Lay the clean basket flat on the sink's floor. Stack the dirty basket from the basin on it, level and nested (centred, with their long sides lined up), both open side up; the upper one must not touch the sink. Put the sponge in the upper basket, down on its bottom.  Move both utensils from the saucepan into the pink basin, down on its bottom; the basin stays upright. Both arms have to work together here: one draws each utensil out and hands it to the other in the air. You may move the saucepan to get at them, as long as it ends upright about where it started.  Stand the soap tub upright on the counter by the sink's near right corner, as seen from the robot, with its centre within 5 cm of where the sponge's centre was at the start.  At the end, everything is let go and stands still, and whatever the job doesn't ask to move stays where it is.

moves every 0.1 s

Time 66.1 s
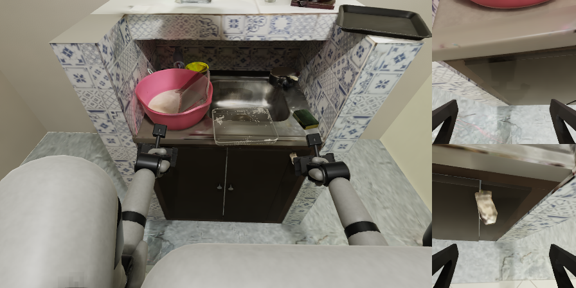C546 R590660382514569571598480500089e577604267 L447654389488564576598521498089e456603270

R490498499499495500500 L503496501501504498500 B500500499
R479497497498490501500 L503495499502508497500
R465494494497482501488 L505487500503515494493
R458494491496477501488 L507484499504520493493
R456493488496475500487 L506481497504522493490
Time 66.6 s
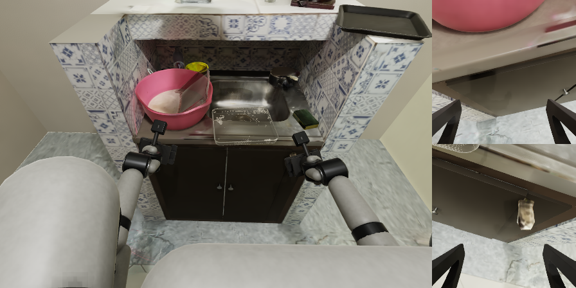C546 R574657380493572569594482528075e583601265 L452648390514560579596511474081e448601268

R459492487495475500493 L505479496504522494494
R461487487496475499488 L505476495504523495490
R463484487497475498492 L506475494503523495493
R463485484497474498489 L505473493503523497489
R465485483498474498493 L505468493504524499493
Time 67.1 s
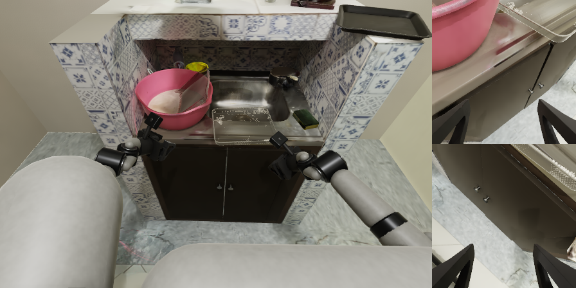C546 R552651372464577553571486569055e595593267 L459636387553552567577504436064e436594266

R467482482499474497488 L504467490503524500488
R467481481499474497492 L504466488502524501492
R469479479499474497492 L503464485502523504486
R471478478499475497500 L503462483502523505490
R473477475500474496500 L504459479503523508492
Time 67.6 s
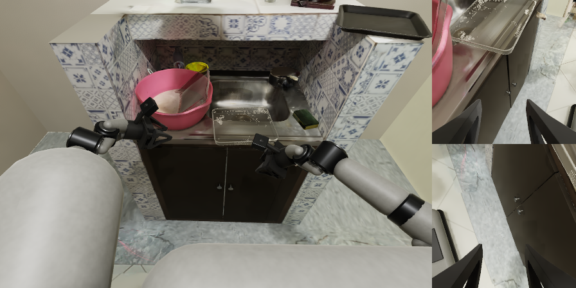C546 R535641361448580530532486594041e603582272 L463619379575552540543508410043e426583268

R473477473500474496500 L505456478503523509500
R477478474501477496500 L504459479503520510500
R481479476501479496500 L502464480502517510500
R487484481501485497500 L501474484502512508500
R492488487501490498500 L499482488502508507500
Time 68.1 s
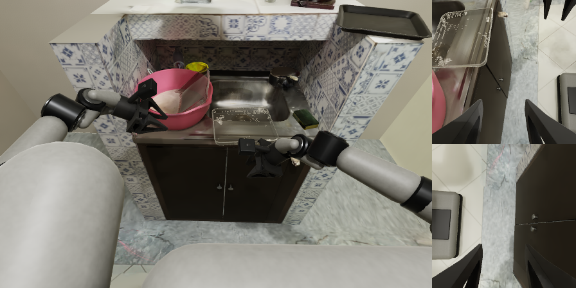C546 R525631350446584512497484599041e607573276 L465601370576562520512516402041e418572268

R497496493500494499500 L499492493500504504500
R498500496 L499497497
hold
R499501498
R500501498
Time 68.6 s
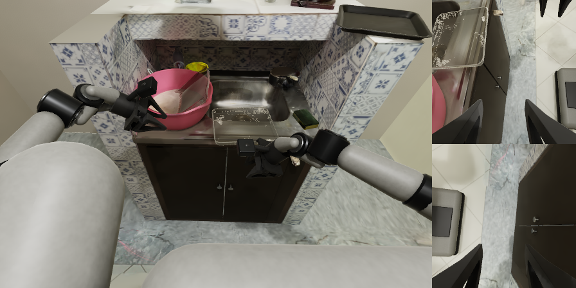C546 R524630349446584510493484598041e607572276 L465600368575564518509516402041e417570268

R499501498
R499501499
R500501499
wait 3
B505499500
B510498500
B514497500
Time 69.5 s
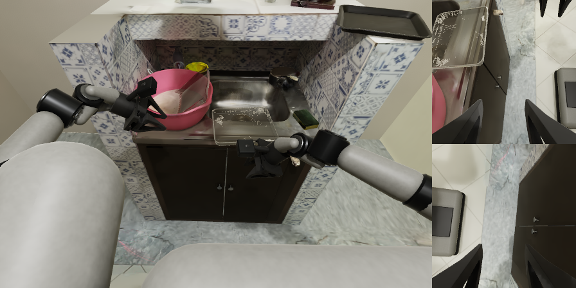C546 R525631346446584510494484599041e607573273 L466601367575564517508516402041e417571268

B518496500
B519496500
B519496500
B519496500
B519495500
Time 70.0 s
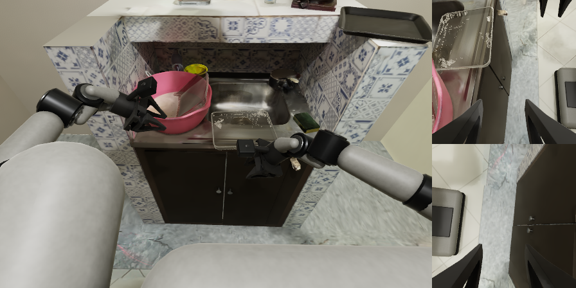C546 R523630345446584510494484599041e605571271 L465599366575564516507516402041e415569267

B518495500
B518495500
B518495500
B519495500
B519495500
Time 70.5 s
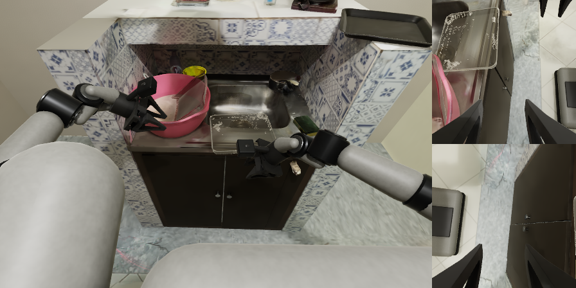C546 R524630347446584510493484598041e607572274 L466599367575564517509516402041e417570267

B519495500
B519496500
B519496500
B519496500
B519495500
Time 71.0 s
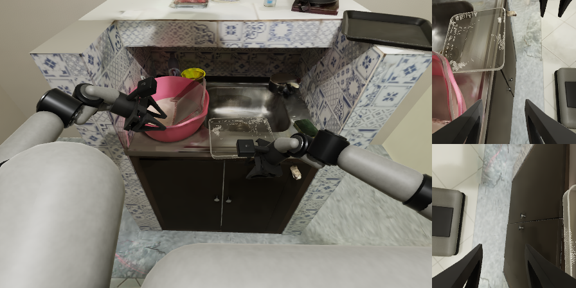C547 R526631341446584510494484599041e608573268 L467600362575564517508516402041e418571263

B519495500
B519495500
B519495500
B519495500
B519495500
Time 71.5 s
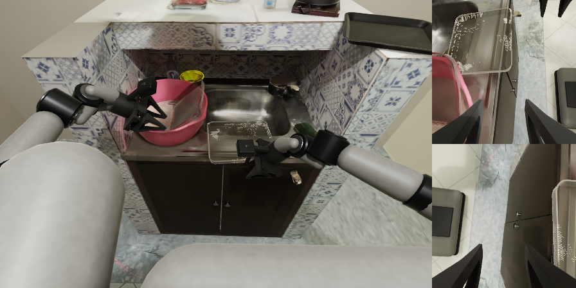C547 R524632348446584510493484599041e606573275 L465601368575564517508516402041e416571269

B519495500
B519495500
B518495500
B518496500
B518496500
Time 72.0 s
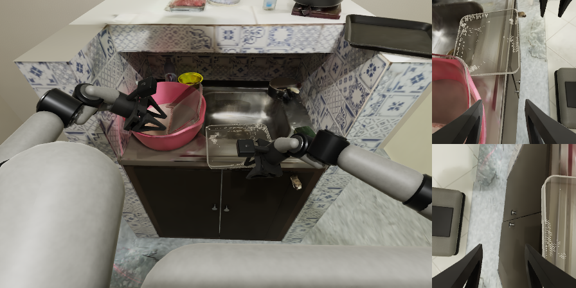C545 R523630350446584509493484598041e606572278 L464599370575564517509516402041e416570270

B519496500
B519495500
B519495500
B519495500
B519495500
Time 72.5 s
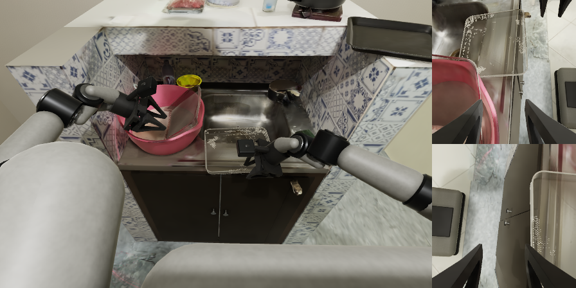C546 R520625348446584510494484599041e602567274 L461595368575564516508516402041e412565269

B519495500
B519495500
B519495500
B519495500
B519496500
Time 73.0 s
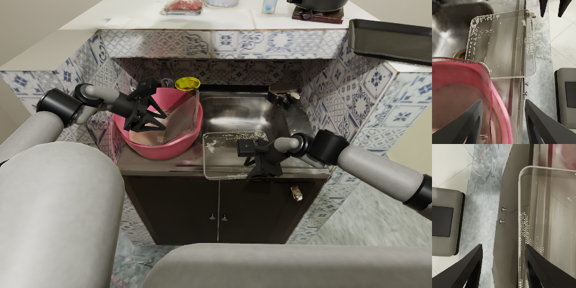C546 R522634347446584510493484598041e605576275 L463604367575564517509516402041e415574267

B519496500
B519496500
B519495500
B514496500
B509497500
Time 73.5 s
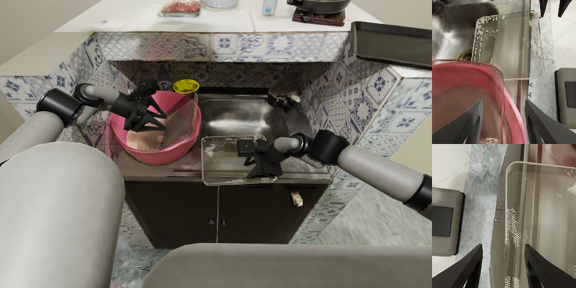C546 R520629348446584510493484598041e603571275 L461598368575564517509516402041e413569268

hold
hold
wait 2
R500507500e500507500 L500507500e500508500
R500514500e500514500 L500514500e500515500
R501520499e501519500 L500519500e499519500
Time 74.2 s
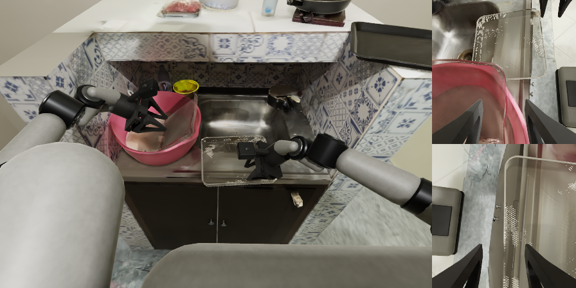C546 R525638347447584510493484598041e607578273 L466606368575564517508517402041e418576268

R499520498e503521502 L500521500e497521500
R500521500e503524503 L498524500e496524501
R500516501e503519503 L499519500e496519500
R499509499e504512503 L498512500e495511500
R500504500e505508504 L499507500e494508501
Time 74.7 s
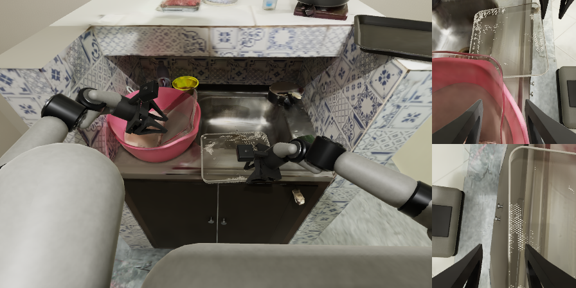C546 R523635346446584509492484598041e605575273 L464603366575564518509517402041e418573266

R501504500e505508504 L499507500e494508501
R500504501e504508503 L499508500e495509500
R500505499e503506502 L499506500e496506500
R500504499e503506502 L500505500e496505500
R500504499e503506502 L500505500e496506500
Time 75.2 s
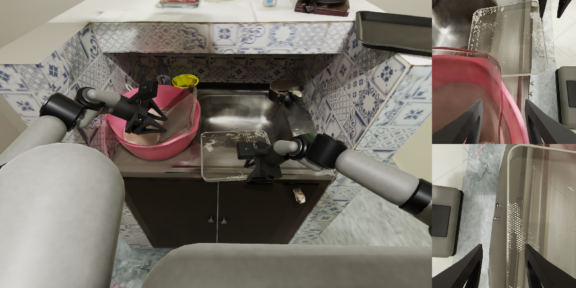C546 R525632347447584511495484599041e605572272 L466600368575564516507516402041e417571269

R500505498e504507502 L499506500e496506500
R500504499e504506503 L500506500e495507500
R500504500e504507503 L500506500e495507501
R500504500e504507504 L500506500e495507501
R501505500e505508504 L500507499e494508500
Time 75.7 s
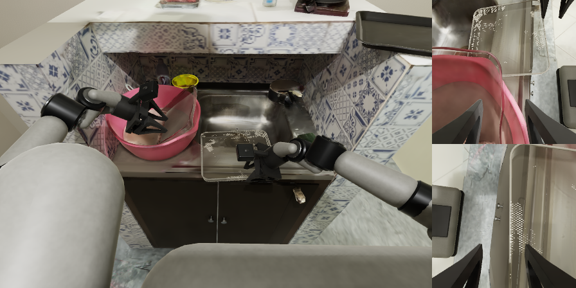C546 R525633347447584511495484599041e605573272 L467601369575564516507517402041e417571270

R501505500e505508504 L499507499e494508500
R501506500e504508503 L499508500e495508500
R500504499e503505502 L500505500e496506500
Re503504502 L500504500e496504500
Re503503502 L500503500e496503500
Re503503503 L499503500e496503500
Re503503503 L499502500e496503500
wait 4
R495508502 L507506504
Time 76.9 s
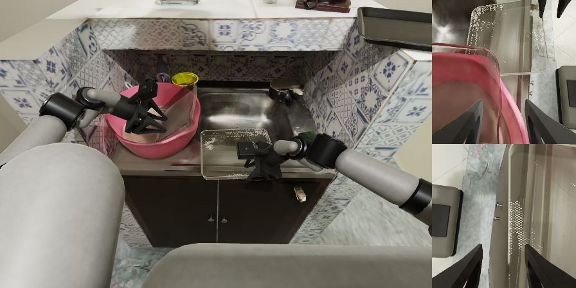C546 R524635347447584510493484598041e605576273 L465604367575564517508516402041e418574267

R490516505 L515511508500500498500
R486521507 L521515510
R484520507 L521516511
R487517504 L517511508
R490513502 L512507506
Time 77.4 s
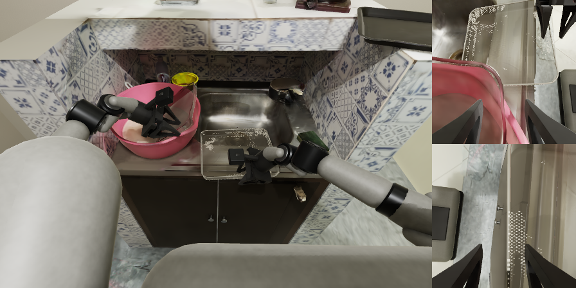C546 R519644348447584509493486599041e599581275 L474610370576563516508516402041e422577271

R495506502502501501460 L505504504500499499460
R498502502501501501460 L502503502500499499460
R499501501501500500476 L500502501500499500475
hold
hold
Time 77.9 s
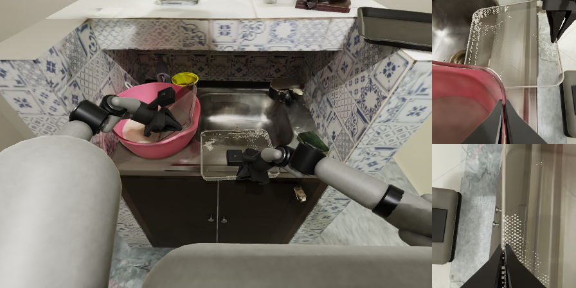C546 R518645349446584510493484599003e598582275 L474610371576562517509516402003e422578272

hold
hold
R499492501502503500498 L504491502500499501497
R499483501503506500498 L507481504501498503497
R497483501503506501498 L514470506502497506497
R497489504504507501498 L516465508502496508497
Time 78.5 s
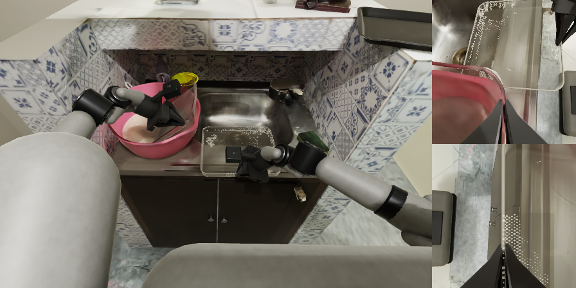C546 R517640349448584517501481598003e599582274 L478605372572567520514514402003e422575274

R497494503502504501498 L519462511502495510497
R497497501 L519465512501495511497
R498497501 L522469511500495511497
R499497501 L523470512500495511497
R499498501 L527471508499496513497
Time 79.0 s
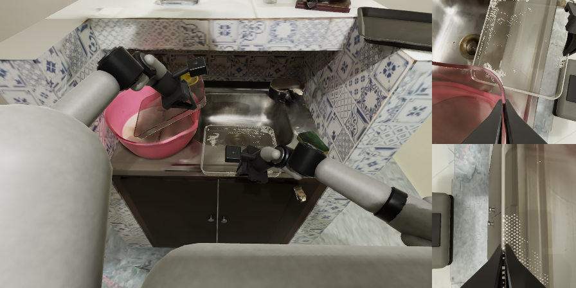C546 R517640349448584518503481598003e599582274 L487594376553582523522513403003e424564284

R499497501 L529472505499497515497
R499498501 L531478490500502516497
R499498501 L530483478500505517497
R499498501 L529493462500511517497
L527496455502514516497
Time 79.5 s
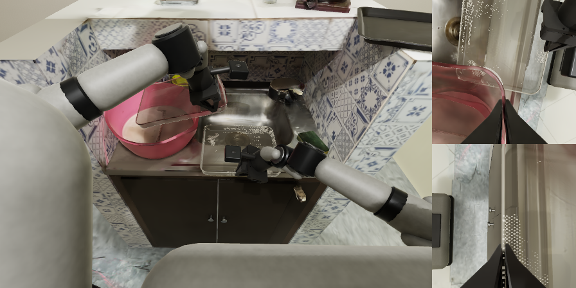C546 R517640349448583518503480598003e599582274 L502590363528594517510515402003e430549294

L522500455503515513497
L513503461503513511497
L507502474502509508497
L506500482502506505497
L503497494502503502497
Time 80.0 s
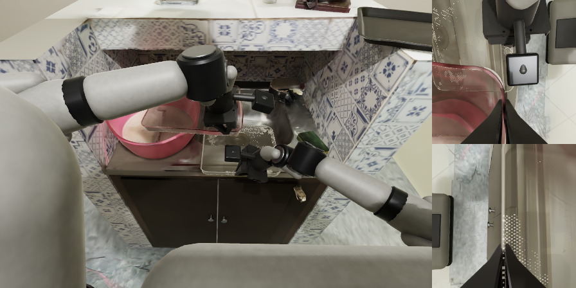C546 R516639349448583518503480598003e599582274 L507593347516598515491516402003e430542293

L502496499e500493499
L500497502e500494500
L500497502
L499499503
L499499503
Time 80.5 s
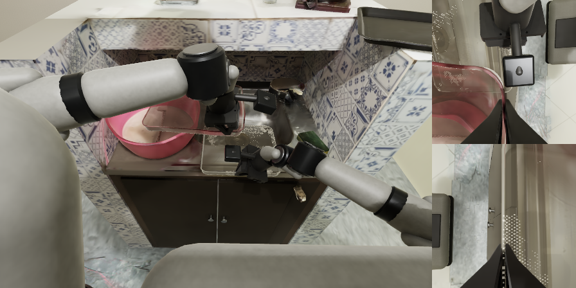C546 R516639349448583518503480598003e599582274 L508592346517598514490516402003e430540293

L499499503
L499499502
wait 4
B506499500
B511499500
B516499500
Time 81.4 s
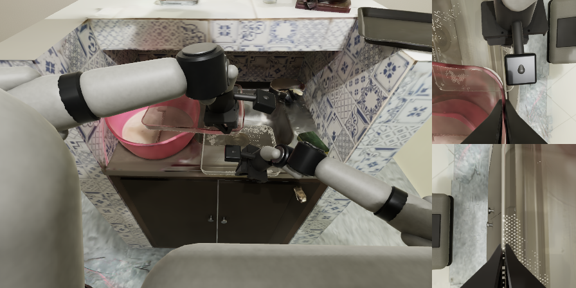C546 R517639350448583518503480598003e599582275 L507592347516597515490517402003e430540293

B519498500
B519498500
B519498500
B519498500
B519499500
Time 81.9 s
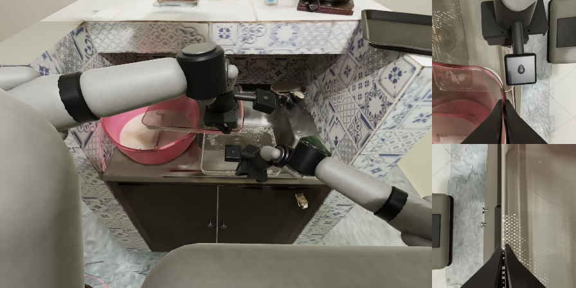C547 R517641348448583519504480598003e599584272 L508593346517597515488517402003e430541293

B519499500
B519499500
B519499500
B520499500
B520499500
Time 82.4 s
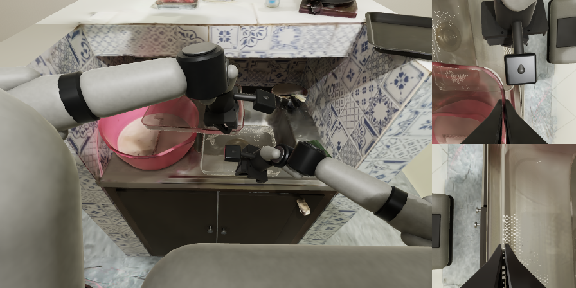C546 R519640348448583519503480598003e601583273 L509592345516597515489517402003e431540292

B520498500
B519498500
B519498500
B519498500
B519499500
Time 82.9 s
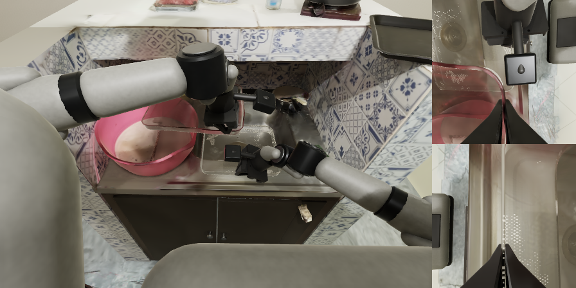C548 R515640342448583518503480598003e597582267 L505592339516597515490517402003e428540286

B519499500
B519499500
B520499500
B520499500
B520499500
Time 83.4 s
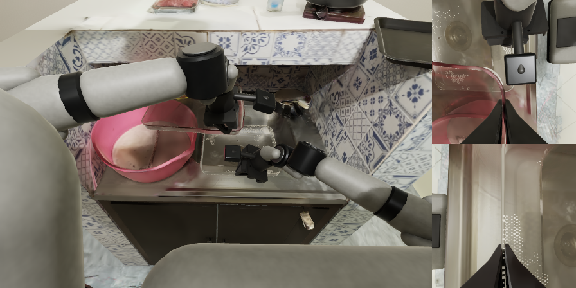C546 R515640350448583519504480598003e597582274 L506592347517597515489517402003e428540294

B519498500
B519498500
B519498500
B519499500
B519499500
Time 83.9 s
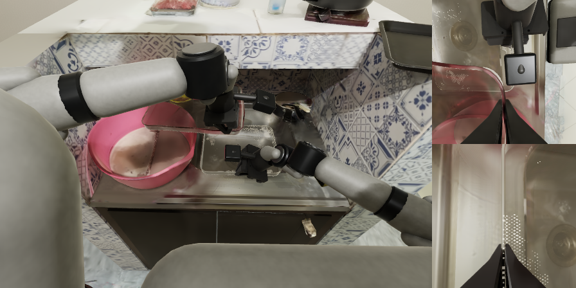C546 R517641349448583519503480598003e600584273 L508593346516597515489517402003e430542292

B519499500
B520499500
B520499500
B520498500
B519498500
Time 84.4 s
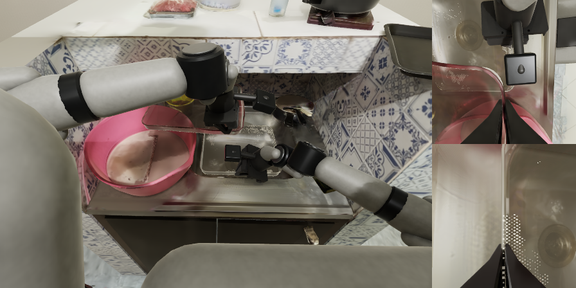C547 R517642345448583518502480598003e600585270 L508595342516597515491517402003e430543287

B519498500
B519499500
B519499500
B519499500
B519499500
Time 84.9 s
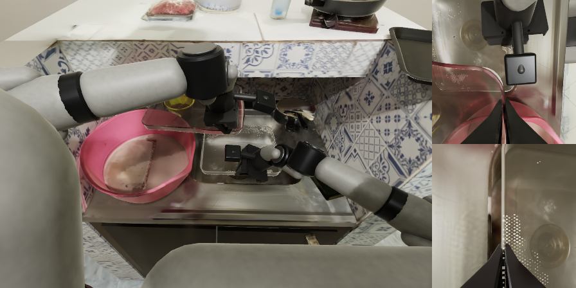C546 R518634348448583519503480598003e600576273 L509586346516597515489517402003e431534292

B519499500
B520498500
B520498500
B520498500
B520498500
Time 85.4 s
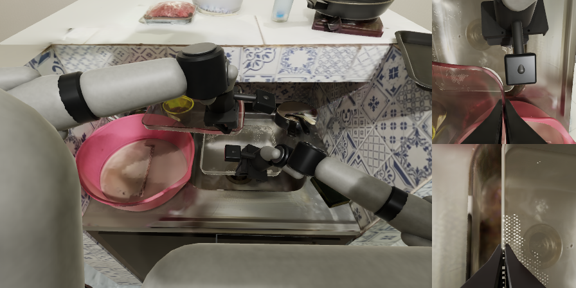C547 R512636350448583519504480598003e594578275 L502588348516597515489517402003e424536294

B519499500
B519499500
B519499500
B519499500
B519499500
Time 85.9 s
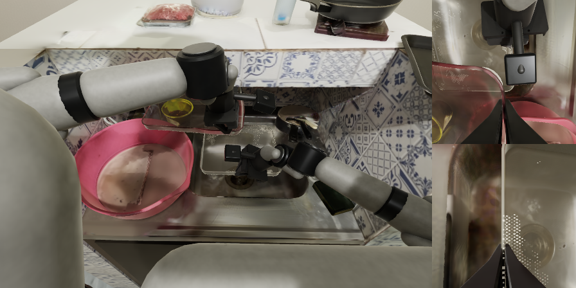C546 R515642352448583519503480598003e598585276 L506594349516597515489517402003e428543296

B514499500
B509499500
B505499500
hold
hold
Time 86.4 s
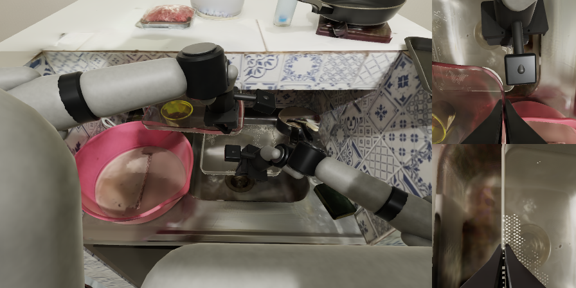C547 R517640350447583517501480598003e601583276 L508592347516597516492517402003e431541291

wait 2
R498511502499501501498
R496521505498502503498
R495536508496503504498
R493545509495504505498
R493547507495503503498
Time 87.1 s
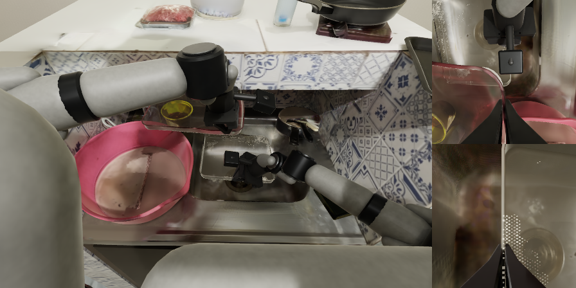C547 R515654353444581514505486599003e594589277 L508592347516597516492517402003e431540291

R494546506495502501498
R498544503495499498498
R502543500495497496498 Le501493500
R502537498496497496498 Le501492500
R500530500498498497498 L499500502
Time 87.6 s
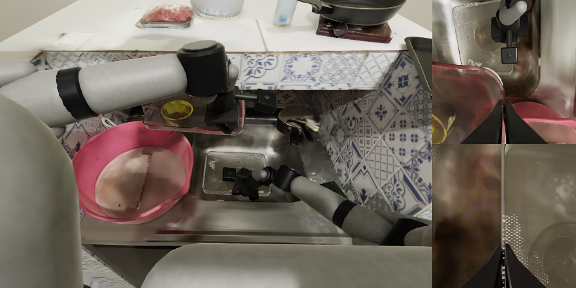C547 R516676353448585507502493600003e584594280 L508592346516597516491517402003e431539291

R498522501 L499501502
R498521499
R501520495
R503519493497501499498
R503514492497501499525
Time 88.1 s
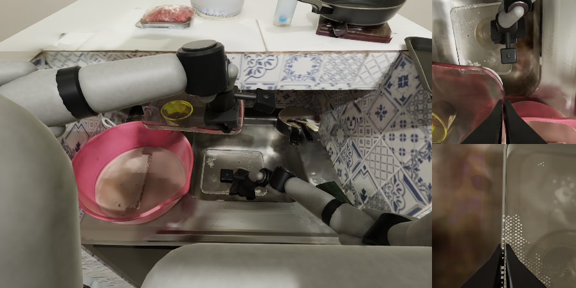C547 R515681356447584507500492600006e578595282 L508592347516597516492517402003e431539292

R503512491497501499524
R502509493498501499518
R503508495
R503507495
R503507495
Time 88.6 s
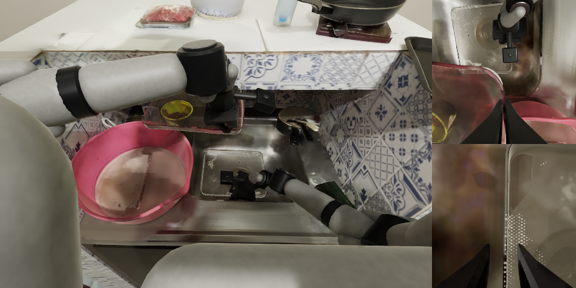C547 R515682355447585507501493600027e578595282 L508592347516597516492518402003e431538292

R502505496
R501495499499500500500
R500484501499500502500
R499469503500502504500
R500460504501504506500 Le500493499
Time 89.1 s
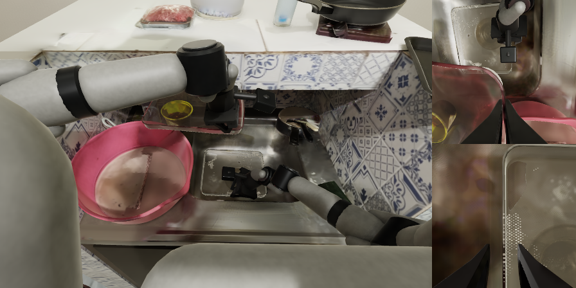C547 R515674355445583508504493600027e583595279 L508592347516597516492517402003e432538292

R504458505503508508500 Le500493499
R510461505505512509500
R514468505506517511506
R515471505506519512506
R517476503506520511500
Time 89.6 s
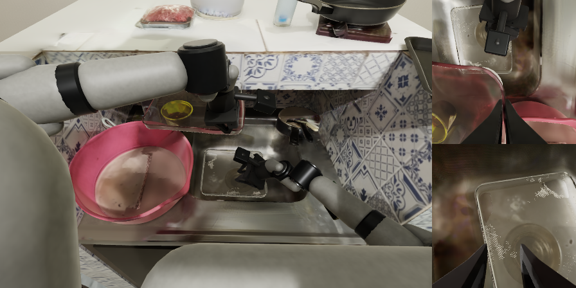C547 R520655359435569532532486594032e593595268 L508592347516597516491517402003e432537292

R518477502507520511500 L500501498
R526480501506522510500
R531482500505523509500
R538484499504523508505 Le501493500
R542485497503523507505 Le501493499
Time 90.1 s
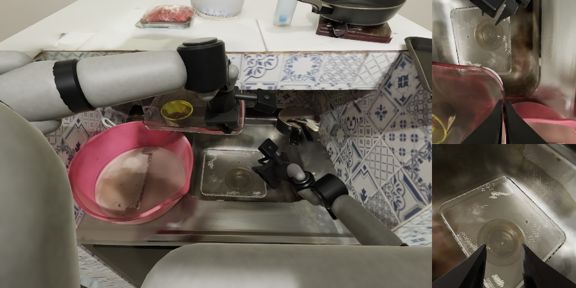C547 R537643362445554564568485571035e596600252 L509592346516597516491517402003e433536292

R549488496502524505505 L509505503501504501497
R551489495501524505500 L520511505501508501497
R552489497499524505500 L537522504500512501497
R551486500498524506500 L548528504500515500497
R544480507497523507500e489508496 L549538503500512500497
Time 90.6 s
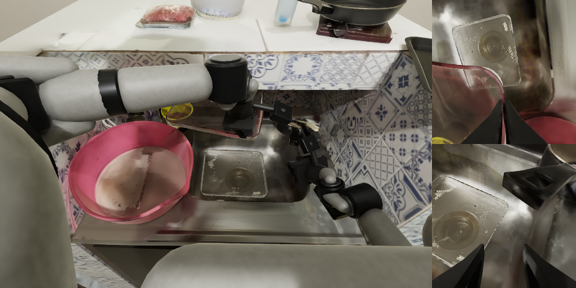C547 R565636362474552582593491535038e593604240 L521601351516597516476519405003e441541298

R539476512496523508500e486510509 L545544502500507500497
R530471519495520509500 L535553499500500499497
R523466524496518510500 L527557497500495498497
R513468523497514509500 L518561496499489498497
R508473521497511508500 L513563496498487498497
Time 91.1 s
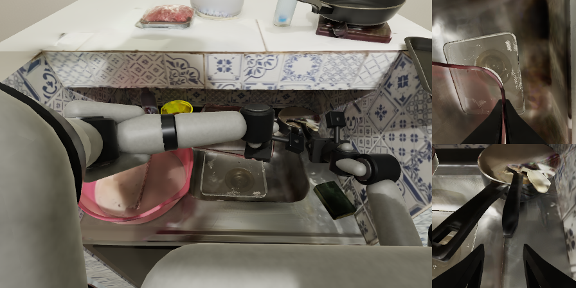C547 R578624370493558581600507504038e584608250 L534628352516597518483521404003e455559302

R505484515497508506500e474506528 L513563497498488498497
R503487511498505504500e476505521 L515561499498489498497
R499493506500502503500 L515550502497492498497
R499496503 L515539504497494498497
R500498502 L513523507500497498497
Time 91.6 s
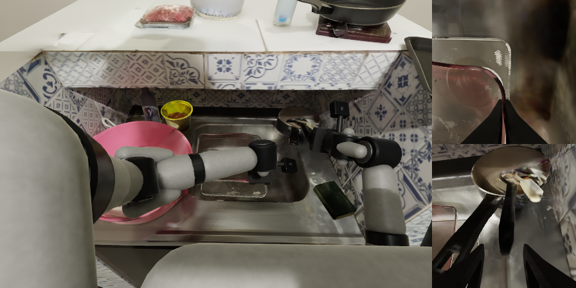C547 R579620373495560580599512497038e576609257 L537655353514598516499516401003e466576299

L512514504500498498497
Re494502502 L508506502
Re494502502 L505500503
L504498502
L503499502
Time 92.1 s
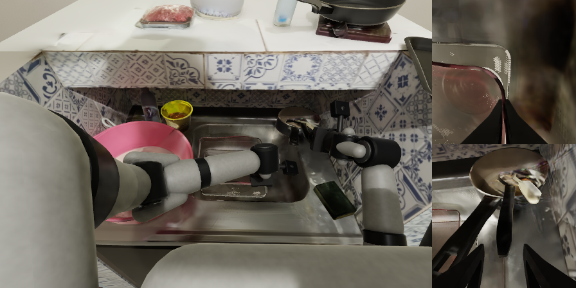C547 R579620374495560580599512497038e575610258 L539658353514598516500516401003e469578298

L503499502
L503499501
hold
hold
hold
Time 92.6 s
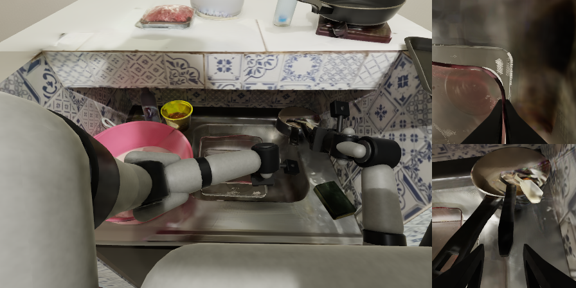C547 R579620374495560580599513497038e575610258 L540657354515598516500516401003e470579298

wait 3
R500508505500499499500 L501510500
R499515510500498499500 L503519501500501500497
R498520514 L504529500
R498520515 L505536498500502500497
R499512512 L505534498
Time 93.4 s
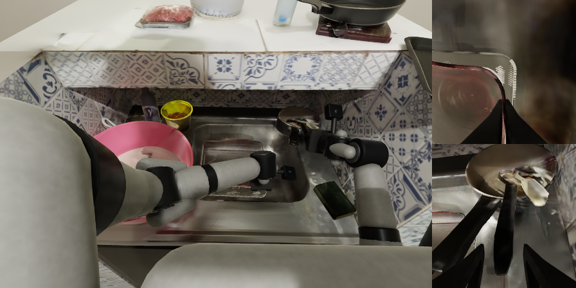C547 R579627379494560580599512498038e576609260 L541668356515597517499517402003e475582297

R498507507 L505531498
R498502504 L504525497
R498502502 L504519498
R499502501500499500463 L503513498
R499502501500499500463e494502500 L502510497
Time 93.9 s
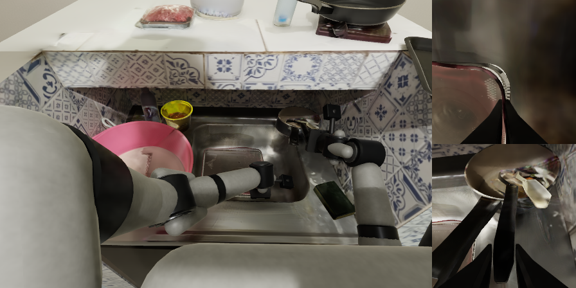C547 R579628380494559580599512499021e576609261 L542678355515597517499517402003e481585295

R499502501500499500478e494502501 L504506497
R498502500500500500482 L507504496
R499502499500499500482 L508503494
R500501500500500500482 L507502494
L504503495
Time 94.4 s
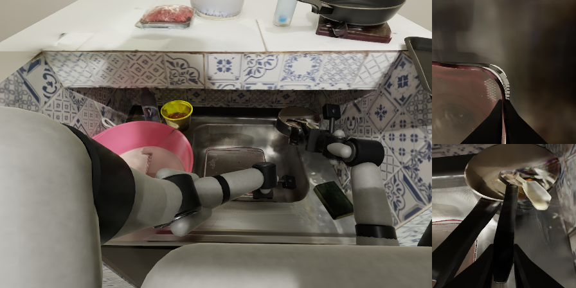C547 R579627380494559580599511500019e575609261 L544678355516597518499518402003e483585295

L502503496
L501503496499501501524
L500503496499500501524
L500503496499500500518
L499504496
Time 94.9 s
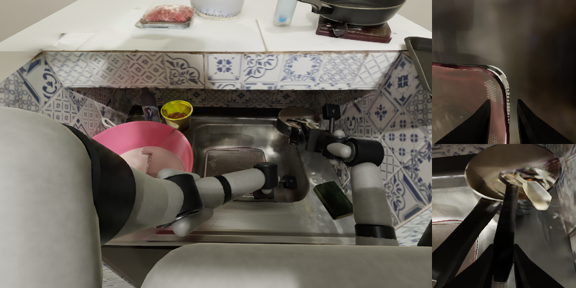C547 R579628380494559580599511500019e575609261 L545678355516597518498518402026e484585295

L499503496
L500502498
hold
L500493500500501500500
L499485500
L497470501501504500505
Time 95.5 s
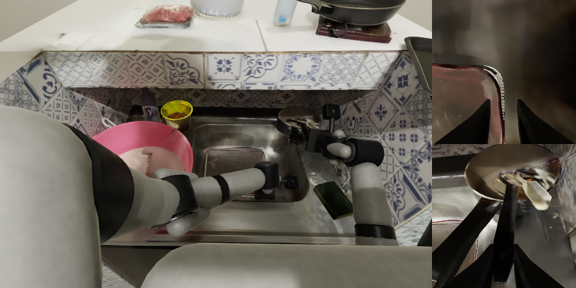C547 R579628380494559580599511499019e575609261 L545675354517597517497517402027e480584296

L493459506502506501505
L486451510503511501506
L479447512504515502500
R499495499505500501490 L470451515506520503506
R498489499510500502490 L466455517507523503505
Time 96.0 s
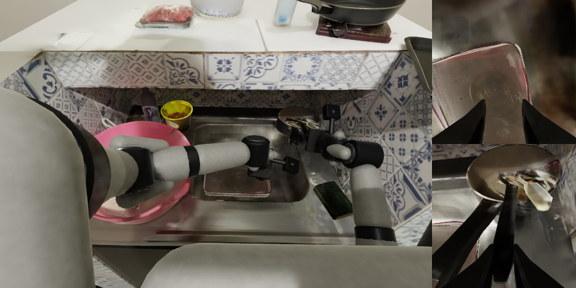C547 R578627380493556583599512500019e574610259 L539650358521596519471524407036e463570301

R495481498516499505490 L462458517509523504506
R493474498521499508490 L462458517510522504500
R486473496521496513490 L464454515512521502506
R480475495518494516490 L463451516514520501500
R478476495515491517490 L461453511516519499500
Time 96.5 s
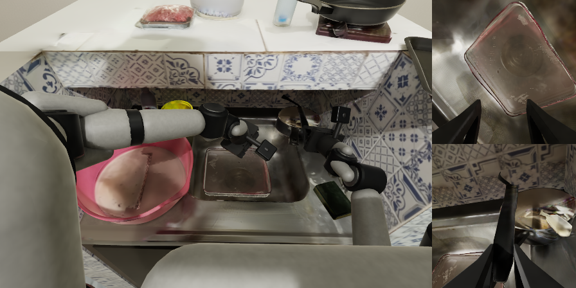C547 R571615379478524595595529514019e569613249 L522627365528592528438540432044e443550298

R474476496514489518490 L460454506517518498500
R472484491511487519490 L462462499515515496500
R468491486507485520490 L464470494513513496500
R466506477502484518490 L472481493509510497500
R464515471499482516490 L480488493506507498500
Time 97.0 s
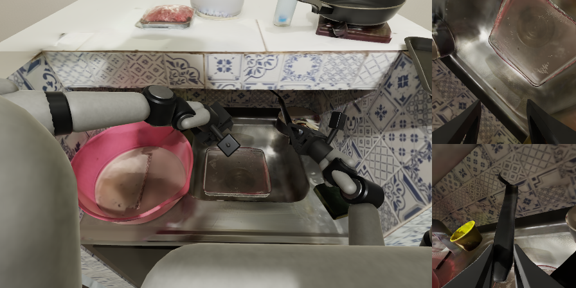C547 R555609372450499587573554543019e566614243 L506611364542582540428556459044e428536286

R461526466493480514490 L491494496503503499500
R458531464490479513490 L499498497
R452524470489480512490 L502500498
R448520476487481511490 L502500498
R449510486488483510490 L502501497
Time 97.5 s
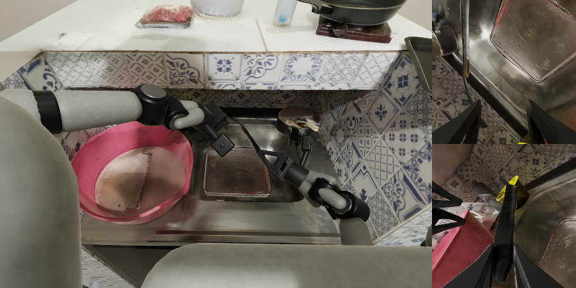C547 R531622356424500565542576549019e567614239 L504610363543581540428557461044e427535285

R454502495490485508490e504500521 L502501497
R466498500493490505490e503500520 L501500499
R477498502495493503490
R490500502497497501490
R496500502
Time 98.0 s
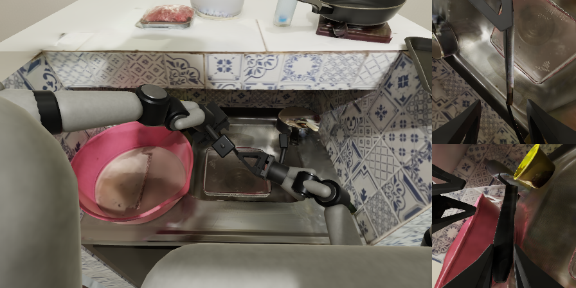C547 R518622355415501553530583547019e568613245 L505610363543581540428557462044e427535285

hold
R500499501
R500498501
R500499501
R500500501
hold
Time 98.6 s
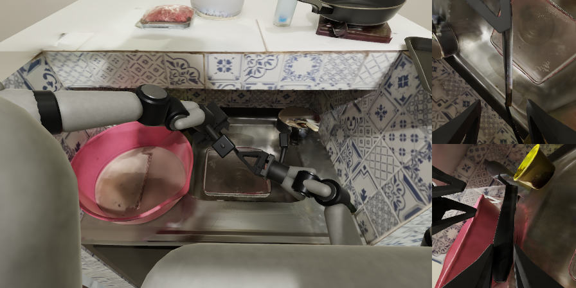C547 R518622355415501553530583547019e568613245 L505610363543581540428557462044e427535285

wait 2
L502506502498501498500
L504511505496502497500
L505517510494501496500
L509522510493501495500
L512524509494501495500
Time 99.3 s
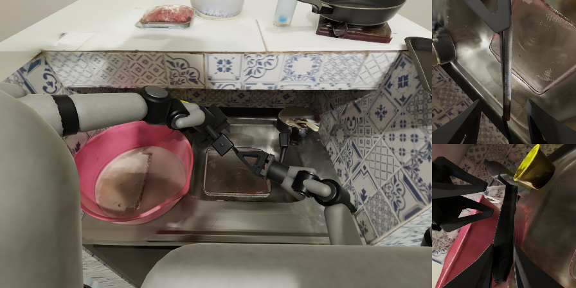C547 R518622355415501553530583546019e568613245 L507616366548581532429558460044e430540289

L513523508496501496500
L512517505498501498500
L509512504
L505506503499500499460
L501503503499499499460
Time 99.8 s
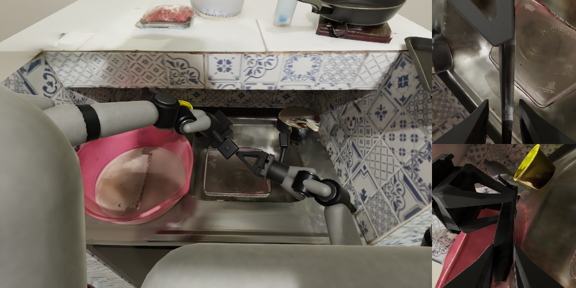C547 R518622355415501553530583546019e568613245 L511622368551581529430559459020e434546293

L499501502500499500471
L500500502500499500490
L501500501500499499490
L500501501500499500490
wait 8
R499500500500500500523
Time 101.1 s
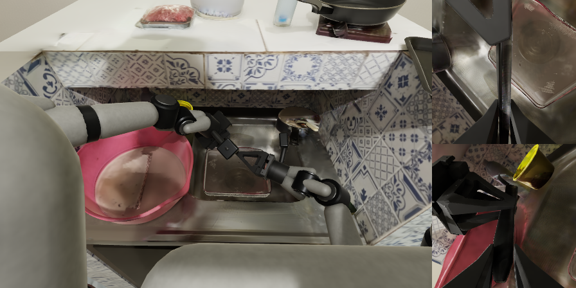C547 R518622355415501553530584546019e568613245 L511623368551581529430559459010e434547293

R499500500500500500523
R500500500500500500519
R502500501 L501501498
R502500501 L501501498
L501501498
L501501498
R511500494 L501501498
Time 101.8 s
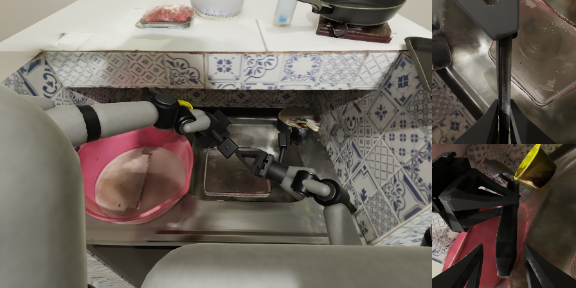C547 R518621355415501553529584546040e569613245 L510622369550581530431559458010e434546292

R522500487500499501500 L501501498
R531500481503499499500 L498496492498499503490
R535500479507500497500 L496491487496497507490
R525498488514503492500 L491482480494493514490
R515499497518506487500 L484477477492490518490
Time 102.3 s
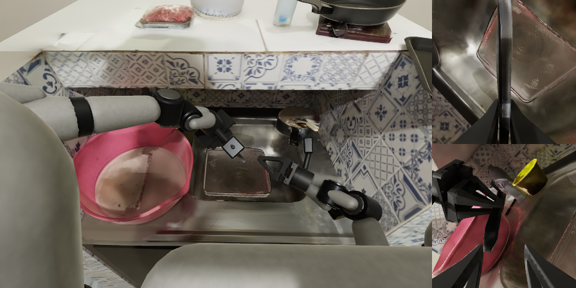C547 R533619350417499556538573557040e575612236 L510618362537589526427546449010e432540291

R507498501520506485500 L484473475491488517490
R506499502520506486500 L481474478492485517490
R505500503520506486500 L479476478491484516490
R504500503519507486500 L480476480491483514490
R505500502519507486500 L478477484492481513490
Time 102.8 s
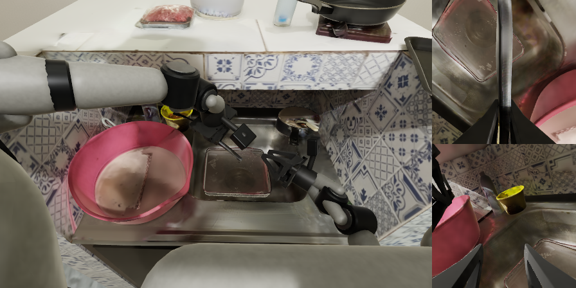C547 R537617352425496566561535571040e575611230 L500605351505599516437516424010e432526288

R507501502518508486500e500499492 L478479484492480512490
R511503499517510487500 L478481486492478511490
R515507496516512488500 L478481488493477510490
R522511489514514491500 L479483488494477509490
R527512485513516493500 L478485489494477508490
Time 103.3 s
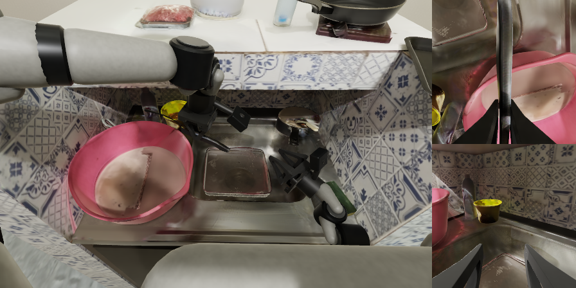C547 R544616350437487577578499563040e572611223 L488595344484599500473496404010e434518287

R536515477511520495500 L474490491494476506490
R541517470509521498500e487494471 L469492493495475505490
R546520463505521501505e489492469 L461501495497473503490
R547522460503521504505 L456507496499473500490e491497488
R544520462502519506505 L448521501502475496490e478508481
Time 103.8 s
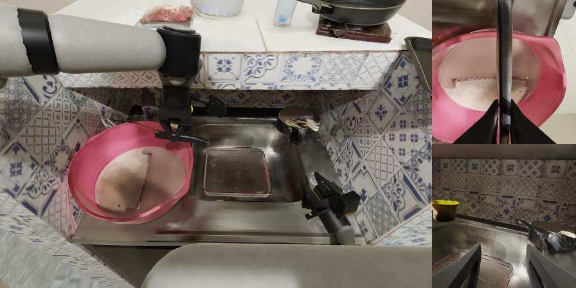C547 R566622334468475591595492531044e564608211 L473595341485598487516490402010e433517284

R538519465500516507500 L444532504506478493490
R529512475500512506500e498493485 L450543503507482491490
R520509482500508504500e502495490 L458549499506486491490
R509507491499503502500 L470557500505490491490
R504504496 L476561501505491492490
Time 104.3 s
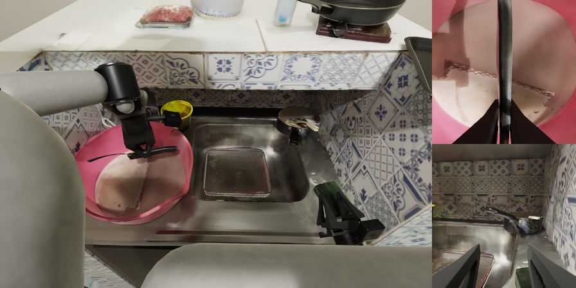C547 R576626325484473595599499516046e562605205 L453616345503600499540498408010e421530276

R501503498 L482564501504492494490
R501503499 L487563501504494495490
R501503499e509499499 L494554501503496496490
R501503499e510499499 L500545501502497497490
R500502499 L503531502502498498490
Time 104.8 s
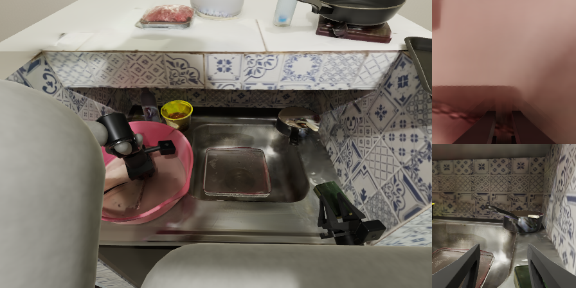C547 R577626325484474595599499516046e564605204 L449643344510599504547499412010e419545276

R500502500 L502521504
L499510504501499499517
L498503503501500500517
L496500503501500501514
L496501502
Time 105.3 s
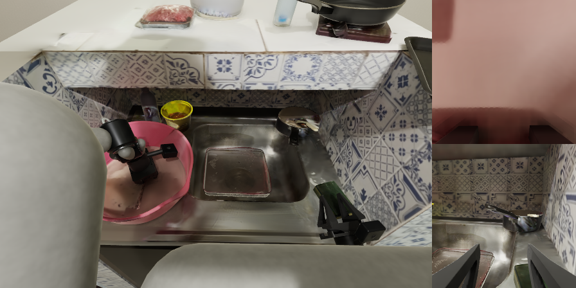C547 R577627325484474595599499516046e564605204 L450647345512599506547499412025e420548277

L497501502
L497501502
L497500502
L498500501
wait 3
L499489499
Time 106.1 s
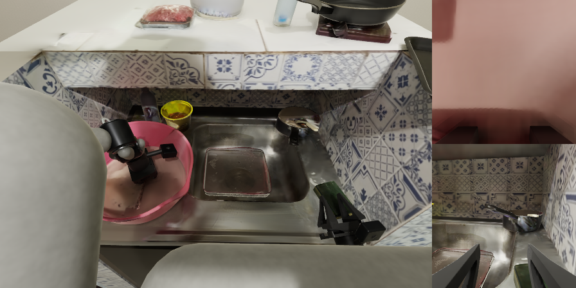C547 R577627325485474595599499516046e564605204 L449646346511599506547500412025e420547276

L498477498499499501500
L502458497498501503500
L505446496497502504500
L514442495496506505506
L517442495495508507506
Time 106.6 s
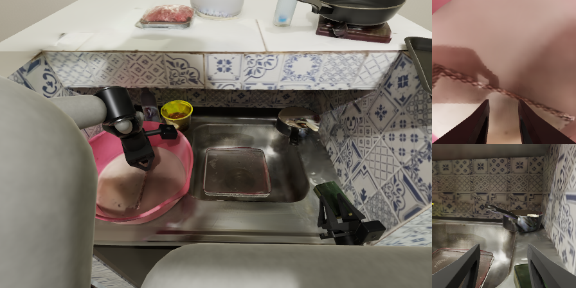C547 R577627325485474595599499516046e564605204 L451624345503600501544500410029e420535277

L527451496494512510506
L537457500494516511500
L550469501495520511500
L553476503496522512500
L558487507500522510500
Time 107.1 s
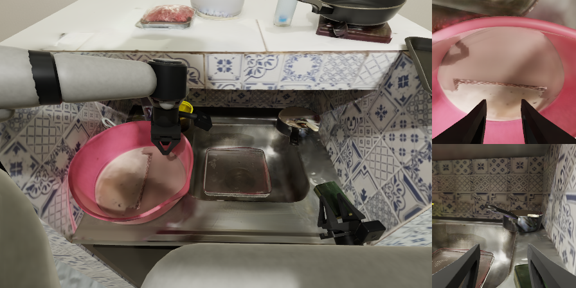C547 R577627325485474595599499516046e564605204 L470606346482598496515499401033e432524287

L561494512505521507500
L561503514509519502506
L559511514512518498506
L556516516515517495506
L556520515516516492500
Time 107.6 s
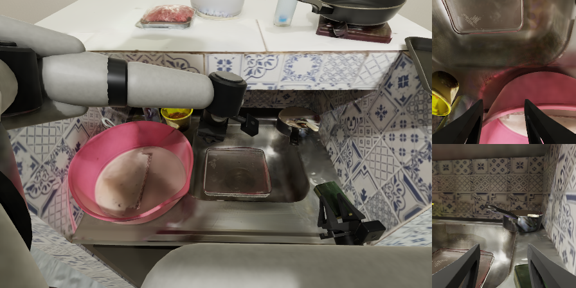C547 R577627325485474595599499516046e564605205 L496607355482596521487519403040e444528298

L556522514516515490500
L554522513517514489500
L552521513518512489500
L551521512518510489500
L553520510519508490500
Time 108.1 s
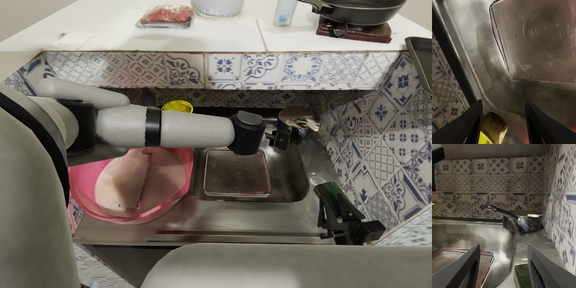C547 R577627325485474595599499516046e564605205 L524617366508581558472558423041e451550302

L555518507521507490500
L557516500522504492500
L556517493521501493500
L556511488520497494500
L552506486519494495500
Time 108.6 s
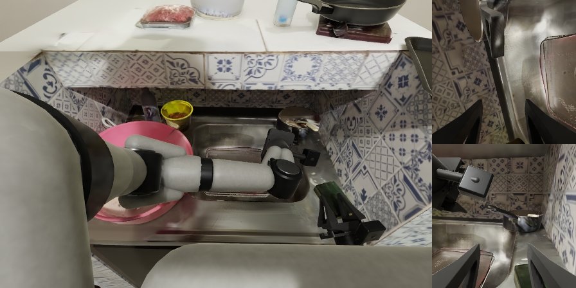C547 R577627325485474595599499516046e564605205 L549621369515548586480587455041e470573300

L545503484515495496500
L536502484512495496500
L524501487508495497500
L516501490505496498500
L509500494
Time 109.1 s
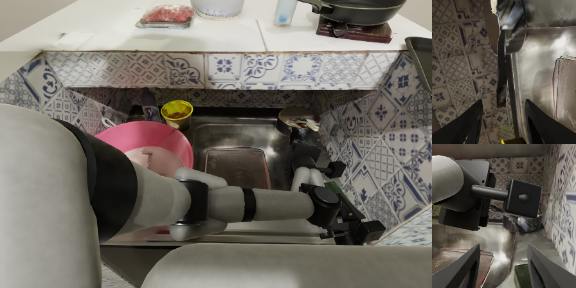C547 R577627325485474595599499516046e564605205 L562621364510532594487594470041e488583294

L504501497
L500501498
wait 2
L501501499
L503503505
L504504512
L504506520
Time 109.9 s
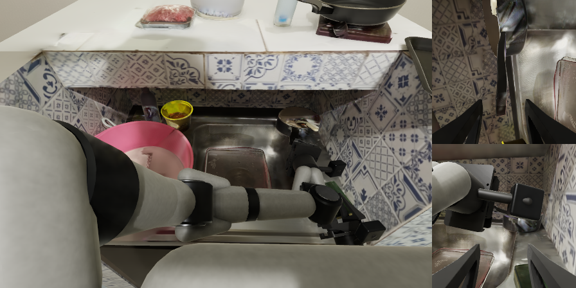C547 R577627325485474595599499516046e564605204 L563623367509531595487594470041e490583294

L505507524
L505507521
Re509499499 L504505516
Re511499499 L504503509
L502502505
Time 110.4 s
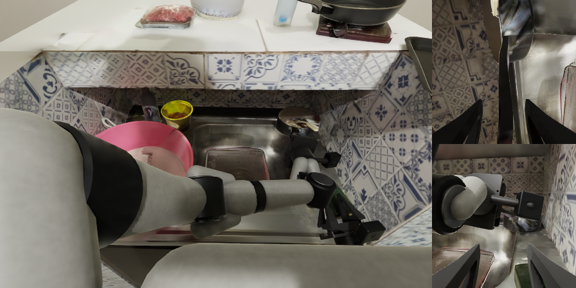C547 R577627325484474595599499516046e566604204 L564625375509531595487595470041e495582294

L502502502499500500460
L500501501500499500460e501505497
L500501501500500500474e500506497
L501501500499500500488
L501502500498500499488
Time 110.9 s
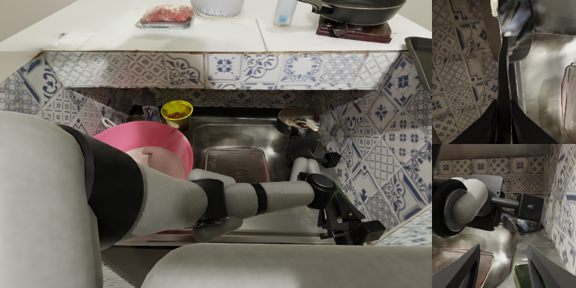C547 R577626325484474595599499516046e567604204 L564625375508531595487595471012e495583293

L501502499499500499488
L499502500499502500490
L497500501500504500490
L491501501500507500490
Re510499500 L486501502500509501490
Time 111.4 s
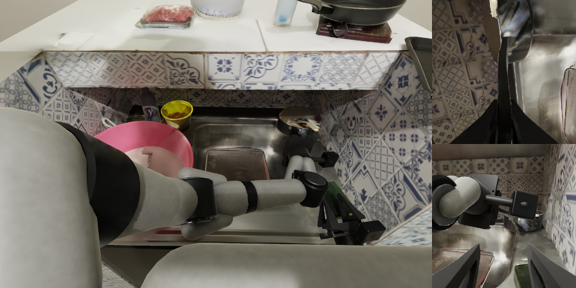C547 R577627325485474595599499516046e567604205 L563625376515532594486594470012e489583294

Re512498500 L482501504501512501490
L480501505501514501490
R501498512499502500500 L478501507501514501490
R502496524498503499500 L477502508501514501490
R504491543496504499500e513509523 L479502509500514501490
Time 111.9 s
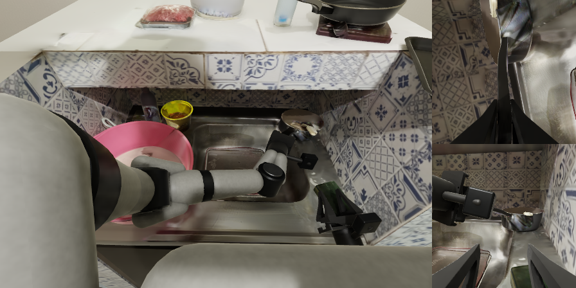C547 R578627331488478597599501512046e570605208 L555625378539532587479594475012e470579297

R505485555495504499500e517511532 L479502510500514501490
R504483557493503497500 L482501510500512501490e476494499
R504485552491504497500 L484501509501510501490e481497498
R502490545490504497500 L489500506501506501490
R502491541490503497500 L493502504501504501490
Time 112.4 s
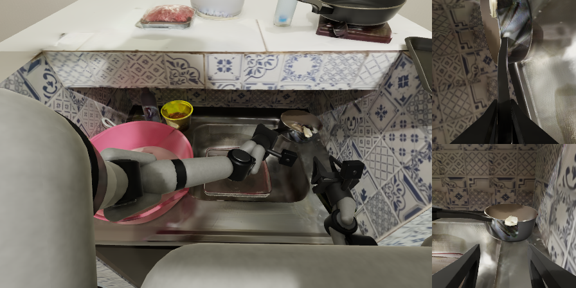C547 R581623357494495600600500506046e575610224 L548625382554532578474594479012e460576297

R502492536489503496500 L496502502
R501492533489503496500 L497502501
R500493529488503496500 L497501501
R502495526487503496500 L497501501
R501494523487502496500 L497502501e497507496
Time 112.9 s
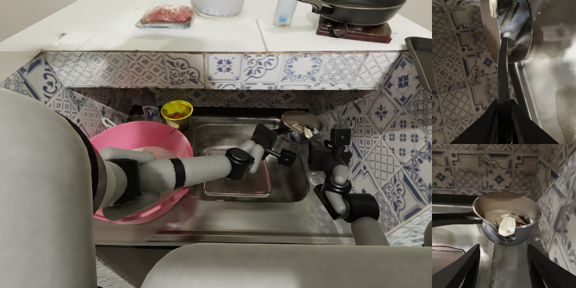C547 R581623372499520598600496501046e579611238 L548625382555532577474594480012e459575297

R501495521487502496500 L497502501e497507496
R500496518487502496500 L498500502
R500497517486502496500e498498531
R500500515485502496500e496498533
R499499514484501496500
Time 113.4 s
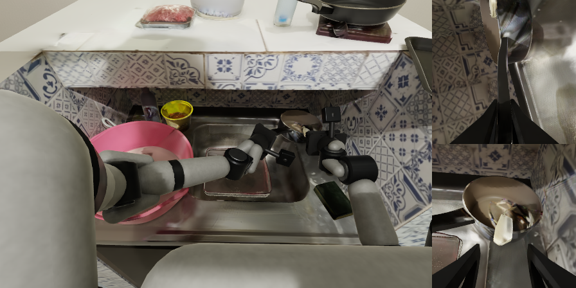C547 R581623380504546589600492500046e579609254 L548625382555532577473594480012e459576297

R500501511485501496500
R502500510487501496500
R502502506490501497500e495495522
R503501504493501497500e493498515
R501501501496501498500 Le498505497
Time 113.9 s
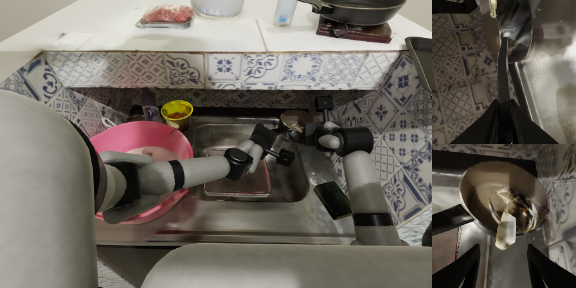C547 R580623383506561579599489501046e578606265 L548625382554532578473594480012e459577297

R503502500 Le498505497
R503500500
R504501499
R503501499
R503501499 L500502499
R502501499
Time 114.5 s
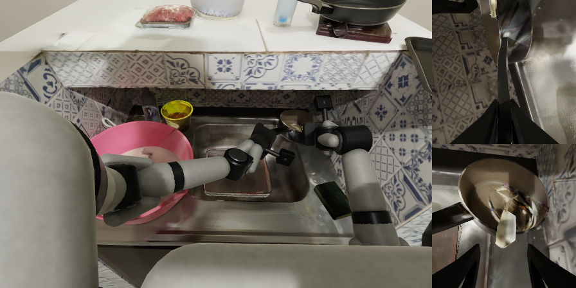C547 R580623383506562578599489501046e577606266 L547625383554532578473594480012e459578296

R502501499
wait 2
R502504504501502502500
R502508509501504504500
R502514514501505506500
R503514517501505506500
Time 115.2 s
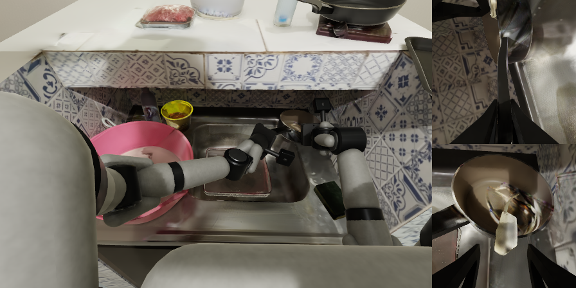C547 R581628387507563578600494497046e574606268 L547625383554532578473594480012e459578296

R503513515501504505500
R502510513501502503500e487500510
R502505509e489500506
R499503505
R499500503
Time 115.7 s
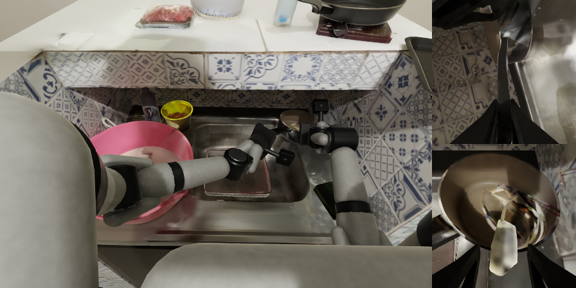C547 R582632391508563578600496493046e570606272 L547625383554532578473594480012e459578296

R500500502
R500500502501500501460
R500500501501500501460
R500501501501500501470
R500501501500500500476
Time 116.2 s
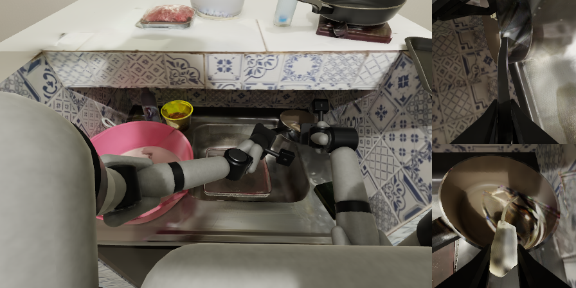C547 R582632391507562578600497493025e570606272 L547625383554532578473594480012e459578296

R500501500500500500476
R500501500500500500476
R500493498505498501490
R500487495510497501490
R501478489517496499490
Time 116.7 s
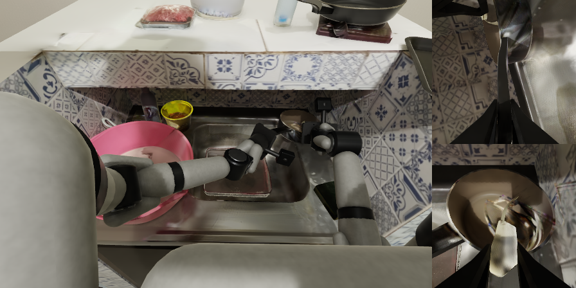C547 R582627391505553585600497496025e570607267 L547625383554532578473594480012e459578296

R500475484521495498490
R500475480521496496490
R499478480520497495490
R498478481520497494490
R500478481519498492490
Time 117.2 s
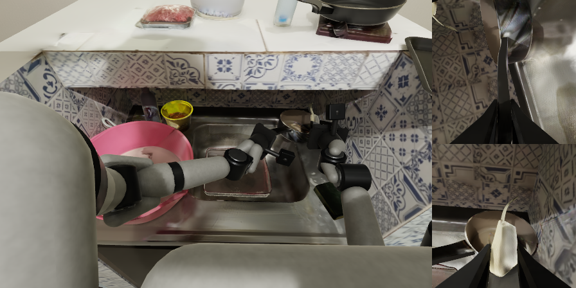C547 R581613383502517599600490500025e571612250 L547625383554532578473594480012e459578296

R499479480517499492490
R498479480517499492490
R499483477517500494490
R501488474516500496490
R501495468515500499490
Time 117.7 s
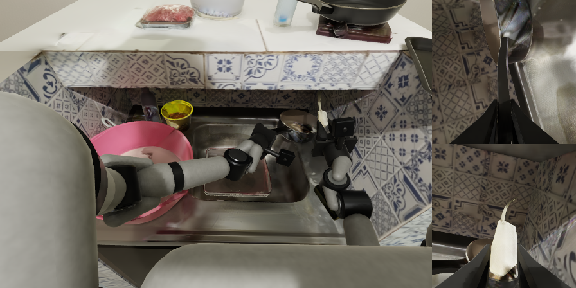C547 R580602371499485599598480498025e571613237 L547625383554532578473594480012e459578296

R501500464514499501490
R501509458512498505490
R501515455510498507490
R499520451508497509490
R499522449508496511490
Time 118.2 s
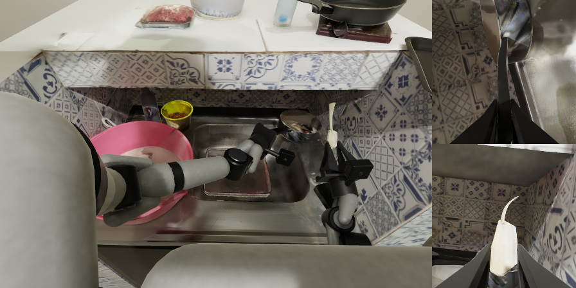C547 R579605349497463593600491499025e568611222 L547625383554532578473594480012e459578296

R500527446507495513490
R500530444505494514490e509487468
R499529449503495514490e515487473
R497527455502494512490
R498519469502496509490
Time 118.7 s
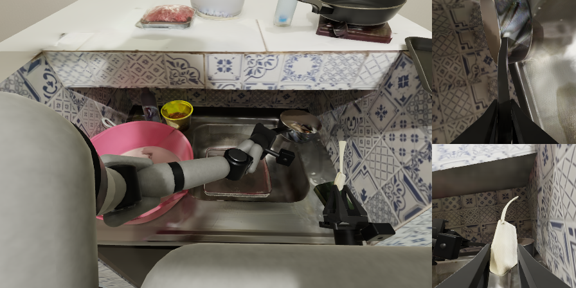C547 R580617324498454589599513508025e571606209 L547625383554532578473594480012e459578296

R500514479501498506490
R498507491501498503490e511497499
R499503497e510498500
hold
R503500501
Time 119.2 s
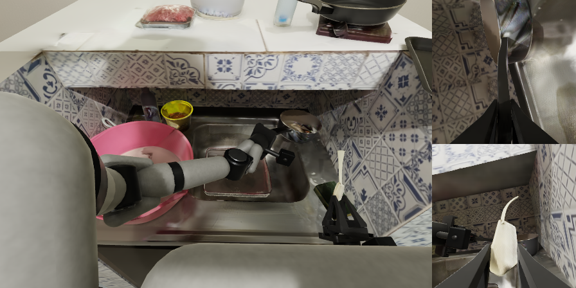C547 R578620321496453588598515512025e574604208 L547625383554532578473594480012e459578296

R503500500
R503500500
hold
hold
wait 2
L501500499500499500490
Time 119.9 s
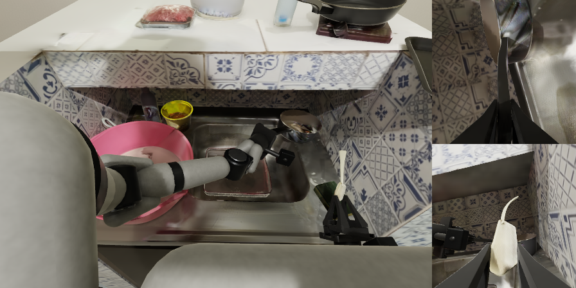C547 R579620321498453588598516511025e574604208 L547625383554532578473594480012e459578296

L503501497500497500490
L507501494500494500490
Re511498502 L511501493500491500490
Re513498503 L519500489500490499490
L522500488500489499490
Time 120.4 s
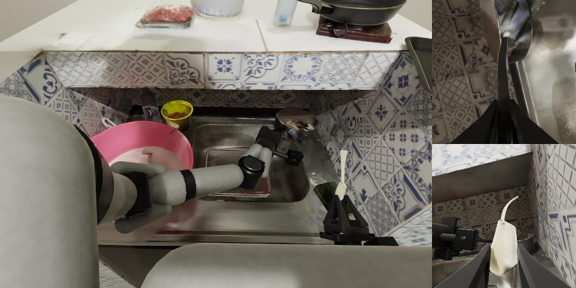C547 R579620321498453588598517511025e577604209 L550625381541532586477594476012e465582295

L524501489500488499490
L525501490500487500490
Re514497504 L525500491500487500490
Re517497505 L525500492499488499490
L523500494500489499490
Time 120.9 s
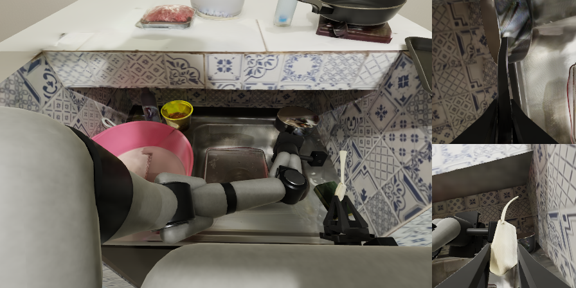C547 R579620321498453588598516511025e580603210 L559625378519532593484594471012e482586293

L521500494500490500490
L516500495500493500490
Re514497505 L512500497500496499490
Re513497505 L506501498500499500533
L502500500500499500533
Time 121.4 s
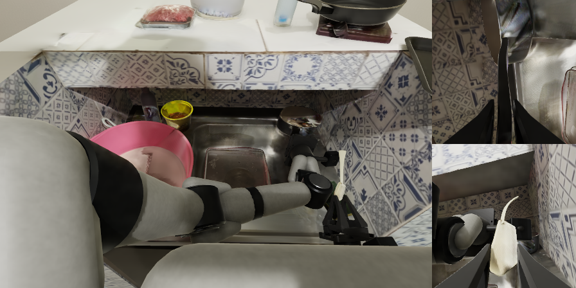C547 R579620321498453588598516511025e583602211 L565625376512532594487594470028e494586292

L500502500500500501526
L499502500500500501506
L498503500
L499503499
L499503499
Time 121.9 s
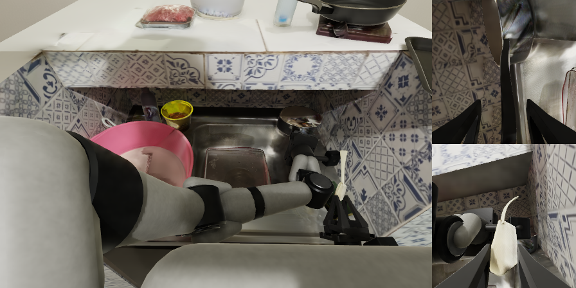C547 R579620321499453588598517511025e584602211 L565625376512532594487594470044e493586292

L493501498
L489499496501501500500
L482497494502506501500
Re511497505 L476496493503509502500
Re513497506 L471498496503514506500
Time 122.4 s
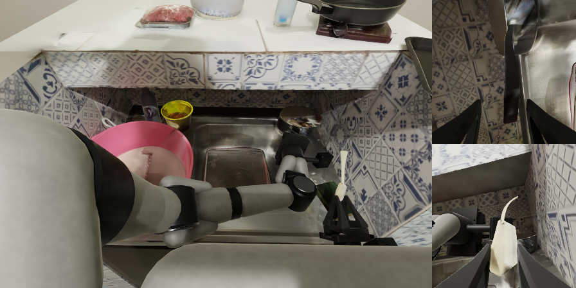C547 R579620320499453588598517511025e585602212 L558622374519528594483595475044e481586293

L472500498502518508500
L475499503503520510500
L479499505503520511500
R493496509498497500490 L480498502502521511500
R485491518496493500490e520494510 L481494499502521511500
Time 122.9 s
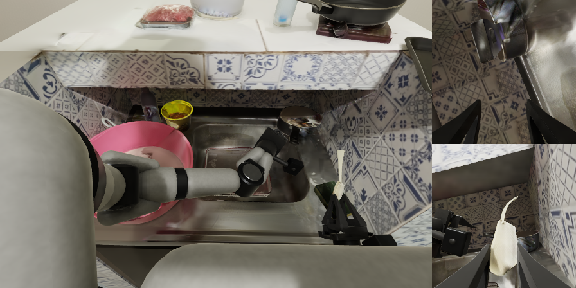C547 R578620323496455589598517513025e588601214 L548621375547531583460591489044e457574296

R474482533495487499490e530491519 L474492494501520512500
R466478542493483498490 L470491490500520512500
R461478546491480499490 L464489484499520513500
R459481546490479499490 L458488481498519514500
R456488544489477499490 L460487478498516513500
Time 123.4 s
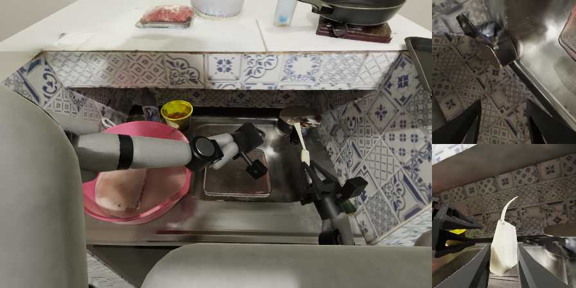C547 R559612344467471590590520540025e601596228 L532617368564545562439579506044e440553295

R454491543488477500490 L462487480498513512500
R455499538487478501490 L474490482498510508500
R456504534486479502490 L481492487499507505500
R463515526486482502490 L491497491499504503500
R466518520487484502490 L499500493
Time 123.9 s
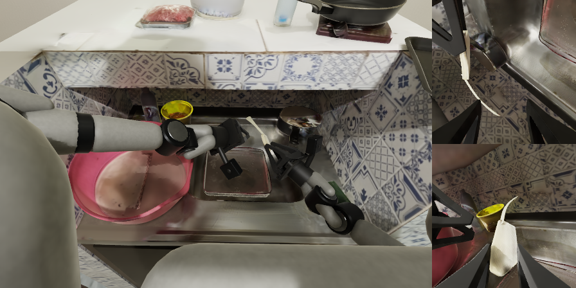C547 R537616360436491576569536563025e605594247 L521613363566554553432572512044e433540290

R476517512490489502490 L502501496
R483512508493493502490 L502501495
R491506503497497501490 L502501495
R496503500 L501501497
hold
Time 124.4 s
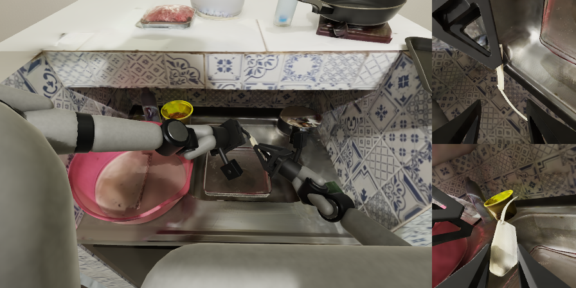C547 R532620362430496571563543565025e602595252 L521613362566554552432572512044e433540291

hold
hold
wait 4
L507506504501498498500
L515510509502496497500
L521514514502496497500
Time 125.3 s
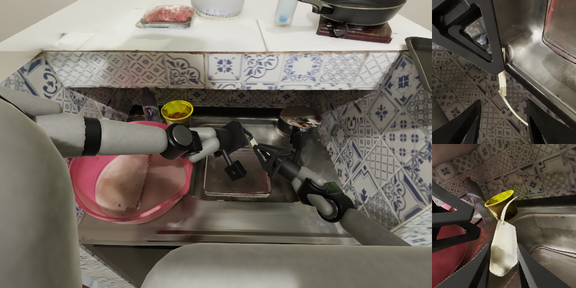C547 R531620362430496571563543565025e602595252 L525615363566552554433573512044e435543292

L521516517502497497500
L516510517502498498500
L512507512
L506502508501499499460
L501499507501498500460
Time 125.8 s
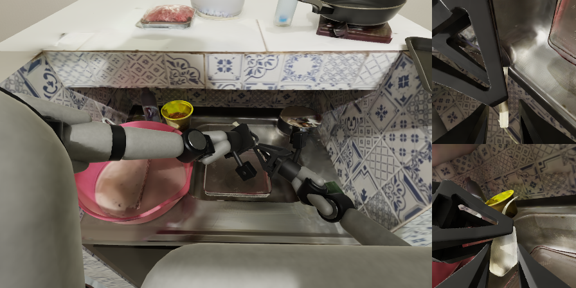C547 R531620362430496571563543565025e602595252 L531619367566550556434575511018e440550296

L500500505500499500471
L499500505500499500492
L500499505501499500492
L499499505501499500492
L500499505
L499499504
L499499503
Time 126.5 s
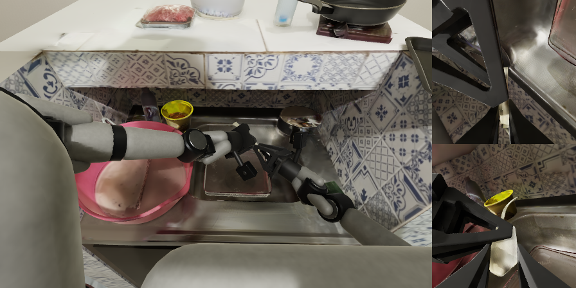C547 R532620362430496571563543565025e602595253 L531620367566550556434575511008e440550296

L499499503
L499499503
L499500502
L499500502
L499501501
R500500500500499500517 L499501501
R500501500500499500517 L499501501
R499501500500499500515
L501502496
L502502496
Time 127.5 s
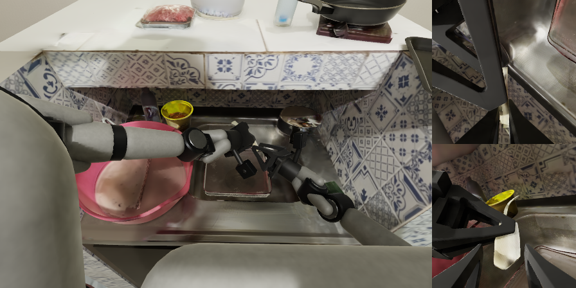C547 R531620362429496571563542565040e603595252 L530619369565550557434574511008e440550296

L502502496
L501501497
R510501491500501500500 L501501498
R520502482501501501500
R531505480501507499500 L497497496496500502492
R536509482501513496500 L493493493491499505492
R529505493499516491500 L489484490486497509492
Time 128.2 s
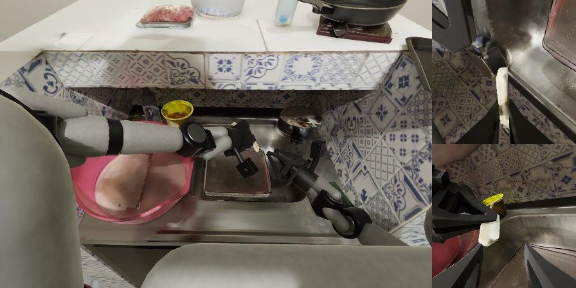C547 R543620356438497579572539558040e608591245 L529618366562558552431572503008e439546295

R521504503497516487500 L483480488482496511492
R513498509497514487500 L482477487482494512492
R513497511497513488500 L479479488483492512492
R510498509498510490500 L480478488483491512492
R507497506499507492500 L480480488483490512492
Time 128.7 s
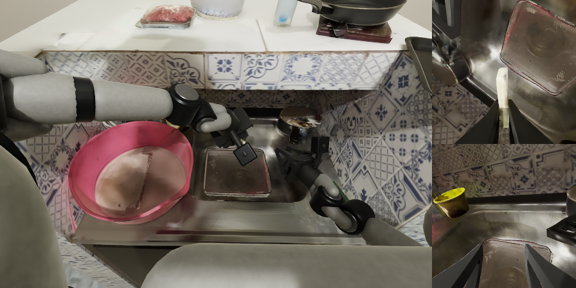C547 R550620360458511590589525539040e609589245 L519610358540585534419550470008e435530292

R503500502499504496500e494508496 L479482487485488512492
Re493510493 L479483486486487512492
L477486486486485513492
R498502499 L477488486487484513492
L478490485488483513492
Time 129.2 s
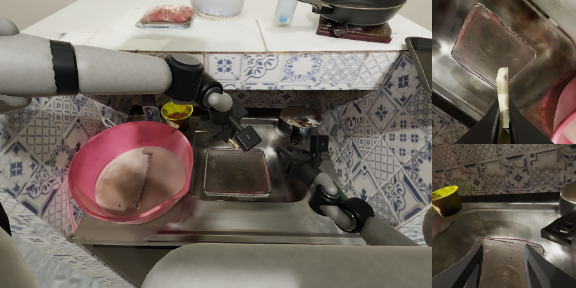C547 R551620361461513591591523536040e608591244 L508603350512598516423520439008e436521289

L478492484489482513492
Re494507494 L476495484489482513492
Re493508493 L475497482489482512492
L473498483489481510492
R500502499 L470499483489480509492
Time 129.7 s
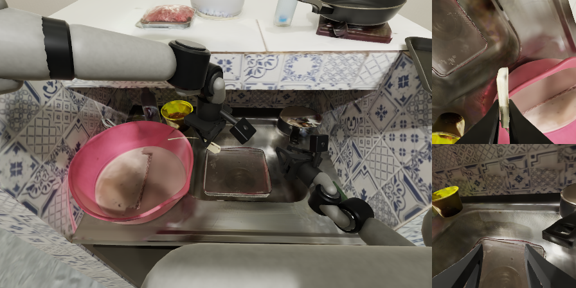C547 R551620361461513591590523536040e607593242 L494601342489599496448491415008e437516287

L464503486490478506492
L458505488491477504492
Re493508493 L448509493493475499492
Re492509493 L445513495494475495492
L444523500498475490492
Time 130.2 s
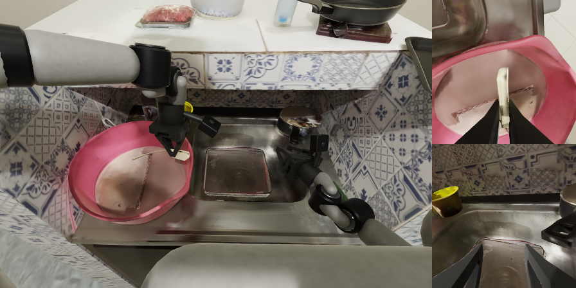C547 R551620361461513591590523536040e605594241 L472604337496598479484479404008e430516281

R499502499 L447527506502476488492
L457541503501479489492
L466552502501482491492
L481557501501488494492
Re493507495 L490557501500491496492
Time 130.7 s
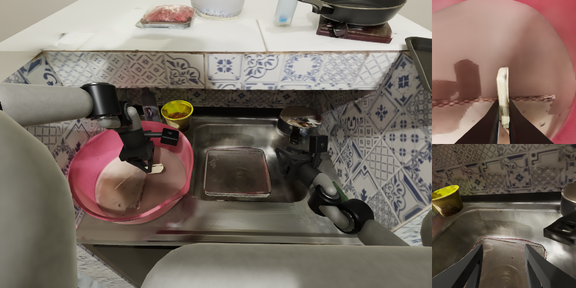C547 R551620360460513591590523536040e605595241 L454627339516597484512482402008e423527276

Re493507494 L499548503500494497492
L505541503501497498492
L506530503
L504521504
L501510504501499500519
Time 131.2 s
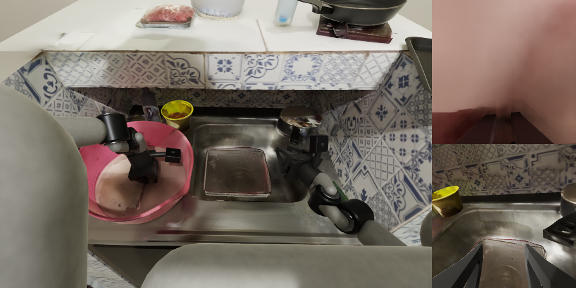C547 R551620360460513591590523536040e603596240 L455643339519597484515481403009e424538281

L500502504501499500519
L500499504501499500515
L500500504
L500500504
L500500504
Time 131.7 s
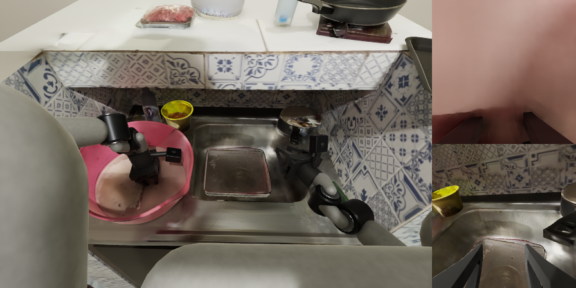C547 R551620360460513591590523536040e603596239 L455643339519597485516482403025e424538281

L499500502
L498488500
L498475499499499500500
Re495505496 L501455496498499501500
Re494506496 L502444493496499502500e494471484
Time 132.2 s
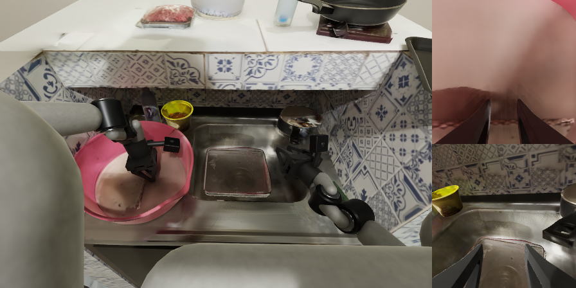C547 R551620361460513591590522536040e602597239 L455631340518597484518481403025e423532279

L511443490495500506500e500472491
L516448491495501511500
L525465490494505515500
L533480490493507517500
L540489489494503514500
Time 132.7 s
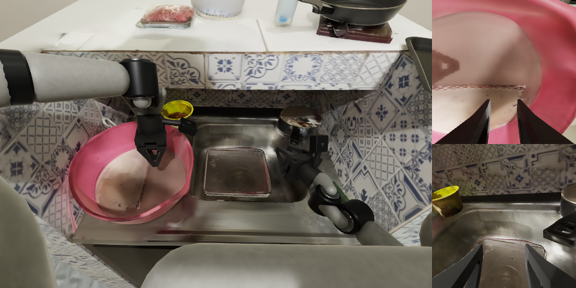C547 R551620360460513591590523536040e602598238 L464611336495597475523477405025e428522282

L544490490496500511500
L540486494500493500500
Re495505496 L535483497505486490500
Re494505496 L519487500507484487500
L506496495504487488500
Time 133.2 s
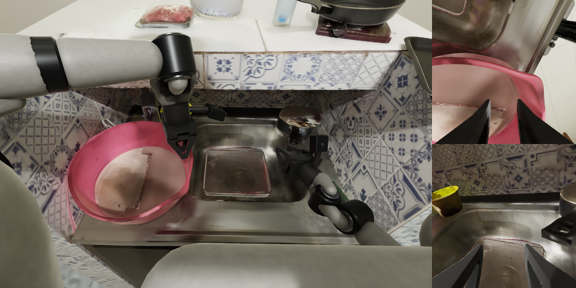C547 R551620360460513591590523536040e600599238 L481603336507598481537480409025e431525287

L501501493501491492500
L500501495500495495500
L501501497500498497500
L501501497
L501501497e501496499
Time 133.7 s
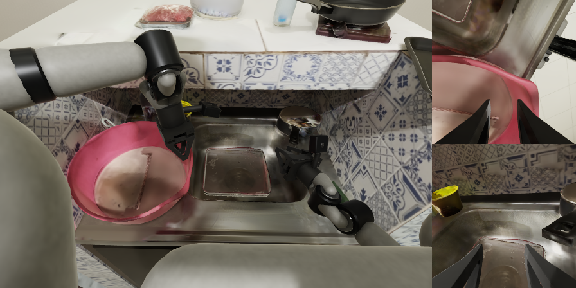C547 R551620360460513591590523536040e600599237 L481603335515597483542478412025e427529285

L501501497e502496500
hold
L499502499
hold
hold
L500502499
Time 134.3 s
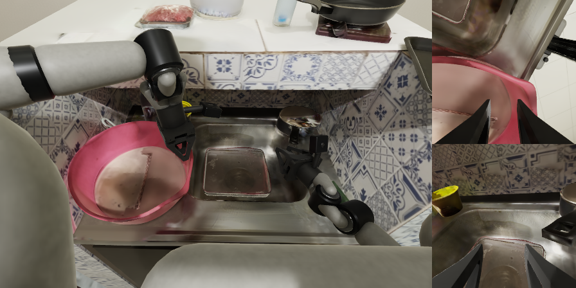C547 R551620360460513591590523536040e600599237 L482603335515597483542478412025e427528284

L500502499 B501504500
B501509500
B501514500
B502517500
B502519500
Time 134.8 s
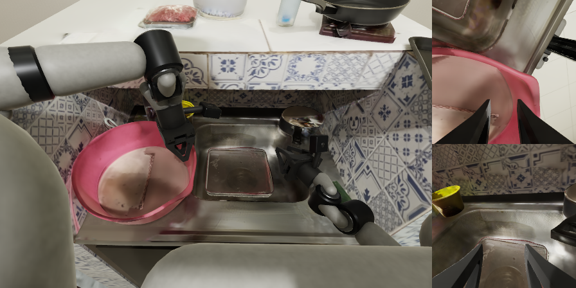C547 R548620359463513592591523534040e594598235 L478603335514597483540478411025e422528286

B502519500
B502519500
B501519500
B501519500
B502520500
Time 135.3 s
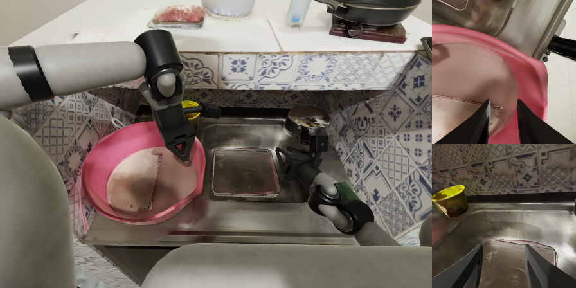C546 R548619360463513592591523534040e595597236 L479602336514597482540478411025e423527287

B502520500
B502520500
B502520500
B502519500
B502519500
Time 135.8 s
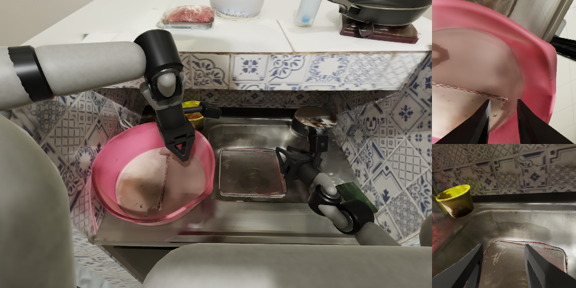C546 R550619360462513592591523535040e598598236 L481602335514597483541478411025e425527286

B502519500
B501519500
B501520500
B501520500
B502520500
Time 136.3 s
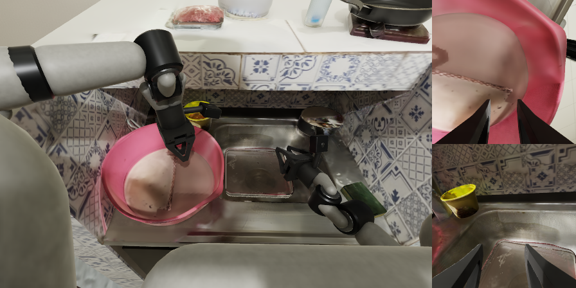C546 R549619360461513591591523535040e597597236 L479601335515597483541478412025e424526286

B502519500
B502519500
B502519500
B502519500
B502520500
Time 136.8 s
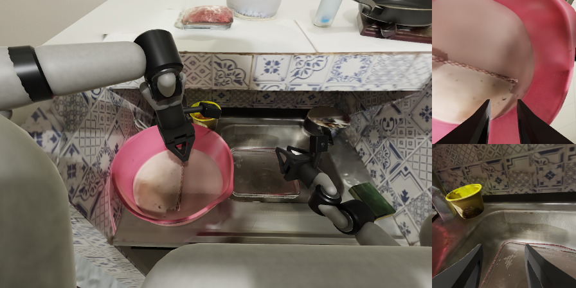C546 R549620358462513592591523534040e596599234 L479603333514597483540478411025e423528284

B502520500
B502520500
B501519500
B501519500
B502519500
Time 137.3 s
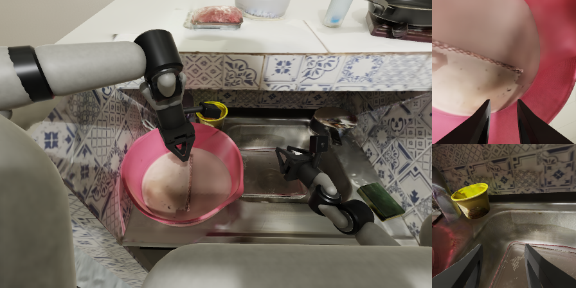C546 R551619360462513592591523535040e599597236 L482602335514597483541478411025e427527286

B501514500
B501510500
B501505500
hold
hold
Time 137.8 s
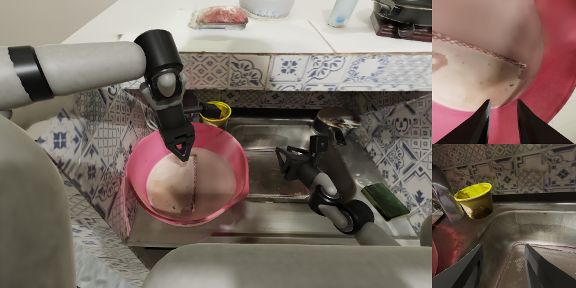C546 R548622356462513592591523535040e596600232 L479605331514597483541478411025e423530282

hold
R502503500496498499500
R504506500492497498500
R508507500487495496500
R509508500484494494500
R512508501482494493506
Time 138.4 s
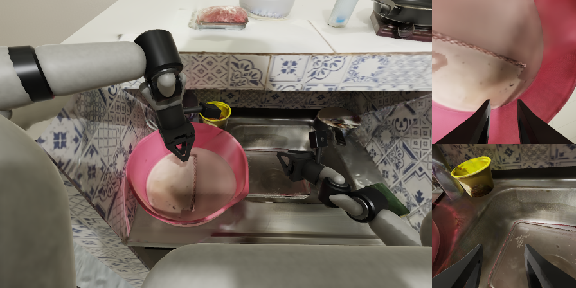C546 R550627355455535582589526537041e602595236 L479605331514597483541478411025e423530282

R513509500481494493506
R516508500481494492507
R518508501480495492500
R521509501480497491505e507486527
R520506500481497491500e503488528
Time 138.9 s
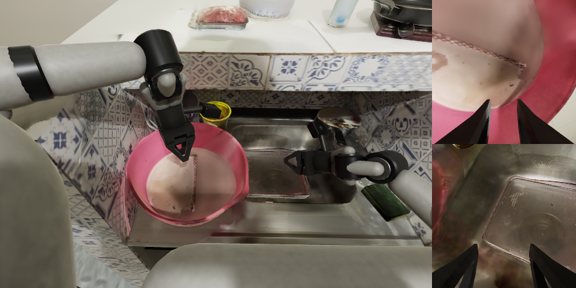C546 R557633352455568558589528537050e609586249 L479605331514597483541478411025e423530282

R520507497480497491506
R522506498480497491505
R527503498481499489508
R530501497481500488506
R530500494483502488509e495489525
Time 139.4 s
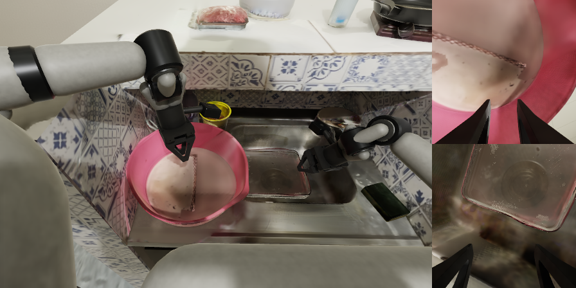C546 R570637348468591526592524530061e609578263 L479605331514597483541478411025e423530282

R532499494485503488506
R523499495490502491506
R515499497494502494500
R511499497496502496500e509469509
R513500496496502495500e514450511
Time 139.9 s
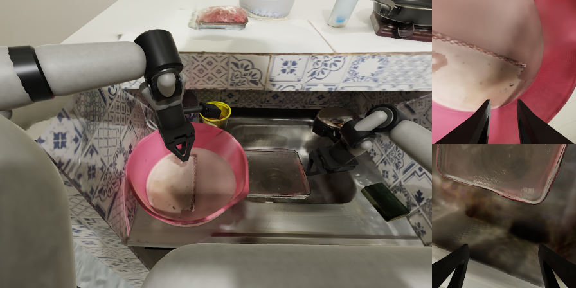C546 R577639343479597510595518525068e609570269 L479605331514597483541478411025e423530282

R524493499498504493505
R526487505500505492505
R522491501498504493506e500458510
R523492500498504492500
R523489502500505492505
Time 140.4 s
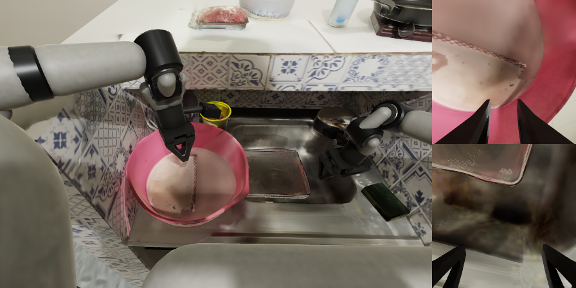C546 R586637340490599505598509519075e610550274 L479605331514597483541478411025e423530282

R521490500500505493500
R525490499499505492506
R525490500499505491505
R528491498499506490500
R529490499499506489500
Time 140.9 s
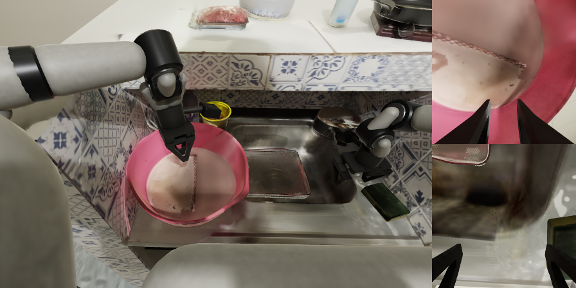C546 R599636334505600498599495510081e606536277 L479605331514597483541478411025e423530282

R537488498498506487500
R540489497497506487500
R541494499498505489500
R541500498498504491500e490498508
R527504497498502496500e490499508
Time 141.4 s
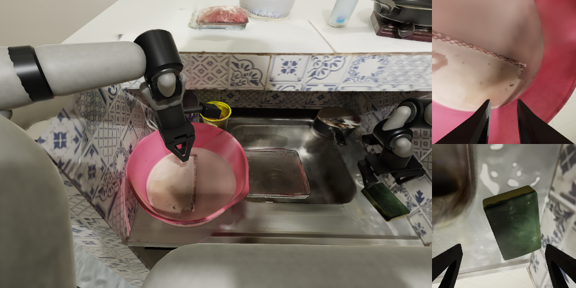C546 R619635329522597490598478502081e601530281 L479605331514597483541478411025e423530282

R511502502
R500499508
R500499506
R502499504
R502499503
R502499503
R502499503
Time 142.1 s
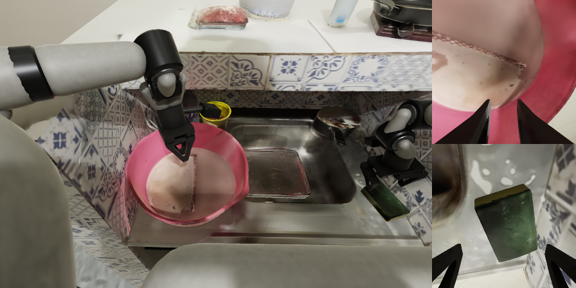C546 R619635330522597490598478503081e599530282 L479605331514597483541478411025e423530282

R502499503
R501499502
hold
hold
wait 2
R501507503501499500500
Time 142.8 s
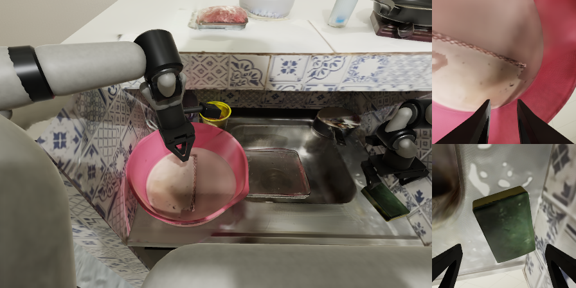C546 R620635331522597491597478502081e599531282 L479605331514597483541478411025e423530282

R503513505
R504522505502500500500
R505529503
R504528500e491517510
R503524499
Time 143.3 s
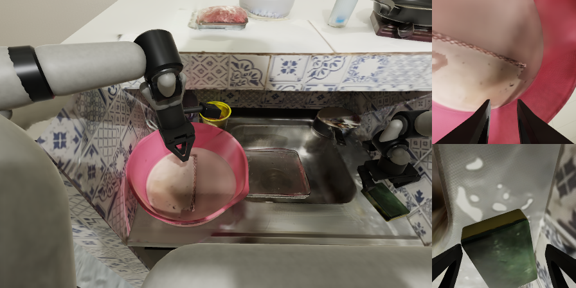C546 R623645334523597494597477502081e597537285 L479605331514597483541478411025e423530282

R500515499
R499510499
R500505499
R500503499
R499503499500500500473
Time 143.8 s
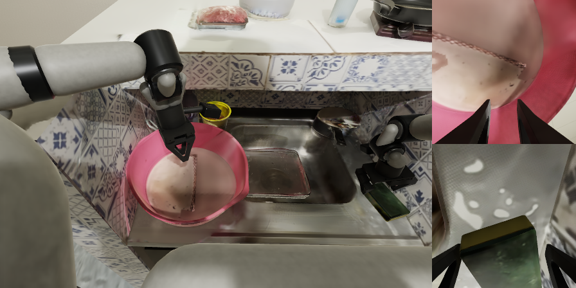C546 R623647334523597494597477502075e596539287 L479605331514597483541478411025e423530282

R500502499501500500473
R500502498500500500486
R499503497
R500502497
R500502497
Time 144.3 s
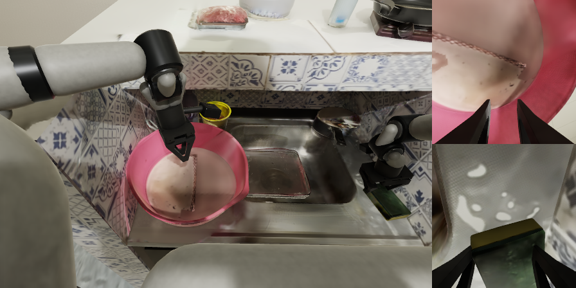C546 R623647335522597495597478502054e596538286 L479605331514597483541478411025e423530282

R498494497500498499500
R494486497501496499500
R490474498502489500500
R490465501503482499500e503461484
R490467502503477499500e500462485
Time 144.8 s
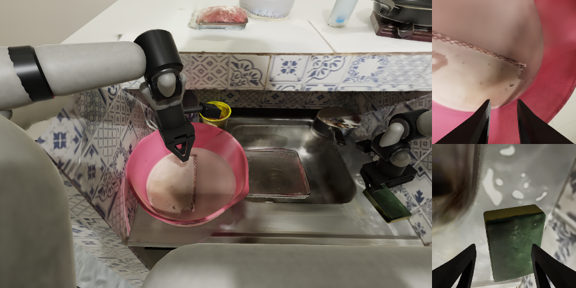C546 R618639331524597499595477522054e598528282 L479605331514597483541478411025e423530282

R488472504502475500500
R488479504501474501500
R490484502500474501500
R492488500499475501500
R491489501499475501500
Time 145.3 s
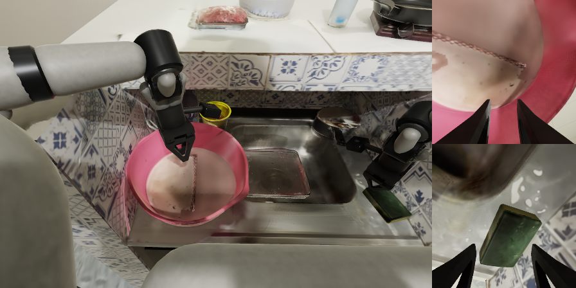C546 R613631331521597509575478563054e598517276 L479605331514597483541478411025e423530282

R491490502499475500500e507491485
R490491502498475500500e509494484
R490495501498475501500
R488498499497475501500
R483497504497474500500
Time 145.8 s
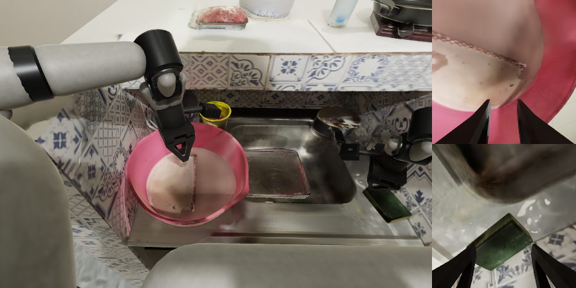C546 R608629331516598513539481590054e599514271 L479605331514597483541478411025e423530282

R478497510498473500500e502500497
R467504517497473501500e500507506
R461511519495475502500
R457520522494480500500
R451523531495484499500
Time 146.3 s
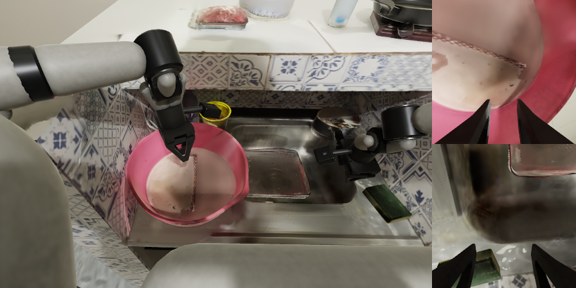C546 R591633342511599512499488599054e595518278 L479605331514597483541478411025e423530282

R446526535496489500500
R448529533496493500500e477536535
R453533530495495499500e474541532
R456536528495497499500
R461537524496499499500
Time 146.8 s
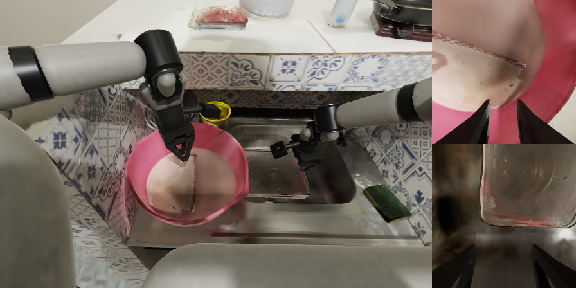C546 R568647360510599508490494599054e581535295 L479605331514597483541478411025e423530282

R462535522496499500500
R470533518496499499500
R475532514497500499500
R479530510
R481528507497501500500
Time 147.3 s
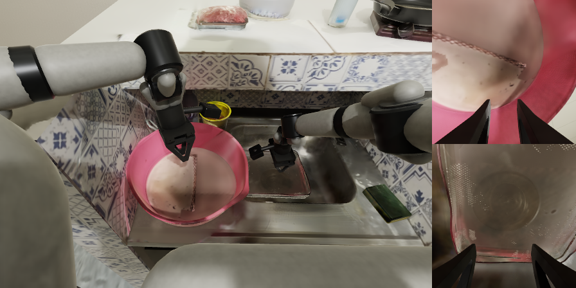C546 R556662369512599504491497600054e564552302 L479605331514597483541478411025e423530282

R488522504497502500500
R490518502
R493512501
R496508500499501499500
R497504500
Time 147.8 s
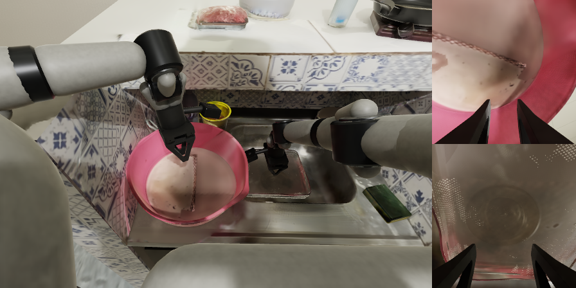C546 R554669371513599502493499600054e554560303 L479605331514597483541478411025e423530282

R497502499e501502500
Re505500500
hold
R503500500
R502500500
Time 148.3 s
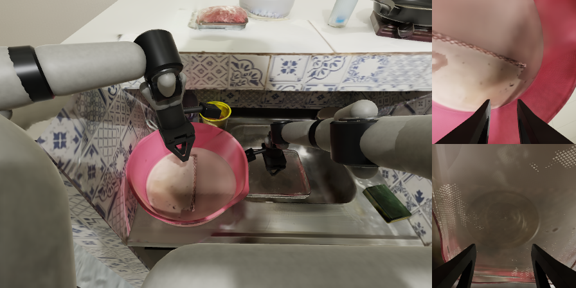C546 R552669371513599502493499600054e554560303 L479605331514597483541478411026e423530282

hold
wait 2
R500497499
R502493498501500501500
R505486496
R511480497503502501500
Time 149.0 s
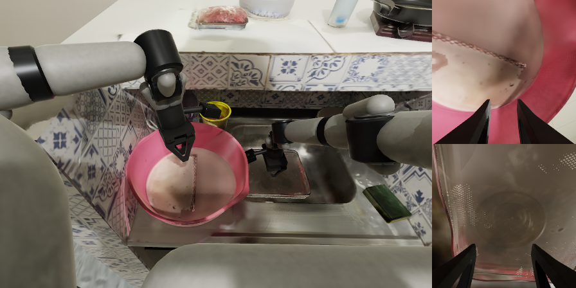C546 R552667368511599500493500600054e561556302 L479605331514597483541478411026e423530282

R516476494503505500500
R518474490502506500500
R521472484501508499500
R525470480501510498500
R531468473500513497506
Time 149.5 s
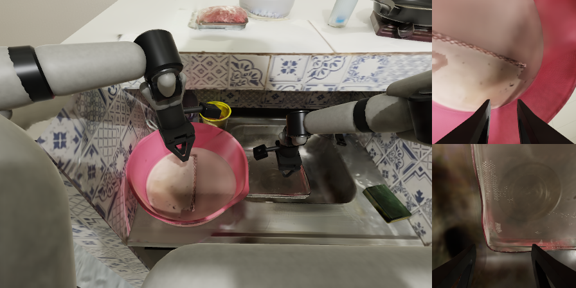C546 R560654357512599499506501600055e575543299 L479605331514597483541478411026e423530282

R535467467499516496506
R539468463498519495509
R540470460497520494506
R542472458497522493509
R542474458497523493507e529483476
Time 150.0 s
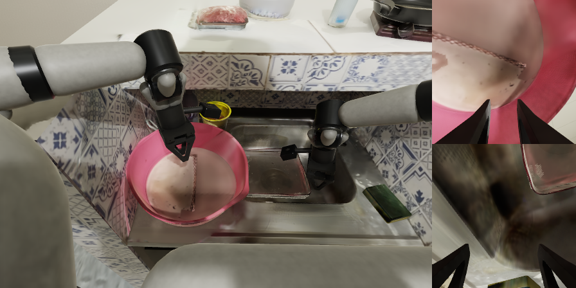C546 R578639336519597486541505591068e589529290 L479605331514597483541478411026e423530282

R543477463498525493508e528489476
R543480468499526494505
R541487474500526494507
R539492482502526494505
R536499493504525493500
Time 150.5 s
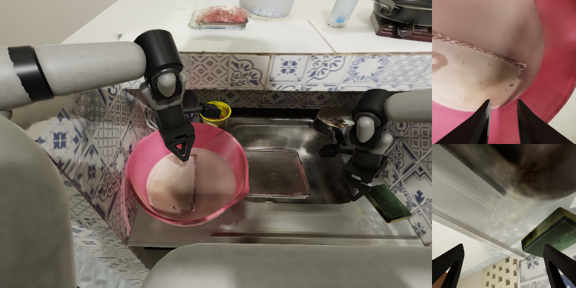C546 R597631323520595478577498564077e600527281 L479605331514597483541478411026e423530282

R536503500505525493500
R535508506506525493500
R534511508507524493500
R532516508506521494500
R531519508506519495500
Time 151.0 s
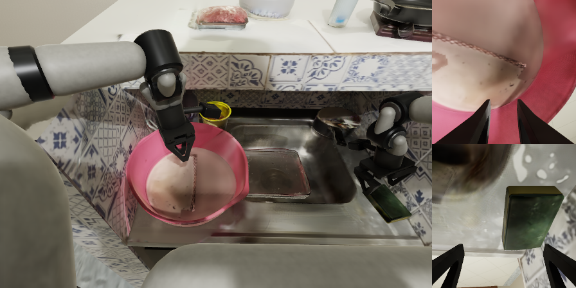C546 R615635327522596480595484525077e602534281 L479605331514597483541478411026e423530282

R524516506504513496500
R512514504502507498500
R503508503
R501503502
R500501502
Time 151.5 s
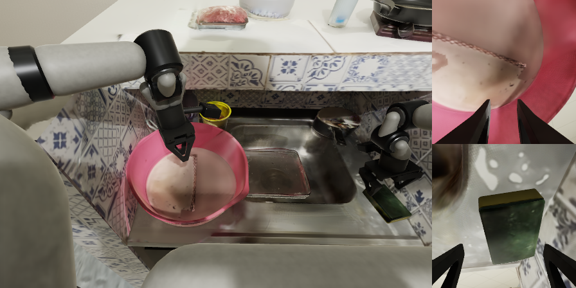C546 R620639328522596480597481516077e602538282 L479605331514597483541478411026e423530282

hold
hold
hold
hold
hold
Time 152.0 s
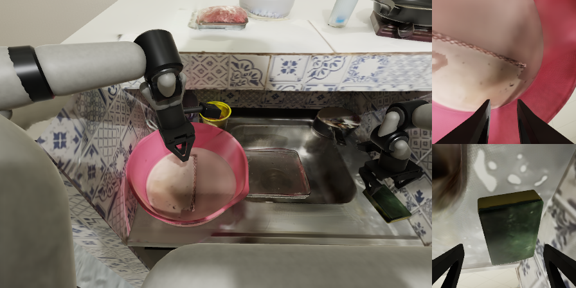C546 R620639329523595481597480516077e602539283 L479605331514597483541478411026e423530282

hold
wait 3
R505505499501500500500
R509510498502500500500
R510513495
R508514494
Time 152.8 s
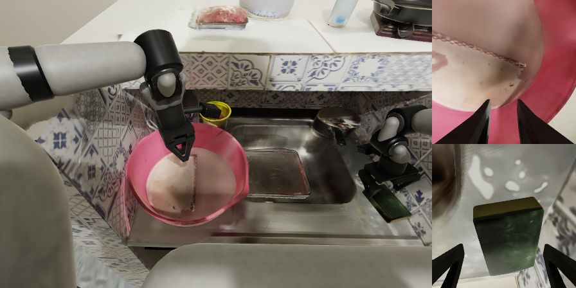C546 R622643329523596483597480515077e602540283 L479605331514597483541478411026e423530282

R506514496
R503515498
R499513500500499502500
R496511500499498504500
R497507499499499505500
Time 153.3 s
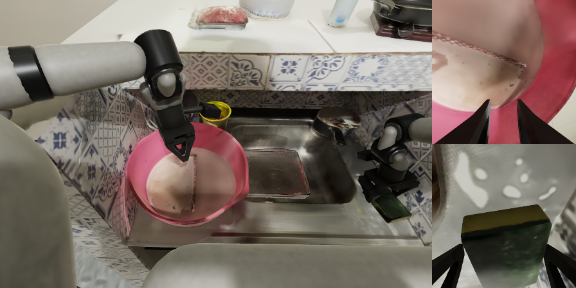C546 R623648328520596482597482516077e601543283 L479605331514597483541478411026e423530282

R496505498499499506500
R496503499499499505500
R498502499499499504500
R500501499499499502477
R499501500500499501477
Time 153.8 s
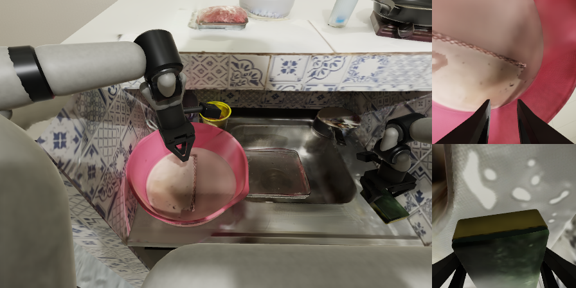C546 R622649328515597482598488517063e601543283 L479605331514597483541478411026e423530282

R499500500500500500489
R499500499500500500494
R500500499500500500494
R500500499500500500494
R499501500500500500504
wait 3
R496494499
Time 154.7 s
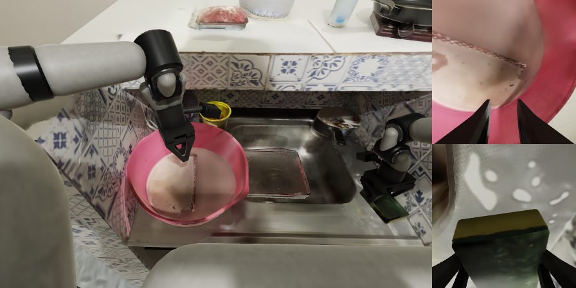C546 R621649328515597482598488517061e602542283 L479605331514597483541478411026e423530282

R492487498501499500500
R487476498502491500500
R487468499502484500500
R489470502501479500500
R490474504500477501500
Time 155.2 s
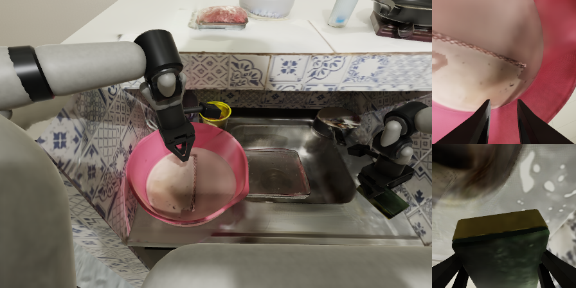C546 R613638327517598487591489541061e604533278 L479605331514597483541478411026e423530282

R491480502499476502500
R492483502499476503500
R494484503499476503500
R494485503498476502500
R493486504498476502500
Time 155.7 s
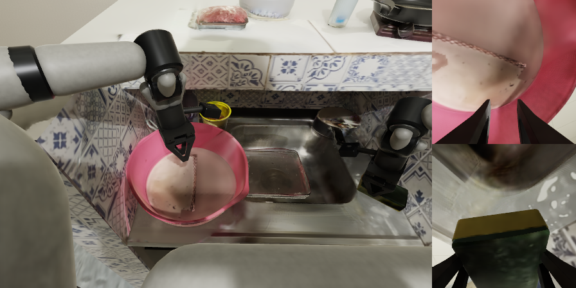C546 R609631327518598491565495576061e604523273 L479605331514597483541478411026e423530282

R491487505498475502500
R491488506498475502500e502489489
R489489507498475502500e502491490
R486493509498476502500
R483496511498475502500
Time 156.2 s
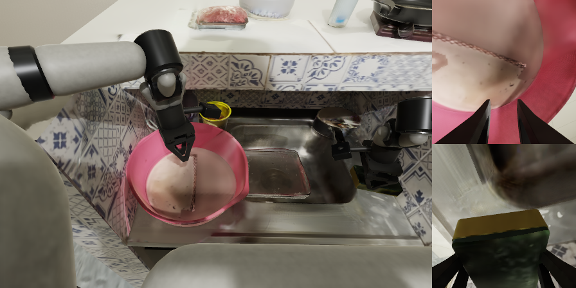C546 R603627331516599496525500597061e603518270 L479605331514597483541478411026e423530282

R475503518498475502500
R466508525499475501500
R461516531499480500500
R458523534499486500500
R457529536500491500500
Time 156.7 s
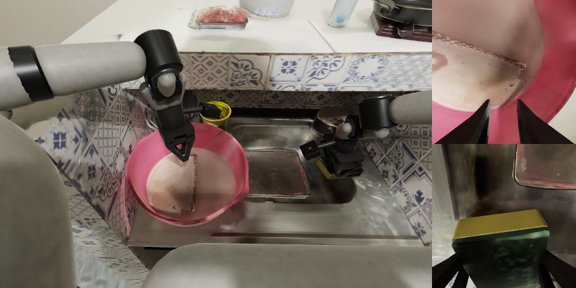C546 R585633346515599502491500600060e596524282 L479605331514597483541478411026e423530282

R457532534500495500500
R460535532500497500500
R461537531
R465537527500499499500
R467537524
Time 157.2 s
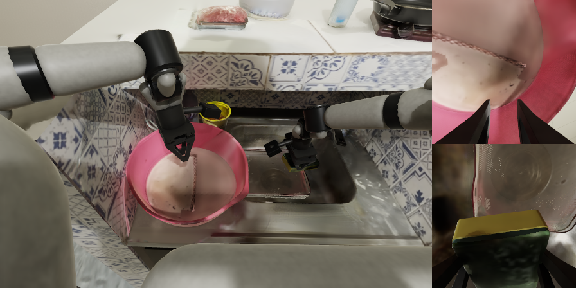C546 R566649364515599505488497599060e581542297 L479605331514597483541478411026e423530282

R473535519499500498500
R477533516
R480530510498501499500e470533507
R484528507e471529505
R490525504498502499500
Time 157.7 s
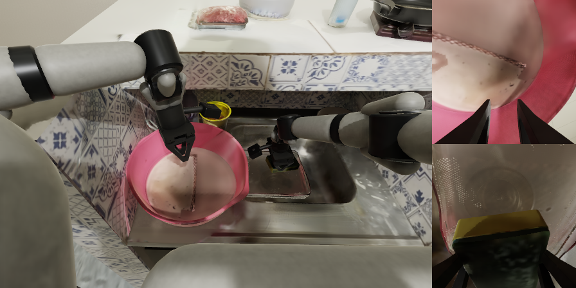C546 R557663372517598505490497599060e565557302 L479605331514597483541478411026e423530282

R492523502498502499500
R493516501
R494512499498500500500
R497508498
R500506497
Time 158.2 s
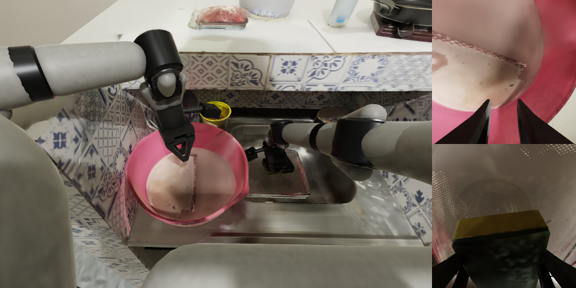C546 R555669374517599504491498600060e555562303 L479605331514597483541478411026e423530282

R500505497
R502503498
R502501498
R502501498
R502501498
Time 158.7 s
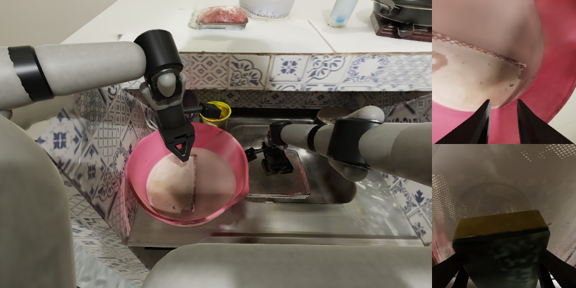C546 R554670374517599503491498600060e555563303 L479605331514597483541478411026e423530282

R502501498
R502501498
hold
hold
hold
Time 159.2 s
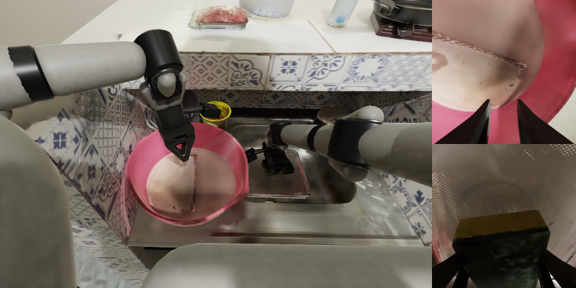C546 R555670373517598503491499600060e555564303 L479605331514597483541478411026e423530282

hold
R500507503501501500500
R500514505
R499521502501500500500
R497525499
R503522500501500500500
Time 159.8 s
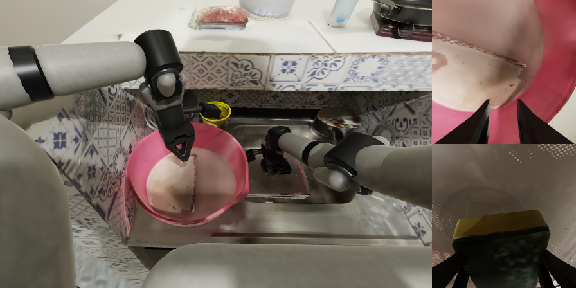C546 R556676377518598506493495600060e557574301 L479605331514597483541478411026e423530282

R500520500
R495516499501499500500
R490511500
R491505502501499502522
R495501501501500501522
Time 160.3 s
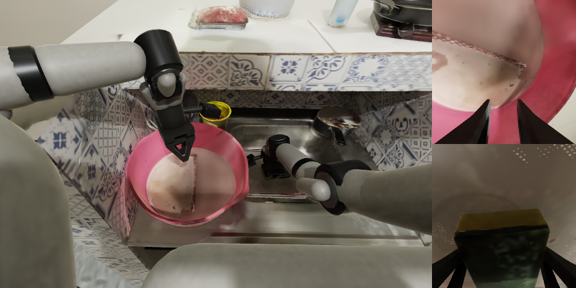C546 R555681377517598507492495600074e554583297 L479605331514597483541478411026e423530282

R497499502501500501514
R502498503
R504498504
R502499503
hold
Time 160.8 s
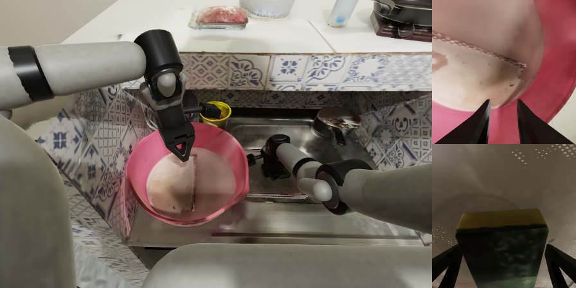C546 R556681377517598507493494600081e555583297 L479605331514597483541478411026e423530282

R499498501
R499496501
R502490503500501499500
R507488503
R507486502499502499500
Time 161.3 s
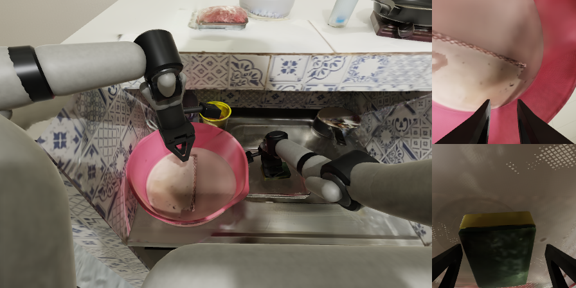C546 R553678377517598507492495600081e558579298 L479605331514597483541478411026e423530282

R505484502
R503475505500503501500e515483505
R500469506500504502500e519481504
R499461512502506505500
R495459511503507509500
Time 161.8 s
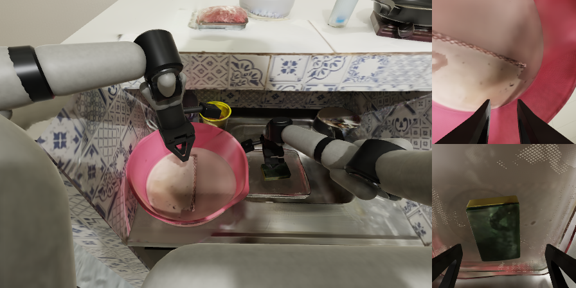C546 R551664380511599506499494600081e567574298 L479605331514597483541478411026e423530282

R489467508505508515494
R487473508506508520494
R485480508508509522491
R484486507508509522495
R477488505508508523489
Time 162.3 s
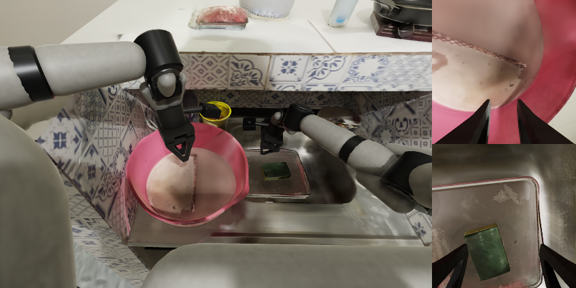C546 R541650384476595520517484597067e580576293 L479605331514597483541478411026e423530282

R473484506508508523492
R465478507508508523485
R460474507509508524489
R454470507508508523482
R449468506507507522488
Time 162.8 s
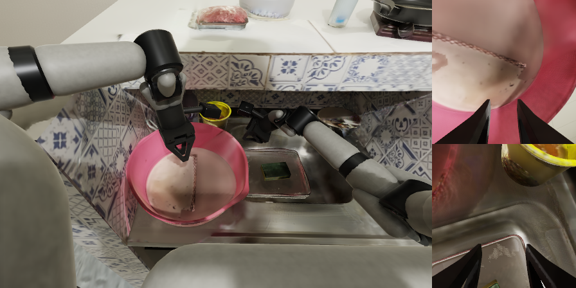C546 R522637388445574538537481591039e579586287 L479605331514597483541478411026e423530282

R443467510507507521487
R443468514506507519493
R449479516503506514500
R455486520502505511500
R472494517501504506500
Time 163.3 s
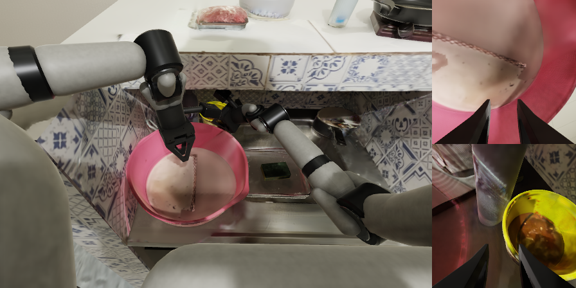C546 R496626394432555548549487586029e564591289 L479605331514597483541478411026e423530282

R484495514501503502500
R495496510
R501499506
R502499503
R504500503
R504500503
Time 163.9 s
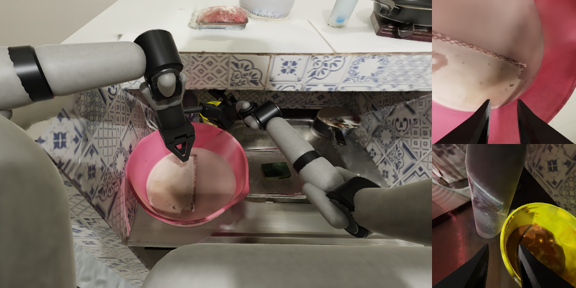C546 R493625397432554549551487585029e560590291 L479605331514597483541478411026e423530282

R502500502
hold
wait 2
R496504503
R492508505501500501500
R489511505
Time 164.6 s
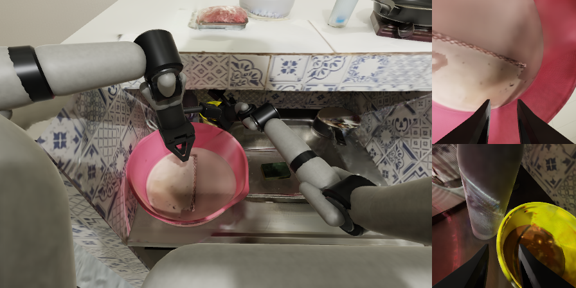C546 R492628399432554550551486585029e558589292 L479605331514597483541478411026e423530282

R488510506
R491506505
R493502504
R496500502501500500472
R499501501500500500472
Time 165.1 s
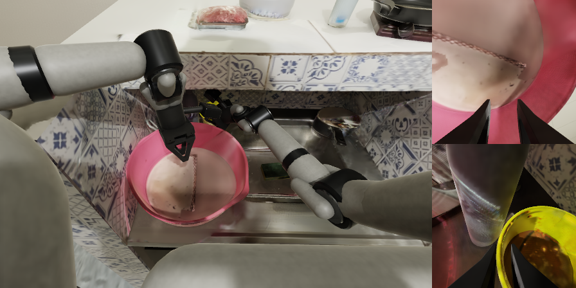C546 R490630401432553551552485584010e554587294 L479605331514597483541478411026e423530282

R499501500500500500487
R499502498
R499503498
R499502499
R502496498
R506491496500501501496
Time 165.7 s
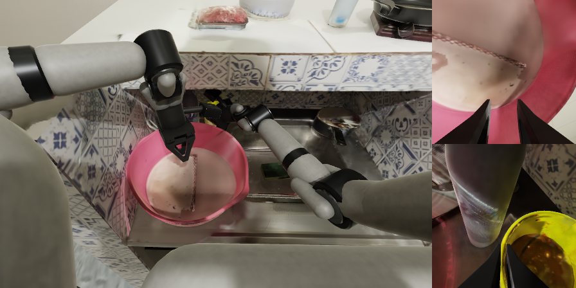C546 R490628401433553551552485584005e556588293 L479605331514597483541478411026e423530282

R516486492502502500496
R524487488503501500497
R533491484504501499497
R538494481504502497497
R531496483504501497497
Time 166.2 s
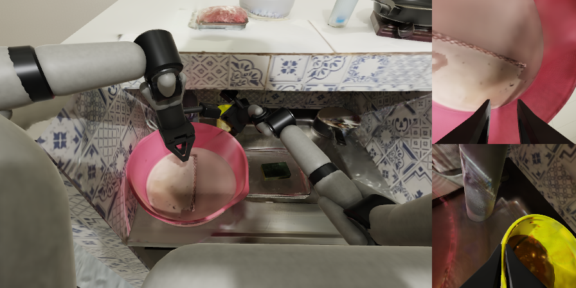C546 R505624393436553556554479582003e568594284 L479605331514597483541478411026e423530282

R523498486503500498497
R510497493
R501495498
R498494500
R497494501
R497494501
R497494501
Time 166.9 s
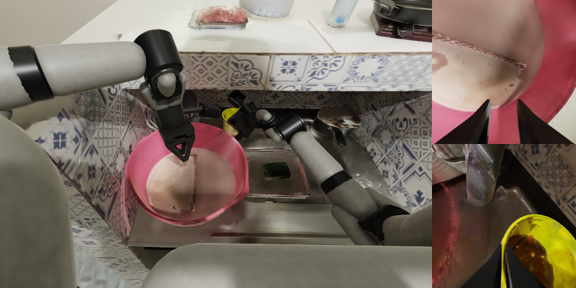C546 R509625390437553556553477581003e573596280 L479605331514597483541478411026e423530282

R498494501
R498495501
R499497501
hold
hold
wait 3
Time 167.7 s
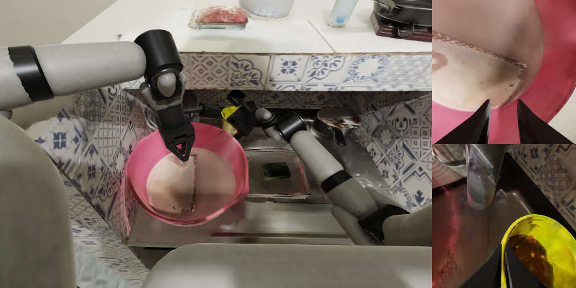C546 R509624390436552556553477581003e574596280 L479605331514597483541478411026e423530282

hold
R511502497500504500498
R521504495500508500498
R538510490500512498498
R551517485498515497498
R556518480498515497498
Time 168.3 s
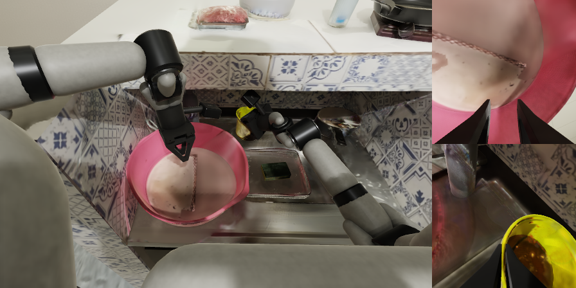C546 R523622387447551568566475571003e579600272 L479605331514597483541478411026e423530282

R554515478498514498498
R552510476499511498498
R551509474499509497498
R547506470499504498498
R547504468499501498498
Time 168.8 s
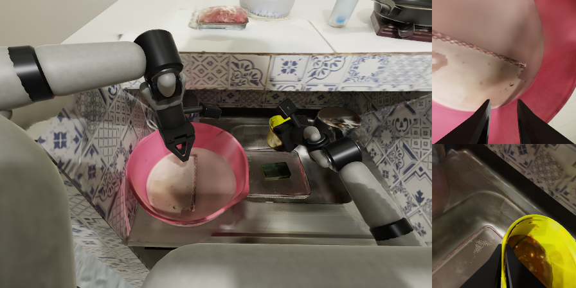C546 R549622375459551576576473559003e588603254 L479605331514597483541478411026e423530282

R539500466499495498498
R529498465499491499498e530487466
R521495467499487499498e529483471
R518495468499485498498
R514492468499483499498
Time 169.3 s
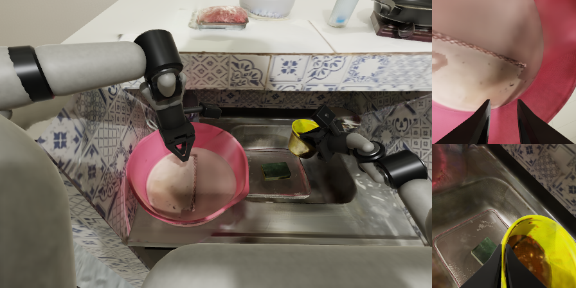C546 R563615361446550568563471572003e601597239 L479605331514597483541478411026e423530282

R510492467499481500498
R512492466499481499498
R515492466499482499498
R521496464499487499498
R525500463499491500498
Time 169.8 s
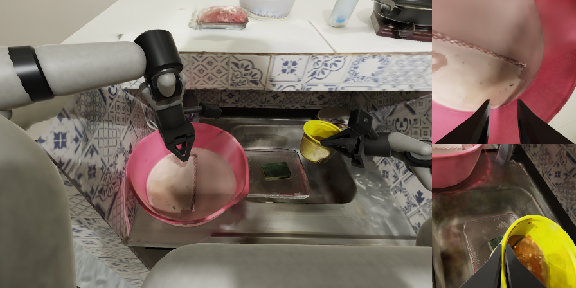C546 R570606344429549550538467586003e603594228 L479605331514597483541478411026e423530282

R531509464499501500498
R536516467499510500498e480507458
R534523473499518500498e475509459
R527524480499521501498
R528524486499523500498
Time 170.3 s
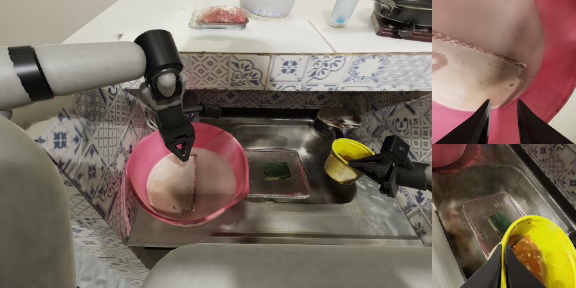C546 R585612332442548566556465575003e592597211 L479605331514597483541478411026e423530282

R531525488499524499498
R530524486500523499498e464513478
R530524485500523498498e462514482
R532524483499521499498
R531525480497518499498
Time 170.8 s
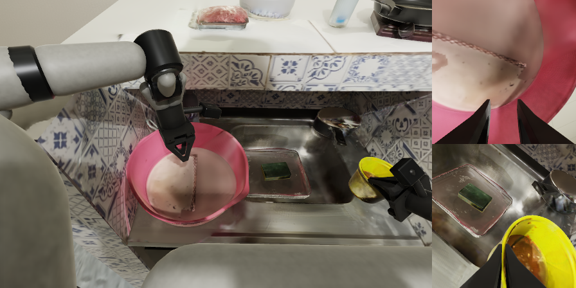C546 R600621325471548583579463549003e577602202 L479605331514597483541478411026e423530282

R523527485497511498498
R516530490497506498498e483508500
R507523495e483511505
R504513497
R503510497498501501527
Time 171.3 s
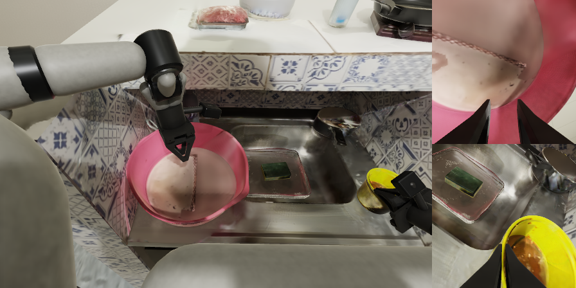C546 R605628323479549584582461543006e571604202 L479605331514597483541478411026e423530282

R502509497498500501527
R501509497498500500519
R501509497
R501509497
R501509496
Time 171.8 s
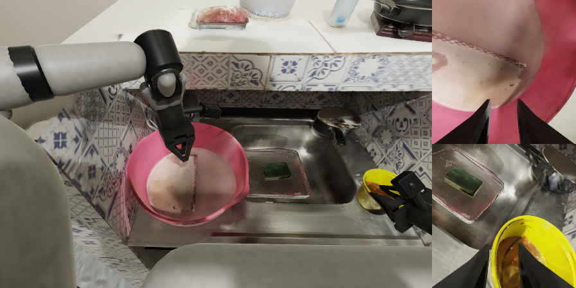C546 R605628323479549584582461543028e571605202 L479605331514597483541478411026e423530282

R502508496
R499494499499500501500
R496480500
R486468508504496503500e488509510
R475466514507493506500e486513515
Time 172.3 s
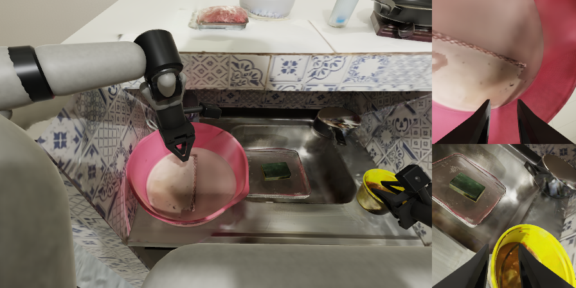C546 R602621324476548584582463545028e570606203 L479605331514597483541478411026e423530282

R479476513506495506500
R483485510505496504500
R491495505502498503500
R496497502
R498498501
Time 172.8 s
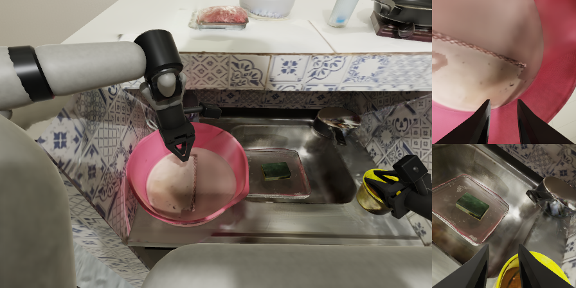C546 R597617327470543585581465546028e568608206 L479605331514597483541478411026e423530282

R498498501
R498498501
R498498501
hold
hold
hold
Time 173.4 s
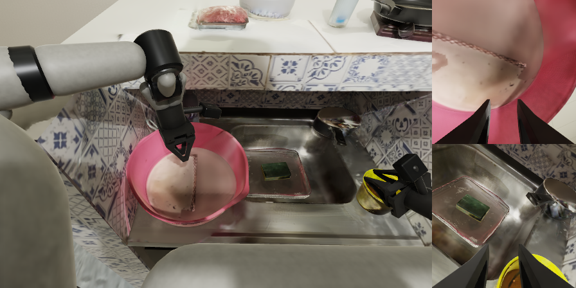C546 R597616327469543585581465547028e568608206 L479605331514597483541478411026e423530282

hold
hold
hold
hold
hold
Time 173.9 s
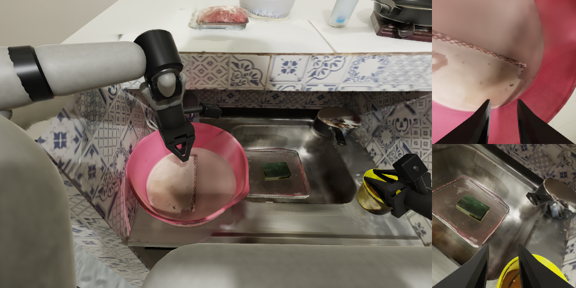C546 R597616327469543585581465547028e568608206 L479605331514597483541478411026e423530282

hold
hold
hold
hold
hold
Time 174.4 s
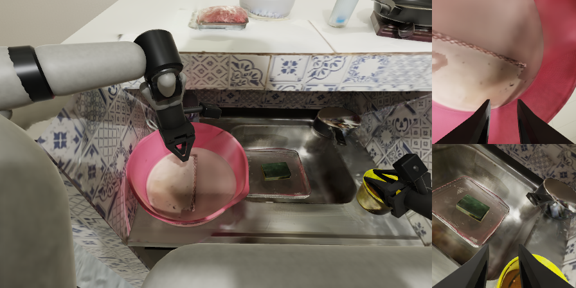C546 R597616327469543585581465547028e568608206 L479605331514597483541478411026e423530282

done
